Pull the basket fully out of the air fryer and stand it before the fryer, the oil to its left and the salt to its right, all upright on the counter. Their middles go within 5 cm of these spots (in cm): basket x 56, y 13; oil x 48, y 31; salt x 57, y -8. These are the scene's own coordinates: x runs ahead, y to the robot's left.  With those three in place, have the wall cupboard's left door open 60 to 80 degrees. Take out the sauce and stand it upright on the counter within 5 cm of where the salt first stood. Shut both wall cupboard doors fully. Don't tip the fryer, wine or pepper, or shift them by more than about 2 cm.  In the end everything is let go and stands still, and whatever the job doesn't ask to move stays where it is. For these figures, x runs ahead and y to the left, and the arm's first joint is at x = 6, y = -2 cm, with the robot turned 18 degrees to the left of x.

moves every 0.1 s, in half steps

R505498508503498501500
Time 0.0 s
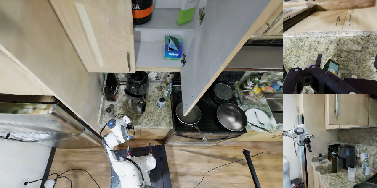C561 R467814338522596516403520516088e494752213

R510498520506496501500
R526494548512492504500
R541492571520488506500
R564488599527484509500
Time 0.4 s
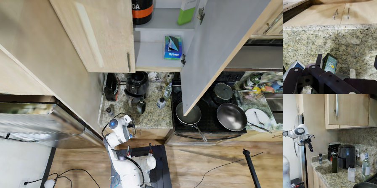C561 R469813344519595524402516514088e494752213

R577486617531482508500
R582484623534480509500
R581486626536480508500
R578486626534480509500
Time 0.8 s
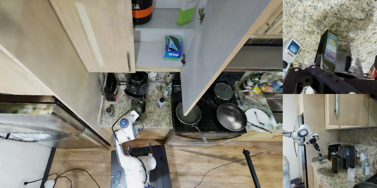C561 R478810360512591540401509508088e494750215

R576488625533480507500
R573488624533480507500
R573488624533480507500
R569490618530480507500
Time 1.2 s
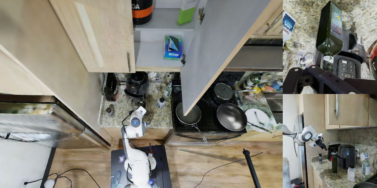C561 R491807379501581559400503498088e498745224

R561492613528482506500
R545492595522484505500
R530488583519486504500
R518484565514490503500
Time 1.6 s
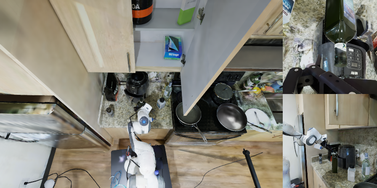C561 R498808391495573568400501491088e503740234

R511484550509492503500
R506484534507496503500
R502486525505496504500
R500486519
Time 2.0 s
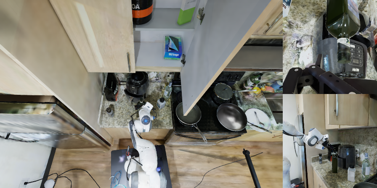C561 R500807395493572569401501489088e506739238

R501488516
R500488514
R500488514
R500490514
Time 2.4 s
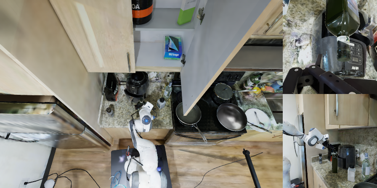C561 R499806395492571570401500489088e506739238

R500494512
R500500507
R500502504
hold
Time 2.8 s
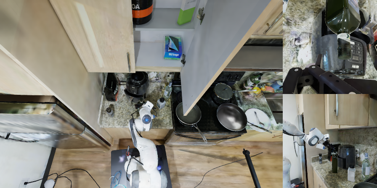C561 R499806397492571570401500488088e507739240

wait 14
R499504503
R498508508
R495524525
R491540541
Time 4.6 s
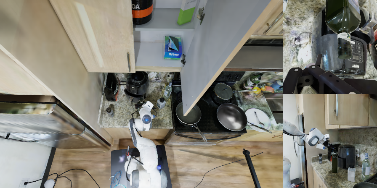C561 R499806398491570571401500488088e507738241

R488558560
R489570571
R491566570
R495558565
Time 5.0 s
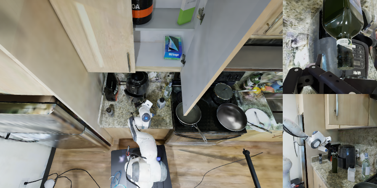C561 R498814404491570571401499488088e507736252

R498542552
R499528539
R499514524
R498508516
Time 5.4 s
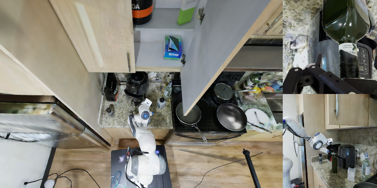C561 R498818409491571570401500488088e506735259

R498504511
R498504508
R498506508499502498460
R498506508499502498460
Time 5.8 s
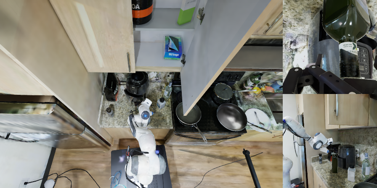C561 R498818409491571570401500488080e506735260

R498506508499502498460
R498506508499502498460
R499504506500502500460
R499502503500502500460
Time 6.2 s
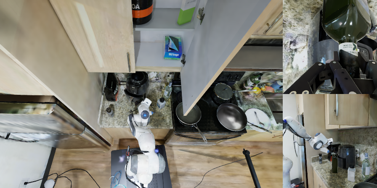C561 R497819410492571570401501488034e505735261

R500500500500502500463
R501500497500502500471
R501500497500500500471
R502500499500500500471
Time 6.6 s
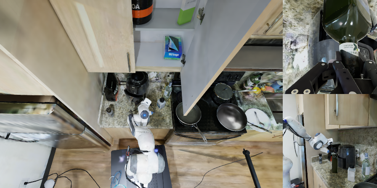C561 R497819411493571570401501489030e505735261

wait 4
R502490496
R502480496
R503458493
R502438492
R501430490
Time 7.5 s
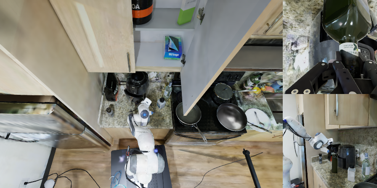C561 R498819410493572569401500490030e504735261

R499424491
R497424492506498501490
R497426495508498502490
R496426498510498501490
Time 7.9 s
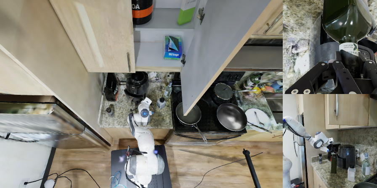C561 R498818409493574566400500490030e504735260

R497426499512496500490
R497426502512496500490
R497426502512496500490
R497430499510498501490
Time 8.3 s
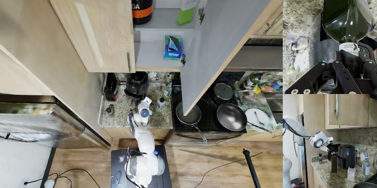C561 R498815410493573568401500489030e504735258

R499444498508498502490
R498466497
R499490498
R500508500
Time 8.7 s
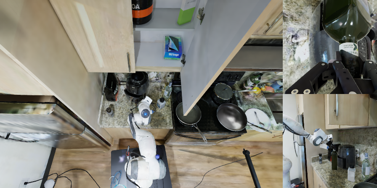C561 R498807409492571570401500489030e506735254

R499516503
R499516503
R490514499
R479510497
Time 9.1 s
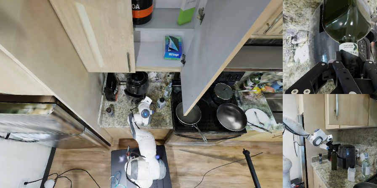C561 R497808408491571570401500488030e505735253

R448506486502498499490
R422502474
R386498457503496501490
R362494441503494501490
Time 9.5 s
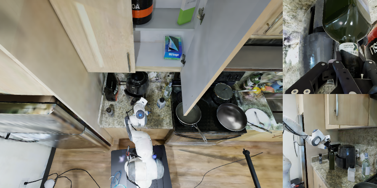C561 R487810406491572569401501486030e502735253

R349490428504492502490
R348486419504492502490
R353486416504494502490
R360486416503496501490
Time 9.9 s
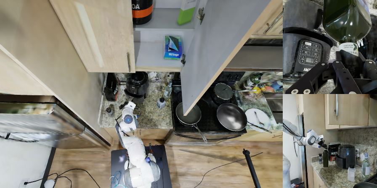C561 R458810395486572568402500480030e496736246

R372486423503496501490
R382486428502496499490
R407490444
R426494455503500498490
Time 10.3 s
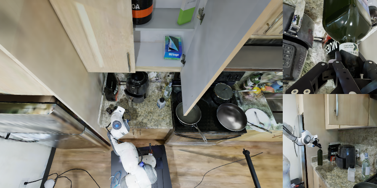C561 R435810384482572567403500475030e492738240

R457510473
R479526485
R502536496
R515542505
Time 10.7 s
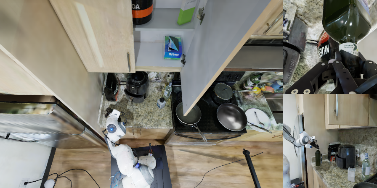C561 R429815380484572567403501475030e488738238

R519536511
R516526514503502505490
R511512517503502505490
R507508515
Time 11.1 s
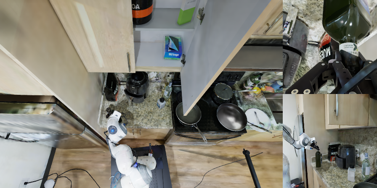C561 R430818380484571568403502475030e486738239

R508508512
R508508512
R508508512
R508508512
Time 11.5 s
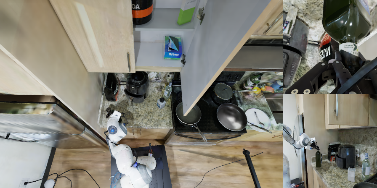C561 R430818380484571569403501476030e486738239

R506508510
R506508506
R504506502
R502506499
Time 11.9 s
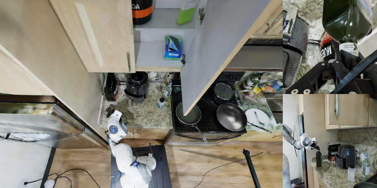C561 R430819381483570569403500476030e485738240

R502506499
R502506499
R502506499497500499528
R502506499497500499528
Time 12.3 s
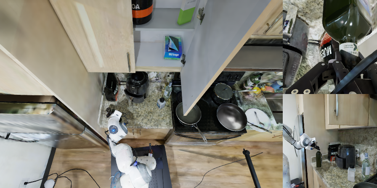C561 R430818381483570569403500476034e485738240

R502506499497500499528
R502508496497500499520
R502512496497500499508
R501512494
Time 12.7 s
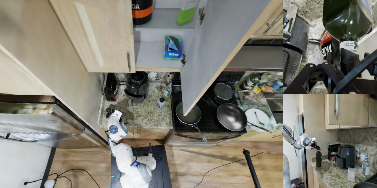C561 R431818382483570570403500476058e485738240

R501512494
R501512494
R501510494
R501508494
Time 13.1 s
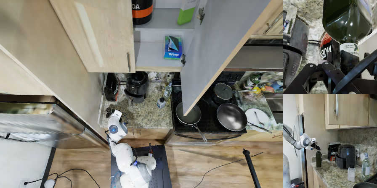C561 R431819382483570569403500476058e485738241

R501504494
R501502494
R502492489
R505484482
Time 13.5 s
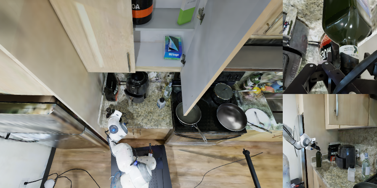C561 R430820381483571568403500476058e486738241

R512460466500500500507
R522438453499502498507
R534418457499506498512
R543406467497510499506
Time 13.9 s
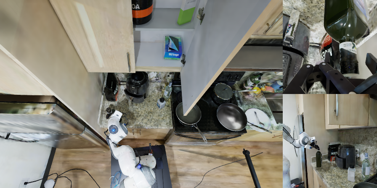C561 R433815377484573566403500478067e491739236

R552406502491516501512
R557412537483520504507
R561436573474526505512
R564458599470530505506
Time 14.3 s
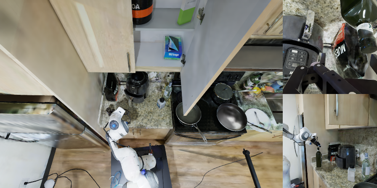C561 R444804380493578562401499490079e494740234

R566502624463536505509
R566540643458542508500
R559578647454546510505
R553598649454546510500
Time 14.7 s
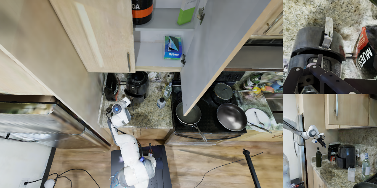C561 R456807394502588548400498508086e490736249

R541604633458542508500
R534600619464538507500
R522582597473530506500
R515564578479526504500
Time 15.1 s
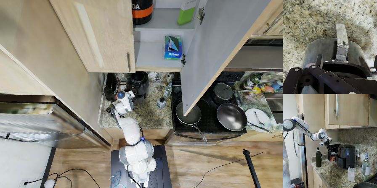C561 R466827411508596527405499530087e489736279

R505536556485518503500
R500516540491512504500
R494498528497508502500
R492488517
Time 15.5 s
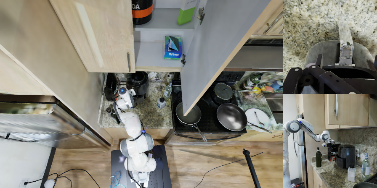C561 R467833416508597521406501535087e490738289

R490484511
R489482509
R489484509
R488484508
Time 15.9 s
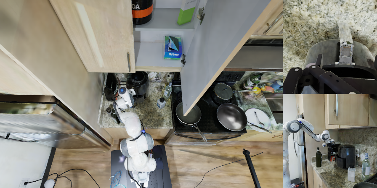C561 R467832417509597521407500536087e490738290

R490486506
R494492506
R498498504
hold
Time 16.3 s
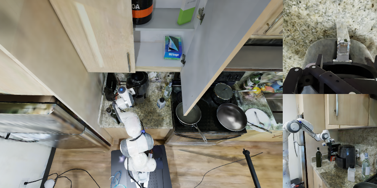C561 R466830417508597521407500537087e490738290

R499504503
R498504501
hold
hold
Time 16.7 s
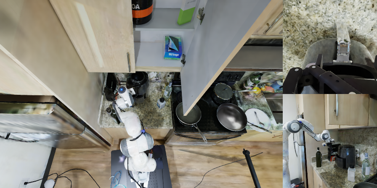C561 R466831417508597521407500537087e490739290

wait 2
R501508502
R500518504
R502546511
R502570518
R503594524501500502480
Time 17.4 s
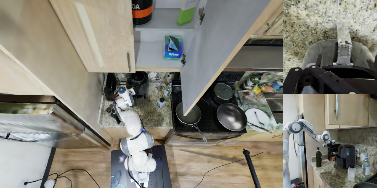C561 R466836419509598520407501537087e490740294

R505608526501500502480
R509600521501500502468
R510584515501500502483
R511556510503500501488
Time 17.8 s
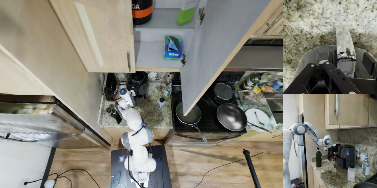C561 R467851422508598519407501537055e491743302

R510534505
R508514502
R506504498
R505500497
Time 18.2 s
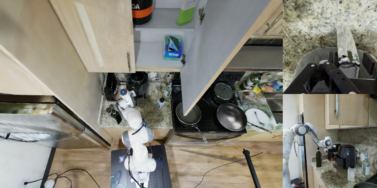C561 R467854423508598519407501537055e491745304

R505500497
R504502495
R503502493
R501502490
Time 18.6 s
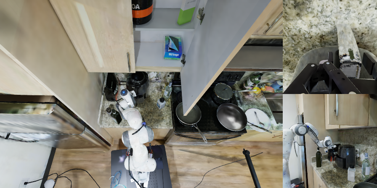C561 R468854424508598521407500537055e491745304

R499498491
R500496493
R501492494
R502492496
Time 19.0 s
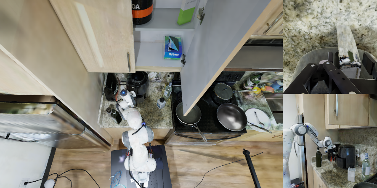C561 R467854423508597521407500537055e491744304

R502494496
R502498496
hold
hold
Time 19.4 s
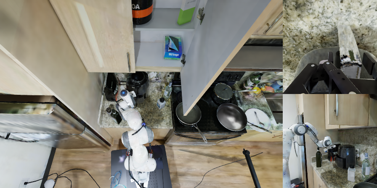C561 R468854423509597521407500537055e491744303

hold
R498502501498500501460
R498500501498500501460
R498500501498500501460
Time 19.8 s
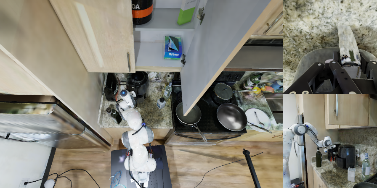C561 R468854422509597521407500537035e491744303

R498500501498500501461
R498500501498500501469
R498500501498500501469
R498500501498500501469
R498500501
R498500501
R498500501
R498500501
R498496501
R498490501
R498486501
R498482501
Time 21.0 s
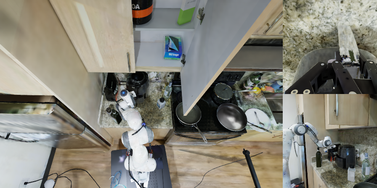C561 R468854422509597521407500537032e491744303

R498482501
R498482501
R498484501
R498484501
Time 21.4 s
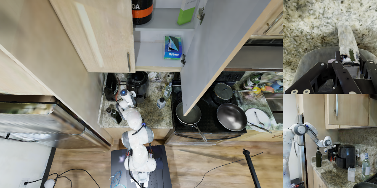C561 R468853422509598520407501537032e491744303

R498486501
R497488502
R497488502
R497490502
R497490502
R497490502
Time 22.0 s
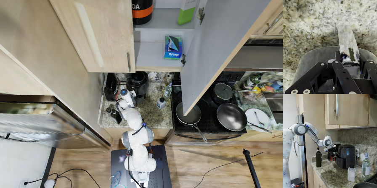C561 R468853422508598519407501538032e491744303

R498492501
R498492501
R498494501
hold
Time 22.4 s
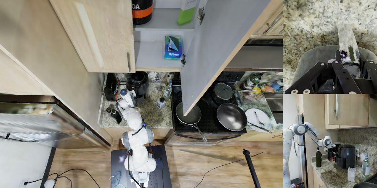C561 R468852423508598520407500537032e491744302

R496498493
R493496485
R486494464
R481492441503496501490
R483494418502490499490
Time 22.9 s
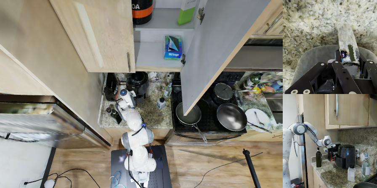C561 R467851421508598520407500537032e491743301

R488494403502486499490
R506496394502478499490
R522500391503472501490
R542502395503470501490
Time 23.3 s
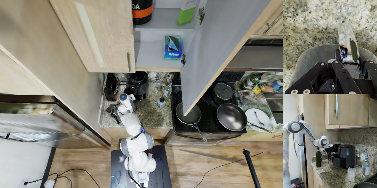C561 R465850408505598520403500525032e490738289

R554504399504470500490
R559504407504474500490
R560504412504476500490
R556502409503484498490
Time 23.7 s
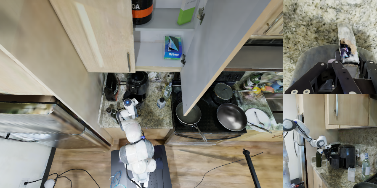C561 R472850396502598520400500510032e490735277

R554502406504490500490
R549500399
R546500394
R542504395
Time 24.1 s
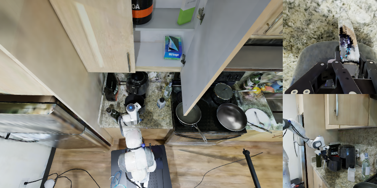C561 R478851383501598520400500506032e489734265

R537510398
R530512414506502501490
R526514426506502501490
R519512448506502501490
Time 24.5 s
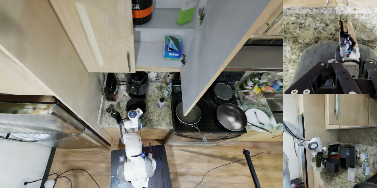C561 R482853371503598520400501506032e489735253

R514510462506502501490
R509506480505502504490
R507506488
R503506493
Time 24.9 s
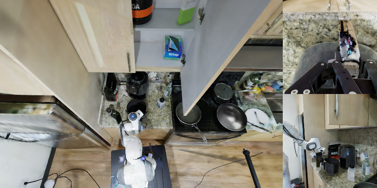C561 R484853367503598521400502506032e489736249

R502506496
R502506496
R502506496
R502506496
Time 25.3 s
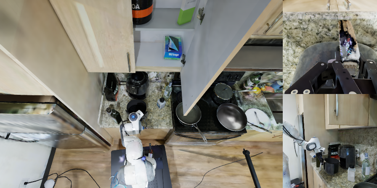C561 R484853367502598521400501506032e489736248

R502506496
R502506496
R502506496
R502506496
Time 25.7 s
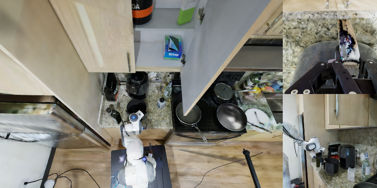C561 R483853367501597523400499507032e490736248

R502506496
R502506496
R502502499497500499528
R498498501497500499528
R499490498497500499530
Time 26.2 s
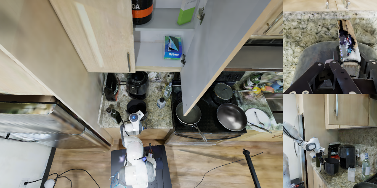C561 R484853367501597523400499507044e490736247

R500480496497500499522
R501452490499500498515
R501426487
R515412497501500497508
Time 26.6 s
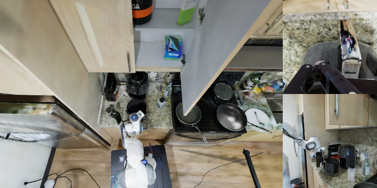C561 R485849366501597523400499508066e490737243

R527408509503500498500
R554426532505502497506
R578448552507504496500
R610466579507508493506
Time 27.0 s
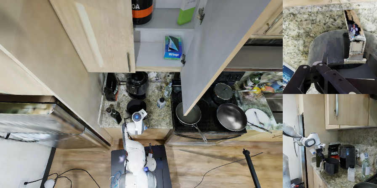C561 R491838368500596528401497511071e491739237

R633478600511508491500
R645486618511510488506
R652494628510510489500
R651498636509510487506
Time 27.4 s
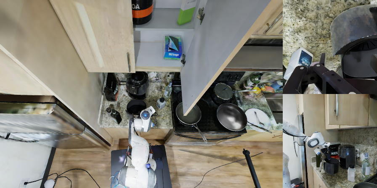C561 R511833380504593537402496519078e491736245

R652500640509508487500
R653500642509508487506
R652500640509508487500
R640500633508508490505
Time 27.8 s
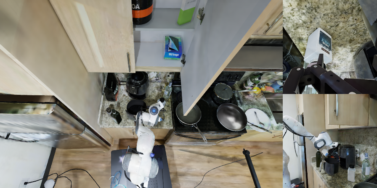C561 R533831395509589544403498525084e495734261

R629502626506506491500
R605504611506504494500
R585506600506502494500
R562508581504502495500
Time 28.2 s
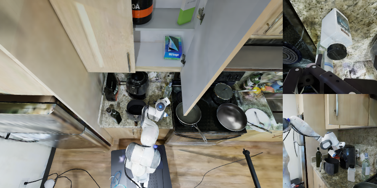C561 R548830407513587548404498530086e499735274

R542510566
R524510551
R513510542
R508512535498496497500
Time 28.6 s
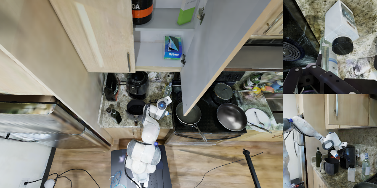C561 R552829410514586548405498531086e501735278

R506512532498496497500
R506514532498496497500
R505514530
R503514524
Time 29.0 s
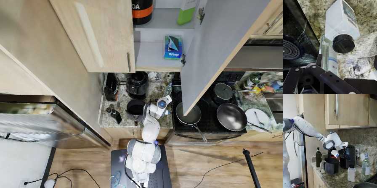C561 R553830412515586548405499530086e501736280

R500510514
R499504506
hold
R498494494
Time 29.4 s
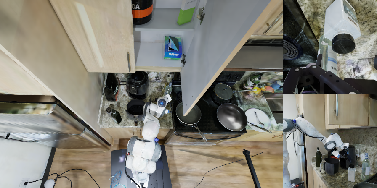C561 R553832415515587548404500529086e502737283

R497494492
R497494492
R496494493
R496494493
R496494493
R496496493
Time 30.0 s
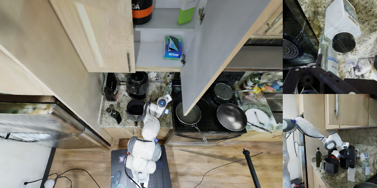C561 R553831415515586548404500529086e502737283

R495498492
R495502492
R495504492
R497506492
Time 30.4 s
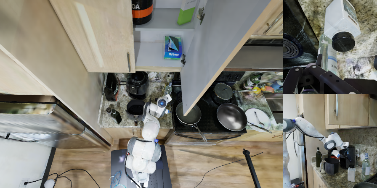C561 R553831415515586548404500529086e501736282

R498504494
R498502497
hold
hold
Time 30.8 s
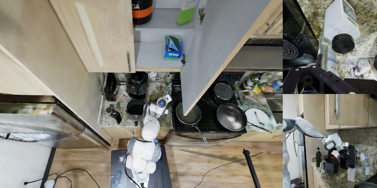C561 R552831414515587548404500529086e501736282

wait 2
R500508504
R503516508
R507538522
R509558537
R515578552
R521592565
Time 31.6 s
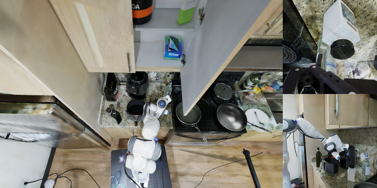C561 R552837415513587547404499529086e502737286

R524588568
R527576568
R526556562
R525538553
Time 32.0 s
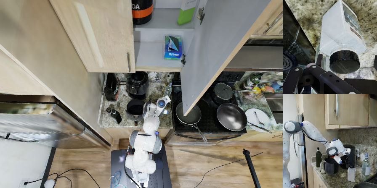C561 R553847419514587547404499529086e504741295

R521522544
R518512536
R515506531
R514506529
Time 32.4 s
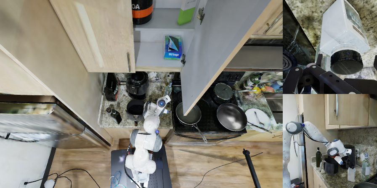C561 R554848422514587547404499529086e505742298

R512508526
R509510518
R505508511499500498460
R502504503500500500460
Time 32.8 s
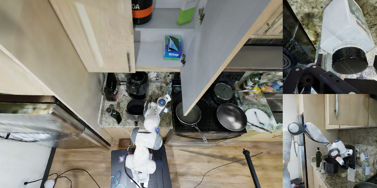C561 R556850425515587548404500529078e506743300

R500498500500500500460
R498494497500500500460
R497494495500500500460
R497494495500500500460
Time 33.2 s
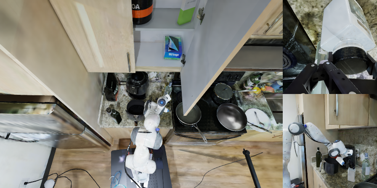C561 R556850425515587548404500529055e506744301

R497494495500500500460
R497494495500500500460
R497494495
R497494495
R497494495
R497494495
R496484493
R497474492
R496454491
R495434489
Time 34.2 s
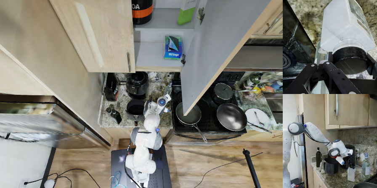C561 R555849425514587548404500529055e505743300

R497432488
R500438488
R502458492
R503476493
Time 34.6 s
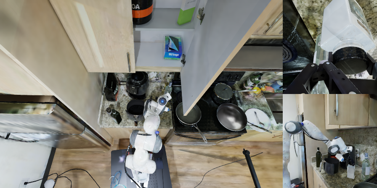C561 R555841424513587548404499528055e504741296

R504488495
R504492495
R504492495
R505492497
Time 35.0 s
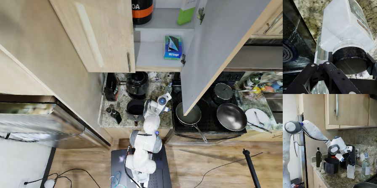C561 R555841424514587548404500529055e504741295

R502492496
R501492497
R499494498
hold
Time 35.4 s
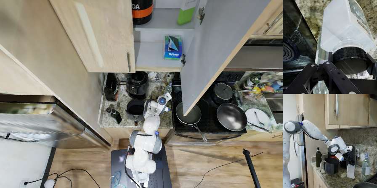C561 R555840424515587548404500529055e504741295

hold
hold
hold
hold
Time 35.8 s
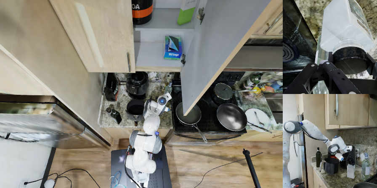C561 R555840423515587548404500529055e504740294

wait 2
R493500493
R484500482
R460498452
R440494425500502500490
R415492393
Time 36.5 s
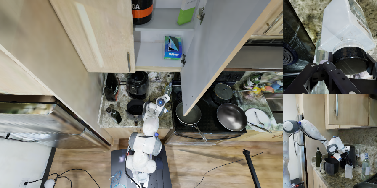C561 R552841420515587546404501529055e503739291

R397488369503504501490
R398488368506504501490
R407490377506504501490
R428506406
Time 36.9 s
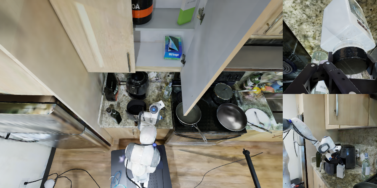C561 R536841400515588545405500532055e498735273

R449522433
R477538465
R497552488
R507544503
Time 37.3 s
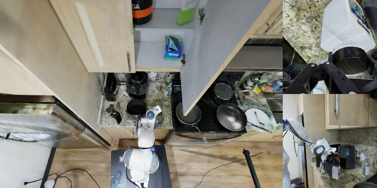C561 R530846392515588546405500532055e496734267

R510538512
R510524520
R510514522
R510506522
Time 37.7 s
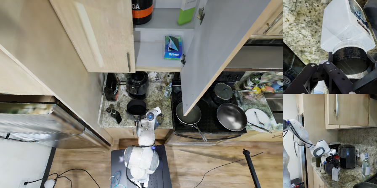C561 R530850391515588546405500532055e497734270

R509502521
R510502520
R510502520
R509502518
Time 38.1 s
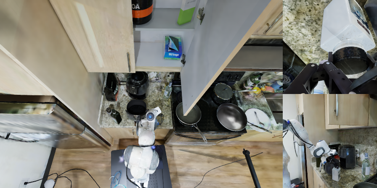C561 R530850392516587547405500532055e497734270

R508502516
R504500514
R504500509
R500500504
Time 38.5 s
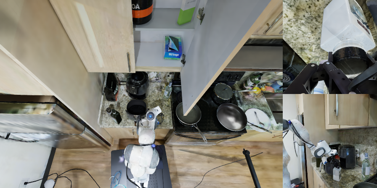C561 R531850394516587547405500532055e497734272

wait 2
R498500497
R498500497
R498500497
R498500497
R498500497
R498500497
R498500497
R498500497
R498500497
R498500497
R500500496
R500500496
R500500496500500500527
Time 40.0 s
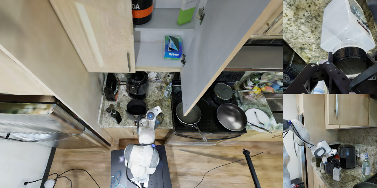C561 R531850394516587547405500532055e497735273

R500500496500500500527
R498500497500500500527
R500500496500500500521
R500502496498500501509
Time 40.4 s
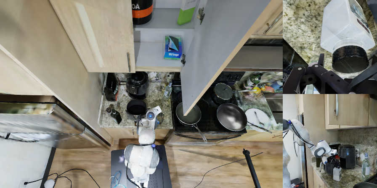C561 R531850395516586548405500532081e497735272

R498504494
R498506494
R498506494
R498504494
R498504497
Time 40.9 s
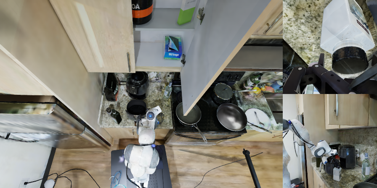C561 R531850394516587547405500532081e497735272

hold
hold
R500492493
R497482488
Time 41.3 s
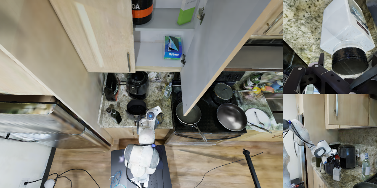C561 R531850394516587547405500532081e497734271

R488450477502500499505
R479420468504500500505
R463380472511496498507
R449352476517494496500
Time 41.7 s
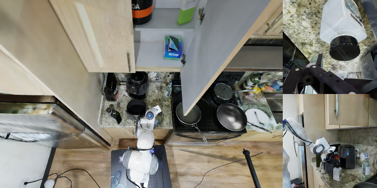C561 R528839392516586549405500532087e495734262

R437336491523492495500
R432332501527490494500
R427336512528490496500
R426340519528490496500
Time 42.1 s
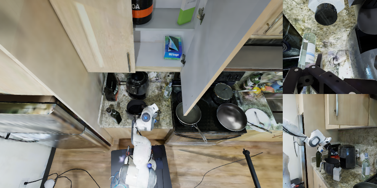C561 R519814393516578561404498527088e491737244

R426340526528490496500
R428336532529492493500
R428332537529492493500
R429332538528492496500
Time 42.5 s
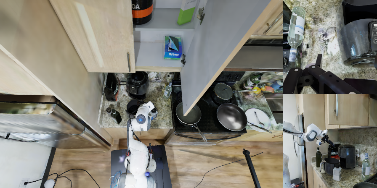C561 R508790396514567573402498521088e489740234

R429332541528492496500
R429332541528492496500
R427332542528492496500
R426332543528492496500
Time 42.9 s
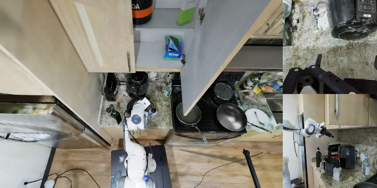C561 R498765400511554583401498515088e488741231

R426330543528492496500
R425330546528492496500
R426330548528492496500
R426332552527492494500
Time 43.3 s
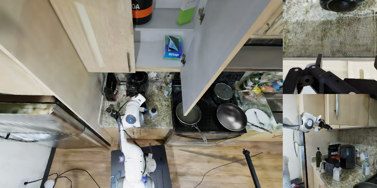C561 R487740402508541591400498510088e487741232

R432346558526492495500
R437358564526492495500
R450382566521494496500
R458400565518496495500
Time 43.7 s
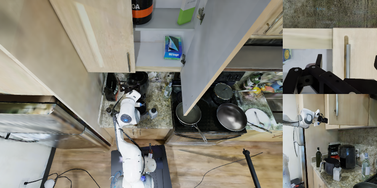C561 R478720404504530595400499505088e487740234

R472428561514498496500
R481446555512500497500
R489466550508502497500
R495480544506502498500
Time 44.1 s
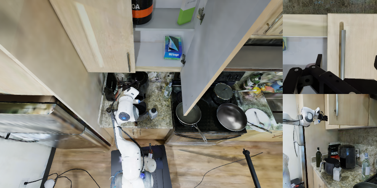C561 R475713406503526596400499503088e486739238

R497488540
R498490537
R498490537
R498490537
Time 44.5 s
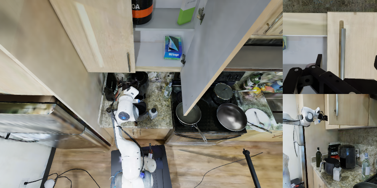C561 R475712407503526597400499504088e486738239

R498494534
R498496527
R499498517
R499496506
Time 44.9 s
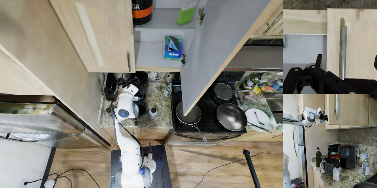C561 R475711412504524597400500504088e485737243

R500496496
R498498489
R500502488
R501504490
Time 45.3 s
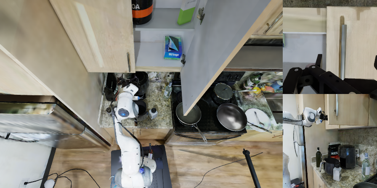C561 R475711412504524597400500504088e485737244

R501504490
R501504490
R501504490
R501504490
R502506492
R500508493
R501510494
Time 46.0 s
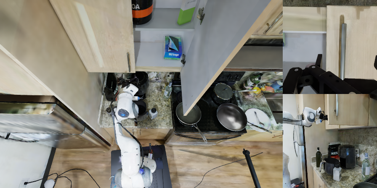C561 R475710412504524597400500504088e485737243

R502510496
R501506497
hold
hold
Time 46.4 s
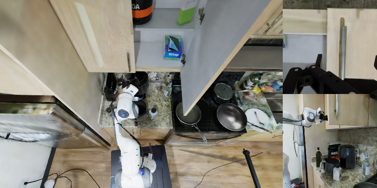C561 R475711411504524597400500504088e485737243

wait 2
R499496510
R499494517
R499486543
R499480569
R499474598500500500477
R500472621502500499477
R502474625502500499466
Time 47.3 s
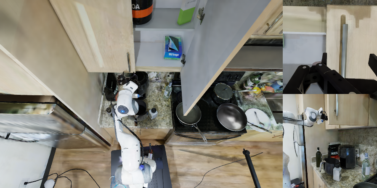C561 R475711418505525597400501505069e485736249

R503478619503498501481
R504478595503498501488
R503478574
R500476552504498502494
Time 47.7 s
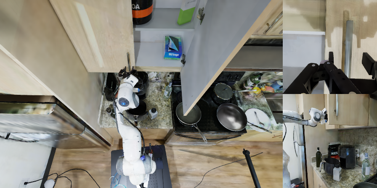C561 R475711428505526596400501505053e487735260

R501478538504500502494
R501480531503500501488
R501484531503500501493
R501486531503500501487
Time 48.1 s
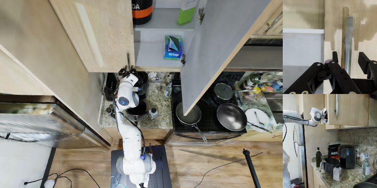C561 R475709430505525597400501505041e487734261

R502488532503500501493
R503488531503500501487
R504488528501498502493
R503486527501498502486
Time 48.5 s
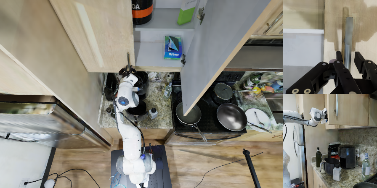C561 R475710430505525597400501505028e487734261

R503486527503498501492
R503488524501498502487
R503488524501498502494
R502488522501498502489
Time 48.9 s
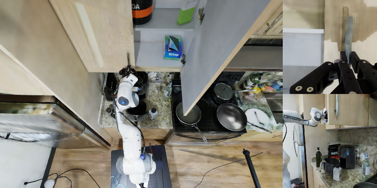C561 R475709430505525597400501505014e487734261

R504488521501498502494
R503488519501498502486
R503488519501498502488
R502488511501500502488
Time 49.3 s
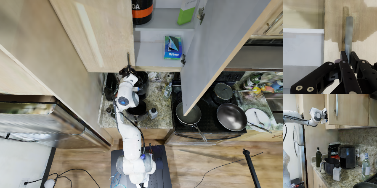C561 R475709430505525597400501505013e486735261

R501488502501500502488
R497488476
R492488450501502502490
R483488423
R476488399503504501490
R472488394
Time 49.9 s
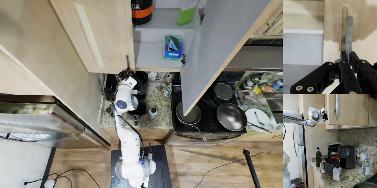C561 R474709422507526596400501507013e485735254

R465488390503504501490
R460488393
R458488398504502502490
R452488403504502502490
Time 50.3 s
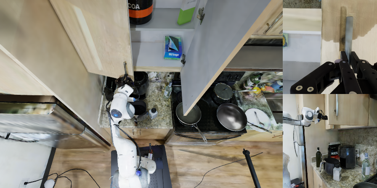C561 R469709408510526596401501510013e481739241

R447490403
R446490409504502502490
R440490410
R435490411504500502490
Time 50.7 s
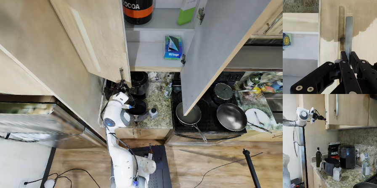C561 R463709395513526596401501513013e478743230

R434490416504500502490
R428490418
R423490421503500501490
R424490426
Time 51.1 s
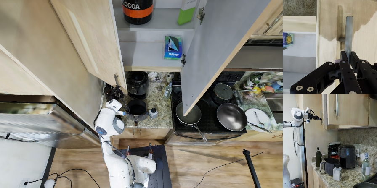C561 R455709383516525595401501516012e475749222

R418490429501500502490
R415490431
R417490437501498502490
R412490440
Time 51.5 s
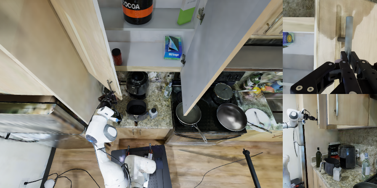C561 R445709373518524595402501518012e472754216

R408490442499500503490
R410490449
R408490452
R404490455499500503490
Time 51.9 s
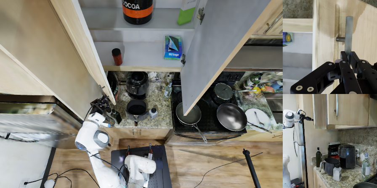C561 R434709364520524595402501520012e470757213

R410490463
R413490468499502503490
R419490474
R428490480
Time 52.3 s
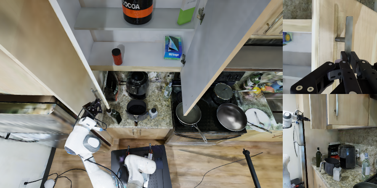C561 R424709358522523595403501522012e467759213

R439490487
R446490490
R451490494498498501490
R455490496
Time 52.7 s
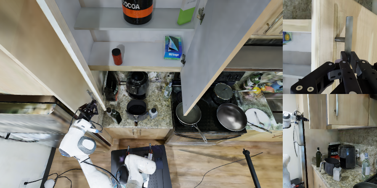C561 R419709356523523594403501524012e464759213

R455490496
R457490497
R461490499497494502490
R461490499497494502490
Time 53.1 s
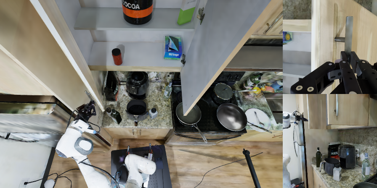C561 R416709355524523594403501525012e463760214

R460490497497494502490
R461490499497494502490
R465490501497494502490
R471490502497494502490
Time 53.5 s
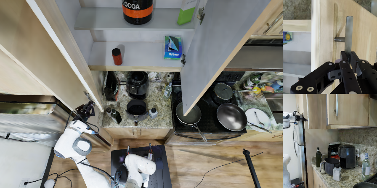C561 R414709355525523594403501525012e462760214

R473490503497494502490
R473490503497494502490
R474490505497492502490
R476490503498494501490
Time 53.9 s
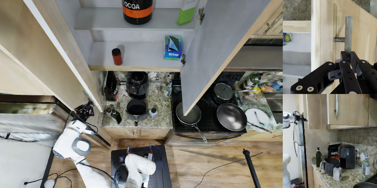C561 R413709354524524594403501525012e461760214

R483490506500494500490
R491490508
R497492509
R500492512
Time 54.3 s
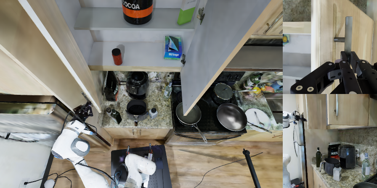C561 R411709354522525594403500523012e460760215

R500492512
R500492512
R500496504502498499519
R500502496502498499519
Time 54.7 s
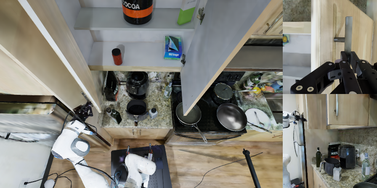C561 R411709354522525594403500523016e460760215

R497500485502498499519
R497502476502500499511
R496504450
R496508427
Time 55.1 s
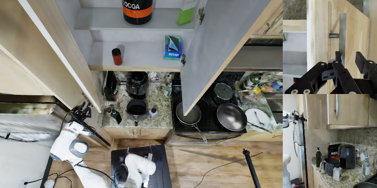C561 R408707352520524595402500521031e460760215

R514510415
R530512414
R575512432
R616510451
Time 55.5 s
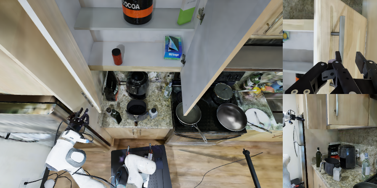C561 R408706340521523595402501521031e463764209

R663514469498502501506
R692522476497502502506
R695522496498498501512
R685524514498496501506
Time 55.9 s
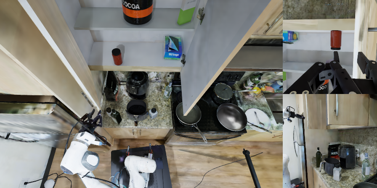C561 R428703337521525595402500521037e471766203

R662520553499494498513
R643518582498492497508
R618510624495488496517
R595506655492486495510
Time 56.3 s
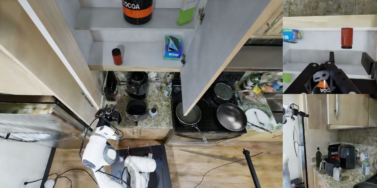C561 R452700346516525596401499517056e479764203

R575502683490482495519
R561500698488478496510
R550496703486476497517
R540492703486476497509
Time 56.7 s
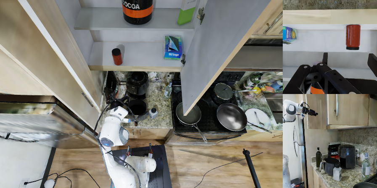C561 R465697371509527596400499509074e484751216

R524492703486474497514
R513494705486474497507
R496502697486474497509
R482506690487474499500
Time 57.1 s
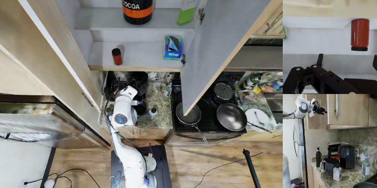C561 R473693396500531595400500500086e491739237

R468512665489478498500
R459516643490480499500
R454520606492484498500
R454522577492486498500
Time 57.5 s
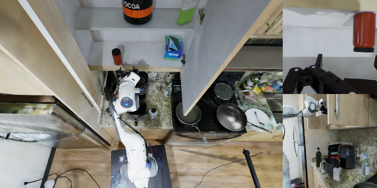C561 R473691415494533594400500494087e493735255

R458526549493490497500
R460528530494492499500
R464534521493492500500
R464536518492492498500
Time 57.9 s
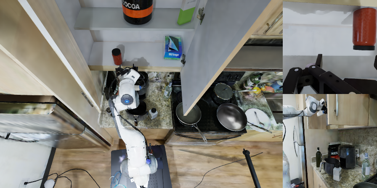C561 R473690417493533594400500493087e493734259

R464538518492492498500
R464540518492494498500
R469536518492494498500
R480526513494496499500
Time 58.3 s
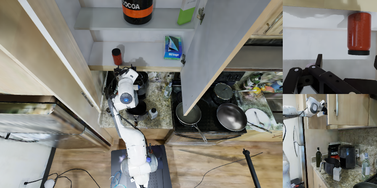C561 R469693419491535593400500490087e494734260

R493514507
hold
R505496497
R504496495
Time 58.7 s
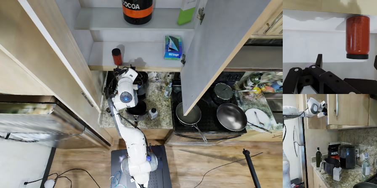C561 R468695420490536593401500489087e494734261

R504496495
R504498495
R502498496
R502500496
R502500496
R502500496
R502500496
R502500496
R502502496
hold
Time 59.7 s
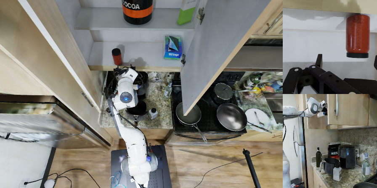C561 R468694420490536593401500489087e494734261

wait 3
R494506506
R486508511
R463516531497502499500
R439522549
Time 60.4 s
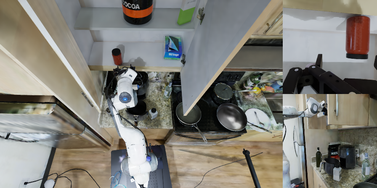C561 R466695420491537592401502489087e493734262

R419526574495502503500
R411524595496500505500
R430512609
R447504617
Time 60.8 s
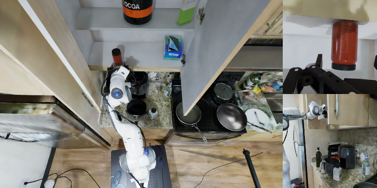C561 R455701429491540591401503489087e491735270

R470496617500502504500
R482490612502502506500
R486486604502502506500
R486486600502502506500
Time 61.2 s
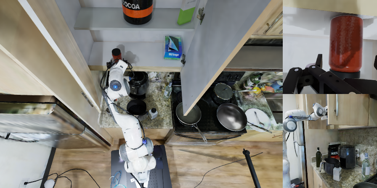C561 R453702441491540591401503489087e489737284

R484486586502502506500
R485486576502500506500
R485488562503500508500
R486488549503500505500
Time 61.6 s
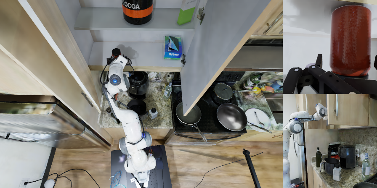C561 R452701450492541591401502490087e487740294

R487490535
R487492525
R486494519
R486496516
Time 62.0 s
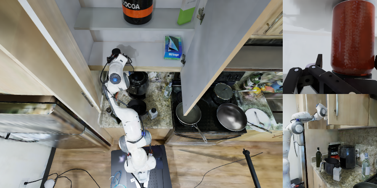C561 R452701452492540591401502490087e487741297

R486496516
R486498516
R488498515
R491498513
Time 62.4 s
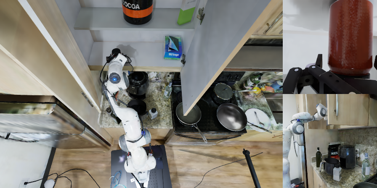C561 R451701453491540591401502490087e486742299

R495498508500500504460
R499498503499500503460
R501498497499500503460
R501500494500500500460
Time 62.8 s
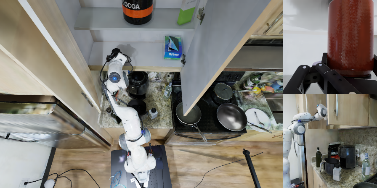C561 R451700454491539591401501490072e486743301

R501500494500500500460
R501500494500500500460
R501500494
R501500494
R501500494
R501500494
R502494492
R502488489
R503476482
R502464477
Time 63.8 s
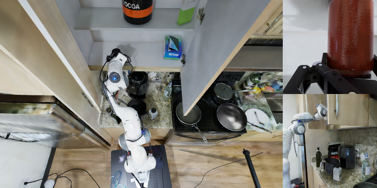C561 R451700453491540591401501490072e486743300

R502460477
R501456480
R501462487
R500470493
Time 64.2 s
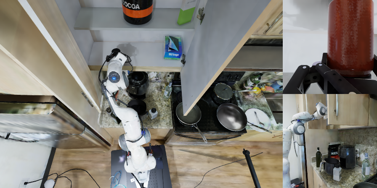C561 R451698451491541591400500490072e486743300

R500476496
R498480497
R499482498
R497486499
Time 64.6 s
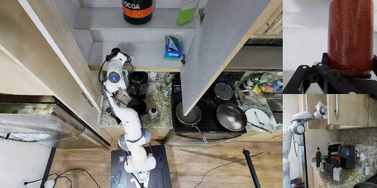C561 R451695450491540591400500490072e486743300

R498492501
R498498504
R499502506
R499504506
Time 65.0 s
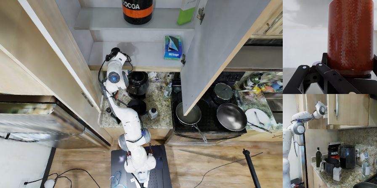C561 R451694450491539591400500490072e486743300

R499502506
R500502504
hold
hold
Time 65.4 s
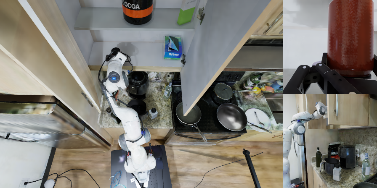C561 R451695450491540591401501490072e486743300

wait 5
R500500496
R501500490
R502500473
R502500456
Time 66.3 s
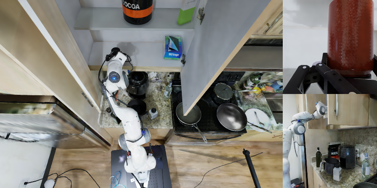C561 R451694450490539592401500489072e486743299

R508502421
R514508389
R522516360
R529524341
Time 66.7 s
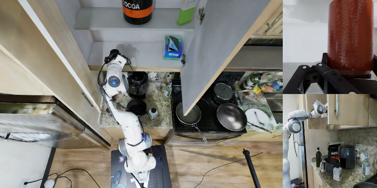C561 R450691442489537592401500488072e487739291

R540544348
R549564362494500499490
R564594390496496498490
R578616414496494498490
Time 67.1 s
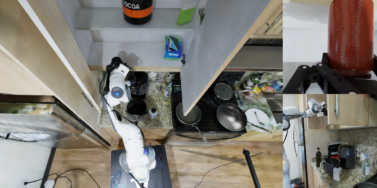C561 R456694424487538592401500486072e492734269

R599644432496490498490
R608664438497488499490
R611676440497486499490
R612680437497484499490
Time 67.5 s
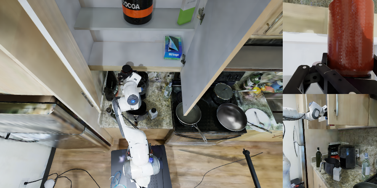C561 R473712421483538591402501481072e498735256

R605680437497484499490
R599676439498484501490
R593672445499486503490
R589668450498488504490
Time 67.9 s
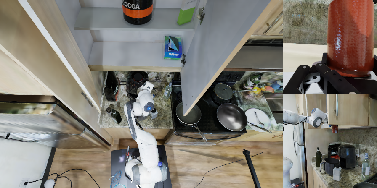C561 R493736418479539589403502476072e509737249

R584664458498490504490
R580658462500492504490
R576654470502494506490
R570652476502494506490
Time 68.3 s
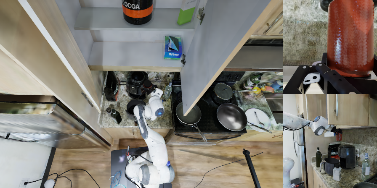C561 R513759418481541589403503478072e521740248

R566648484502496506490
R563644490503496508490
R559640495503498508490
R557638499504498509490
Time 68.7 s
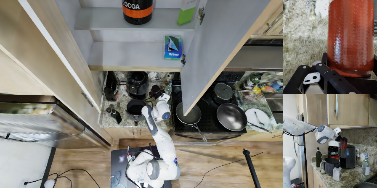C561 R532782420486542590402504483072e532744253

R552634502505498508490
R548628507506498510490
R535624511508496512490
R525618513509494511490
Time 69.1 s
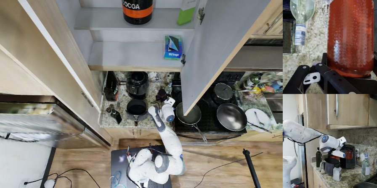C561 R550805422493544589401504490072e544751261

R508610516509490511490
R500602522512490511490
R486594523512488511490
R477588524514490510490
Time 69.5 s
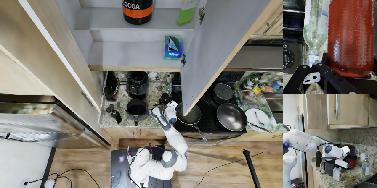C561 R559825423495545589400504492072e556762266

R466580524515488512490
R459574524515488512490
R450564522515488512490
R446554523514490510490
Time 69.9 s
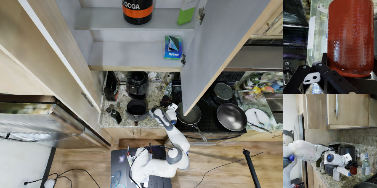C561 R563841424495546589400504492072e564773270

R440542522515490509490
R438532521515490509490
R435520521515488509490
R434512519515488509490
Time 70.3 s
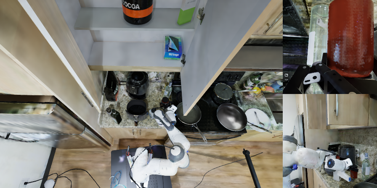C561 R563851425495545589400504492072e568781273

R435498518515490509490
R434490516515490509490
R434478516514490510490
R433472514513490509490
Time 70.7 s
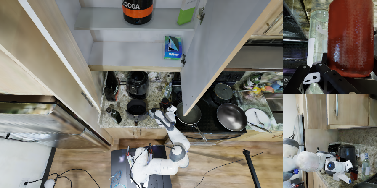C561 R564854425494545589400503492072e569785274

R433468514514490507490
R433466514514490507490
R432468513513490509490
R432468513513490509490
R437470510511490510490
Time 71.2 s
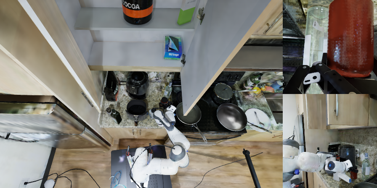C561 R560853427492543590401504490072e570786274

R450476504509494511490
R469486496505496508490
R487496491503500505490
R500500488
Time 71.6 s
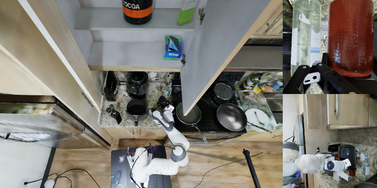C561 R555850428489539591401500488072e571789274

R505502490
R503500493
hold
R496500500
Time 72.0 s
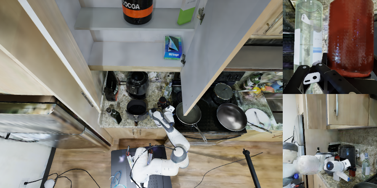C561 R556850426489539592401500489072e571789272

R497502502
R497502502
hold
hold
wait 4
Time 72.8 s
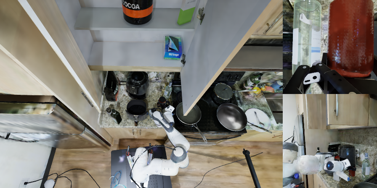C561 R555850427489538592401500488072e571789273

hold
R504502500
R504502500
R504510500
R504518500
R504532500
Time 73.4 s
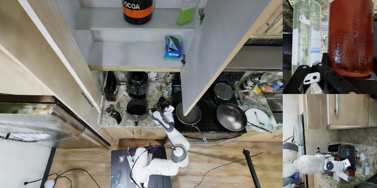C561 R555851426489539591401500488072e571789273

R503544501
R504550502
R503552505
R504548509
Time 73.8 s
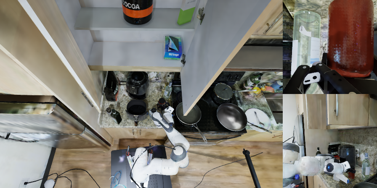C561 R555857425489542590401501487072e572790274

R506544513506502501490
R505538516507502503490
R505534516508502502490
R505528516508502502490
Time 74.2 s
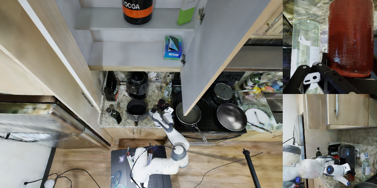C561 R554862425488543589401500487072e572793275

R507522515508502502490
R506516513510502501490
R506510513509502499490
R506508513509502499490
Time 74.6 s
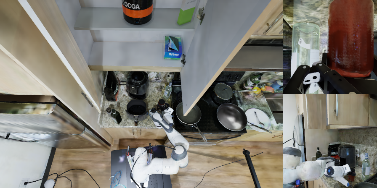C561 R555864425488542590401499487072e573796275

R505506511509502499490
R505506511507502500490
R502508511507502500490
R498508508
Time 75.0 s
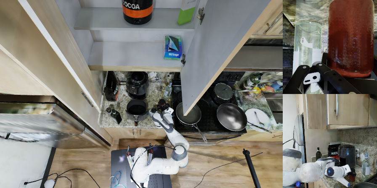C561 R556864426489540591401501487072e573798275

R494506506
R493506504
R493506500
R493506497
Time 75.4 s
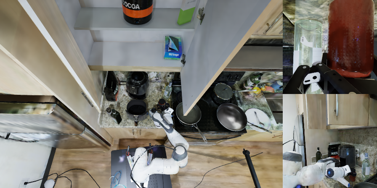C561 R556864427489538592401501488072e574802275

R495506496
R495506496
R495506496
R495506496
R495506496
R497506495
R497506495496500500516
R497506495496500500516
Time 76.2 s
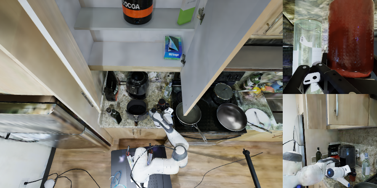C561 R555864427489538592401501488074e574802275

R497506495496500500516
R498506494496500500512
R503504493
R506502494
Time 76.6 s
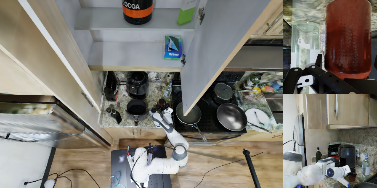C561 R555865427488539591401500487088e574802276

R506500494
R504498495
R504498495
R502498496
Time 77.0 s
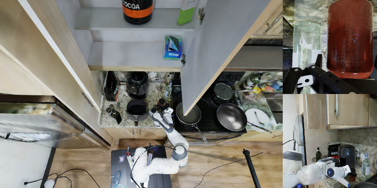C561 R555865427489540591401500488088e574801276

hold
R497488495
R498476494
R499442487
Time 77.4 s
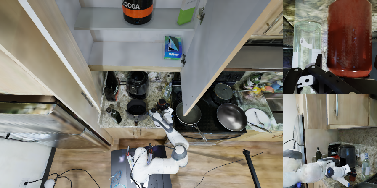C561 R555864427489540591401500488088e573798275

R501408480
R508372469504496502500
R516352454504492502500
R534354438507486503489
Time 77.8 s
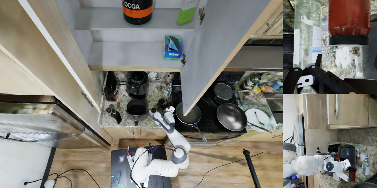C561 R556847424487539591401499486088e571788268

R548362426509482506489
R560372423513478509481
R567376426518478510491
R568372432524476511483
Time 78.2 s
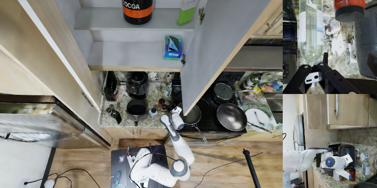C561 R563832412475539589403495475069e567782249

R569364441529476512491
R575354447534474512483
R583350449536474512491
R590348444538474511483
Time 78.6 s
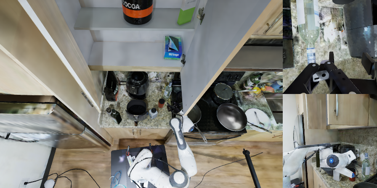C561 R570816402461533586408491462052e565787236

R575384461533482507491
R577386457533482507491
R577382453533480510490
R586366442534476512491
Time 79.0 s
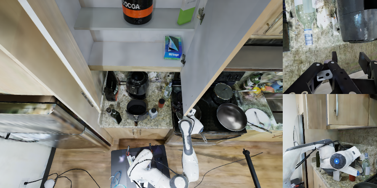C561 R576803396450525583413490451038e566793232

R580388454530482509483e514558500
R583382449532482513491e516548511
R581376448532480513492
R580358446532476513492
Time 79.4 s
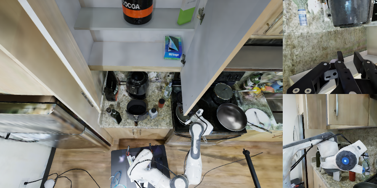C561 R583787387440517578420490441025e567795232

R586342445533474514493
R573382462529482512487
R573384465529482515493
R568382466526478519494e530524576
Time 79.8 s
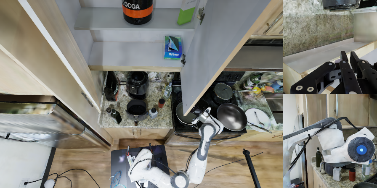C561 R588771382432510572427493432012e568794237

R567362459527474520495e531518592
R570350457527474520500
R567352464525476520492
R562358470522478519500
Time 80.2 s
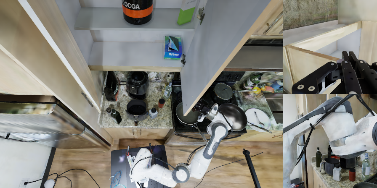C561 R590746375419496559441496419005e571792251

R555370479518480517495
R550380485517482515500
R536400486514486515500
R525416487513490513500
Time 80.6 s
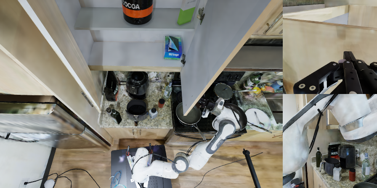C561 R589726373413489547453500412002e571788267

R510448486510496512498
R500474481508500512498
R494500480505504511498
R488514482502508511498
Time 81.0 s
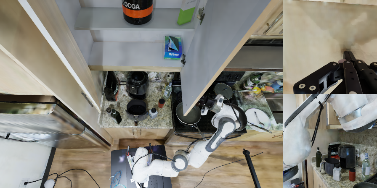C561 R582717372411487544456501410002e570785268

R487524484501512509498
R486526485503514508498
R486526485504514507498
R486524485506514506498
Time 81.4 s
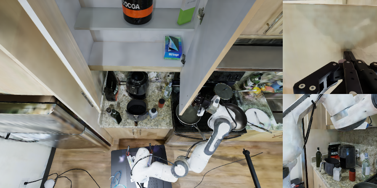C561 R576718372413489548452498412002e570784258

R489520486508514505498
R491518487508516505498e506542432
R490514488509518503498e503540431
R487514487509520503498
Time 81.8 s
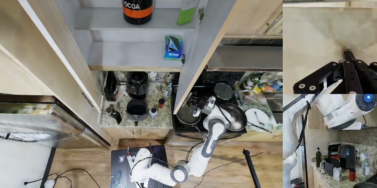C561 R570719373415491552448497414002e569784251

R471514492507526500498
R457514497507532496498
R467514493507528496498
R460514497505530492498
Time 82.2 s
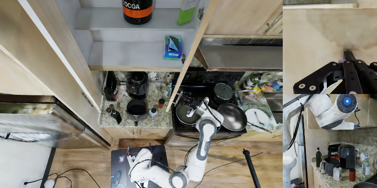C561 R559719375421493561439496420002e565782241

R457512507503534491498
R467510512503534491498
R461508520500538488498
R460506526499540487498
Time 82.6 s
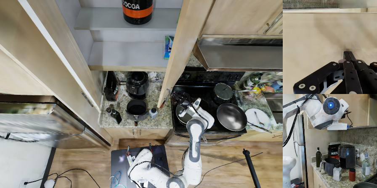C561 R548721380428497570430497428002e561779234

R467502526498540489498e462472456
R467498533495540489498
R470496538495542489498
R476490540497540488498
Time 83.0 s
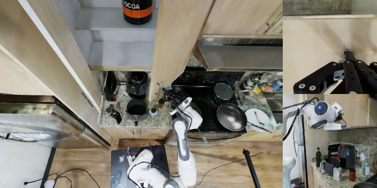C561 R536723387439504580420497440002e555771231

R478488547497542488498
R481484552494544487498
R489478553495542489498
R492474558491544487498
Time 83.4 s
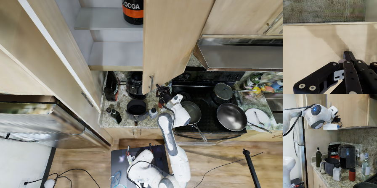C561 R526725397453511587412496453002e546761233

R495472563490544485498
R505466556491540487498
R510466563486540485498
R513462568483540485498
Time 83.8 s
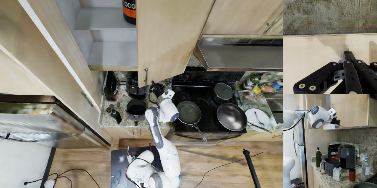C561 R519729406465522591406495465002e534749238

R525448553489534486498
R526444562486536485498
R525444565483534485498
R527436549489528486498
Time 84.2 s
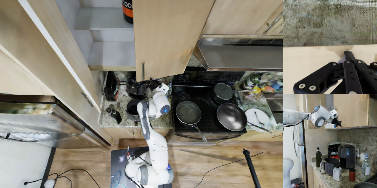C561 R517734418481538591402495482002e516739248

R527432549489526486498
R526428545491524487498
R528424539492522488498
R526418533495520489498
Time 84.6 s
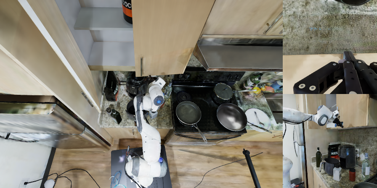C561 R516738427491549587400495492002e507735258

R526412519502514489498
R528408513505512490498
R528408506510510489498
R527406504510510489498
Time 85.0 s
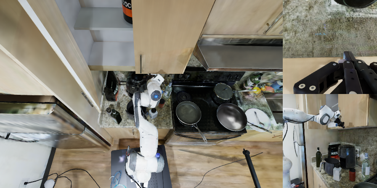C561 R516739431495553585400496496002e504735264

R525406503510510489498
R524406504510510489498
R522406505510510489498
R522406505512508490498
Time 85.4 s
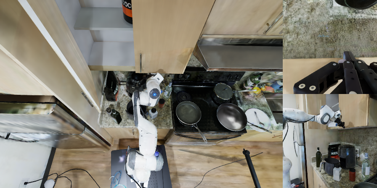C561 R516739433497556583400495500002e503734266

R522406505514508489498
R522406505514506489498
R522406505516506487498
R522406505516504487498
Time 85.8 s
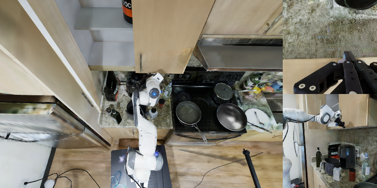C561 R516739433498556583400495501002e502734266

R522406505516504487498
R522406505516504487498
R522406505516504487498
R522406505516504487498
R521406496518504488498
R518408488518504488498
R517410463525504487498
R512412438530504488498
R499414396536504489498
R489418353540504491498
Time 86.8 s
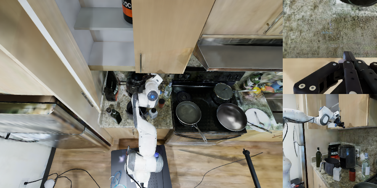C561 R516739432501552585400497503002e502734264

R463420310540502491498
R442420280540502491498
R416422273534504490498
R401424276528506489498
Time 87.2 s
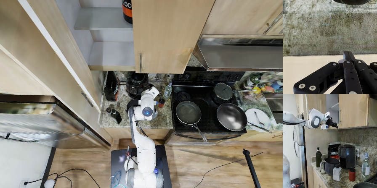C561 R507738409503542591400495506002e500739239

R390426288523510488498
R386428300520512487498
R387430306516514487498
R390430311515516486498
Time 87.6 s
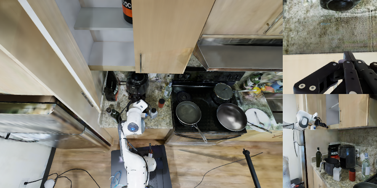C561 R490738389506541591401495509002e491747219

R392428313516516485498
R392426313517516486498
R392428313518516488498
R392430313518516488498
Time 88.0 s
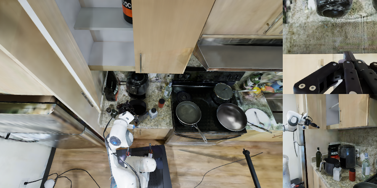C561 R471737368513542590401497515002e483761204

R386432319520514490498
R376430323518514491498
R361432342519510493498
R345434362519506493498e464568471
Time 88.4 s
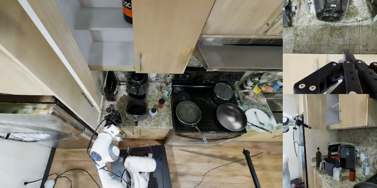C561 R453738348520542589402499522002e479775195

R331440397517500494498e456538490
R323446424517498494498
R322450456516494495498
R321452480516492495498
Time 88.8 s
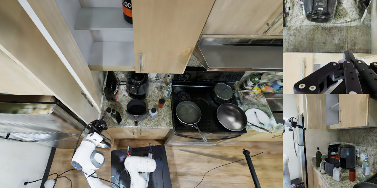C561 R429739338520540589402500522002e474778195

R338452500514490496498
R356450509512488497498
R389444524512488497498
R415440534512488497498
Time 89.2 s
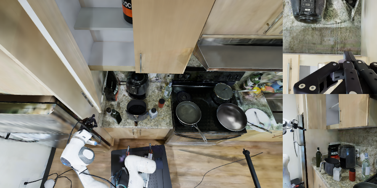C561 R409742344518540590402500520002e464773201

R448438545513490499498
R471438552515490497498
R498436537515492497498
R517436520516492495498
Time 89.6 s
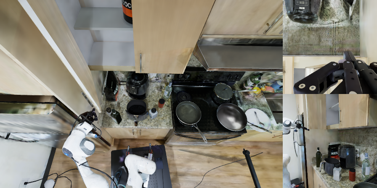C561 R409742355517541590402499519002e460768207

R533438503515490493498
R547436491516490492498
R559438493517488489498
R569440496517488489498
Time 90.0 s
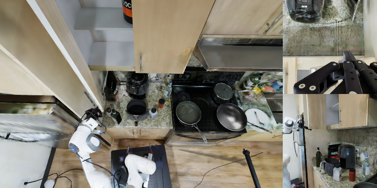C561 R418742361516542589402497519002e462766208

R574440505517488489498
R576438511517488489498
R572434516517486489498
R569430522517486489498
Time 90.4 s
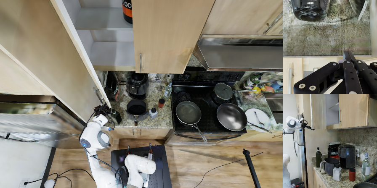C561 R432742368515541590402496518002e465764209

R565424527517486489498
R563420531516486487498
R560416535516486487498
R560412538517488486498
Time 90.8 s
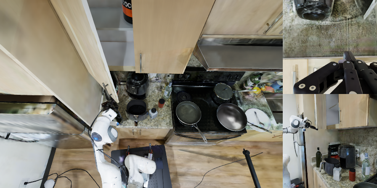C561 R444742376512543590401495515002e468758213

R560410545517488486498
R561406551519488485498
R562408560519488485498
R563408569519488485498
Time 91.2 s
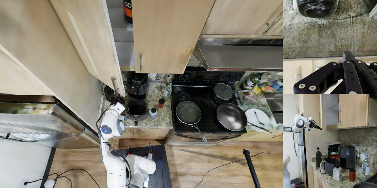C561 R454742386510543590401495513002e471752218

R560408578515488486498
R555406586507488486498
R545404592505488485498
R538398599503488486498
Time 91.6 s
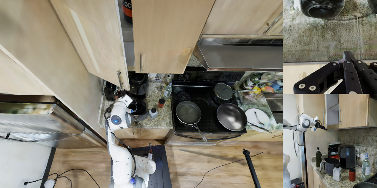C561 R466744401507547588401495510002e476743232

R532396601504488488498
R528398599503488486498
R522402590503490486498
R517404582505490485498
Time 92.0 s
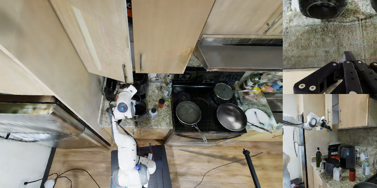C561 R472745416503553584400494507002e482737247

R510406572506492487498
R511406565507492486498
R509406554509492485498
R507404548509492485498
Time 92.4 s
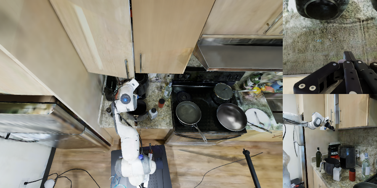C561 R473747427501557582400493506002e485735259

R506404539511494484498
R504400533512494482498
R503398524515494483498
R501396516515496483498
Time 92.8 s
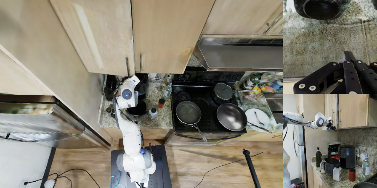C561 R475748433500559581400493505002e487734266

R499396510516496485498
R499394506518496484498
R497394502518496484498
R497394499518496484498
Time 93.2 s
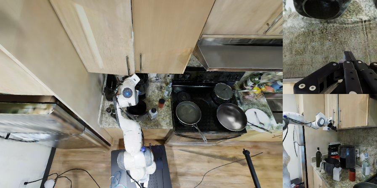C561 R475749435500560580400494504002e488734268

R496394498518496484498
R497394495518496484498
R496394493518496484498
R495394492518496484498
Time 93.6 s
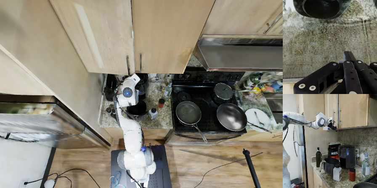C561 R475748436500559580400494504002e488734269

R496394491518496484498
R496400491516498487498
R499420491513498491498
R502440492511500495498
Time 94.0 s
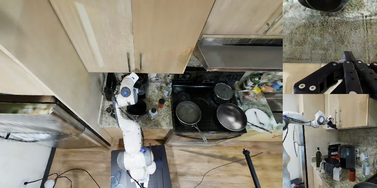C561 R474742435502557582400500503002e487734269

R502450496511500498498
R502452499512500500498
R503454501512500500498
R503454501512500500498
R503454501512500500498
R503454505512500500498
R504454509512500500498
R504454514512500500498
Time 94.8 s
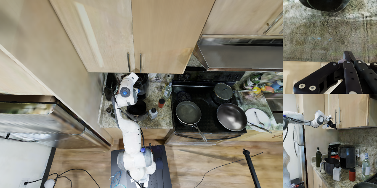C561 R474741435503558582400501503002e487734268

R504454517512500500498
R504454517513500501498
R502454518511500502498
R502454518511500502498
R502454518511500502498
R502454518511500502498
R502454518511500502498
R502454518511500502498
R502454518511500502498
R504464517511500502498
R503474515511500502498
R503502512511500502498
R501530509511500502498
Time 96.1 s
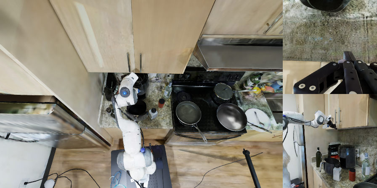C561 R474741435503557582400501502002e487734268

R500556504511500502498
R501582497509500503498
R501590476504502502514
R500598452498504504511
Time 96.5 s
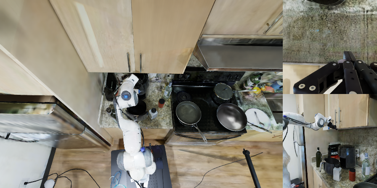C561 R474744437501550587400502500008e487735267

R500590412492504503536
R500578379491506504525
R500566352489506505540
R499562336488506508540
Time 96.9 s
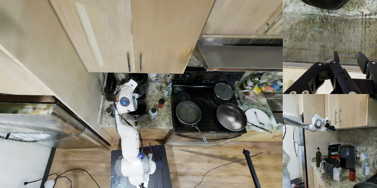C561 R472745426503548588400504501044e484735257

R502566344487504509540
R504572359487504509533
R509576392485502510526
R510578420485502510514
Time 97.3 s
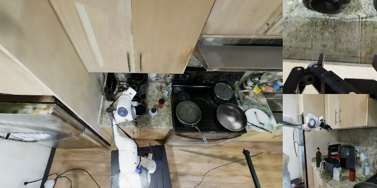C561 R471744410504547588400504502085e482738241

R510578446485500510505
R509576466485500510500
R507576474485500510500
R506574477485500510500
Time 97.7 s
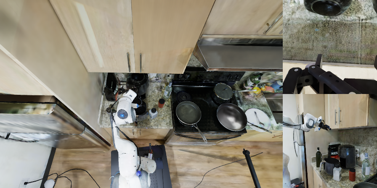C561 R472745407504548588400504503088e482739238

R506572477485500510500
R506570477485500510500
R505562478487498506500
R504546481491500504500
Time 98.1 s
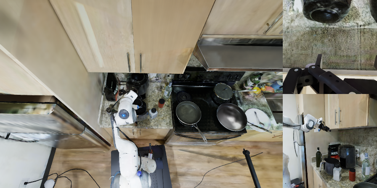C561 R472751406502552585400501502088e483739237

R503530486
R502514492
hold
R499496503
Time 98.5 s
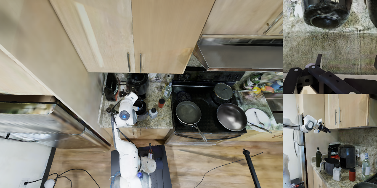C561 R473754404502554584400500503088e483740235

R499496506
R499496506
R499496506
R499496506
R499496506
R499496506
R499496506
R499496506
R499496506
R499498506
R499500506
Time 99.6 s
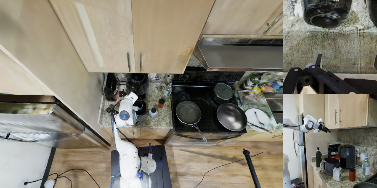C561 R473753404502553585400500503088e483740235

R499502506
R499502506
R502502506
R502502506
R502500506
R500500504
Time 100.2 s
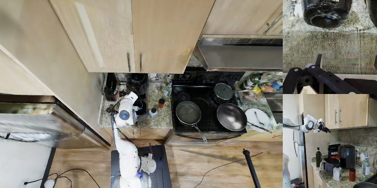C561 R473754404503554584400500503088e483740236

hold
hold
hold
hold
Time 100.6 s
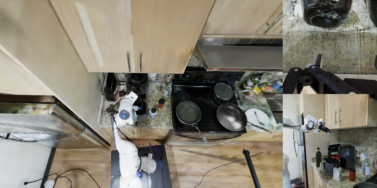C561 R473754405503554584400500503088e483740236

hold
hold
hold
hold
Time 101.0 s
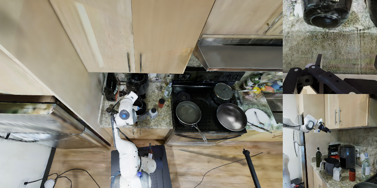C561 R473754405503554584400500503088e483740236

hold
hold
hold
hold
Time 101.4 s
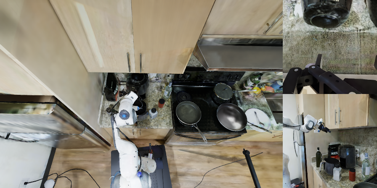C561 R473754405503554584400500503088e483740236

hold
hold
hold
hold
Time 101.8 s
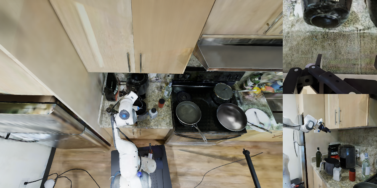C561 R473754405503554584400500503088e483740236

done
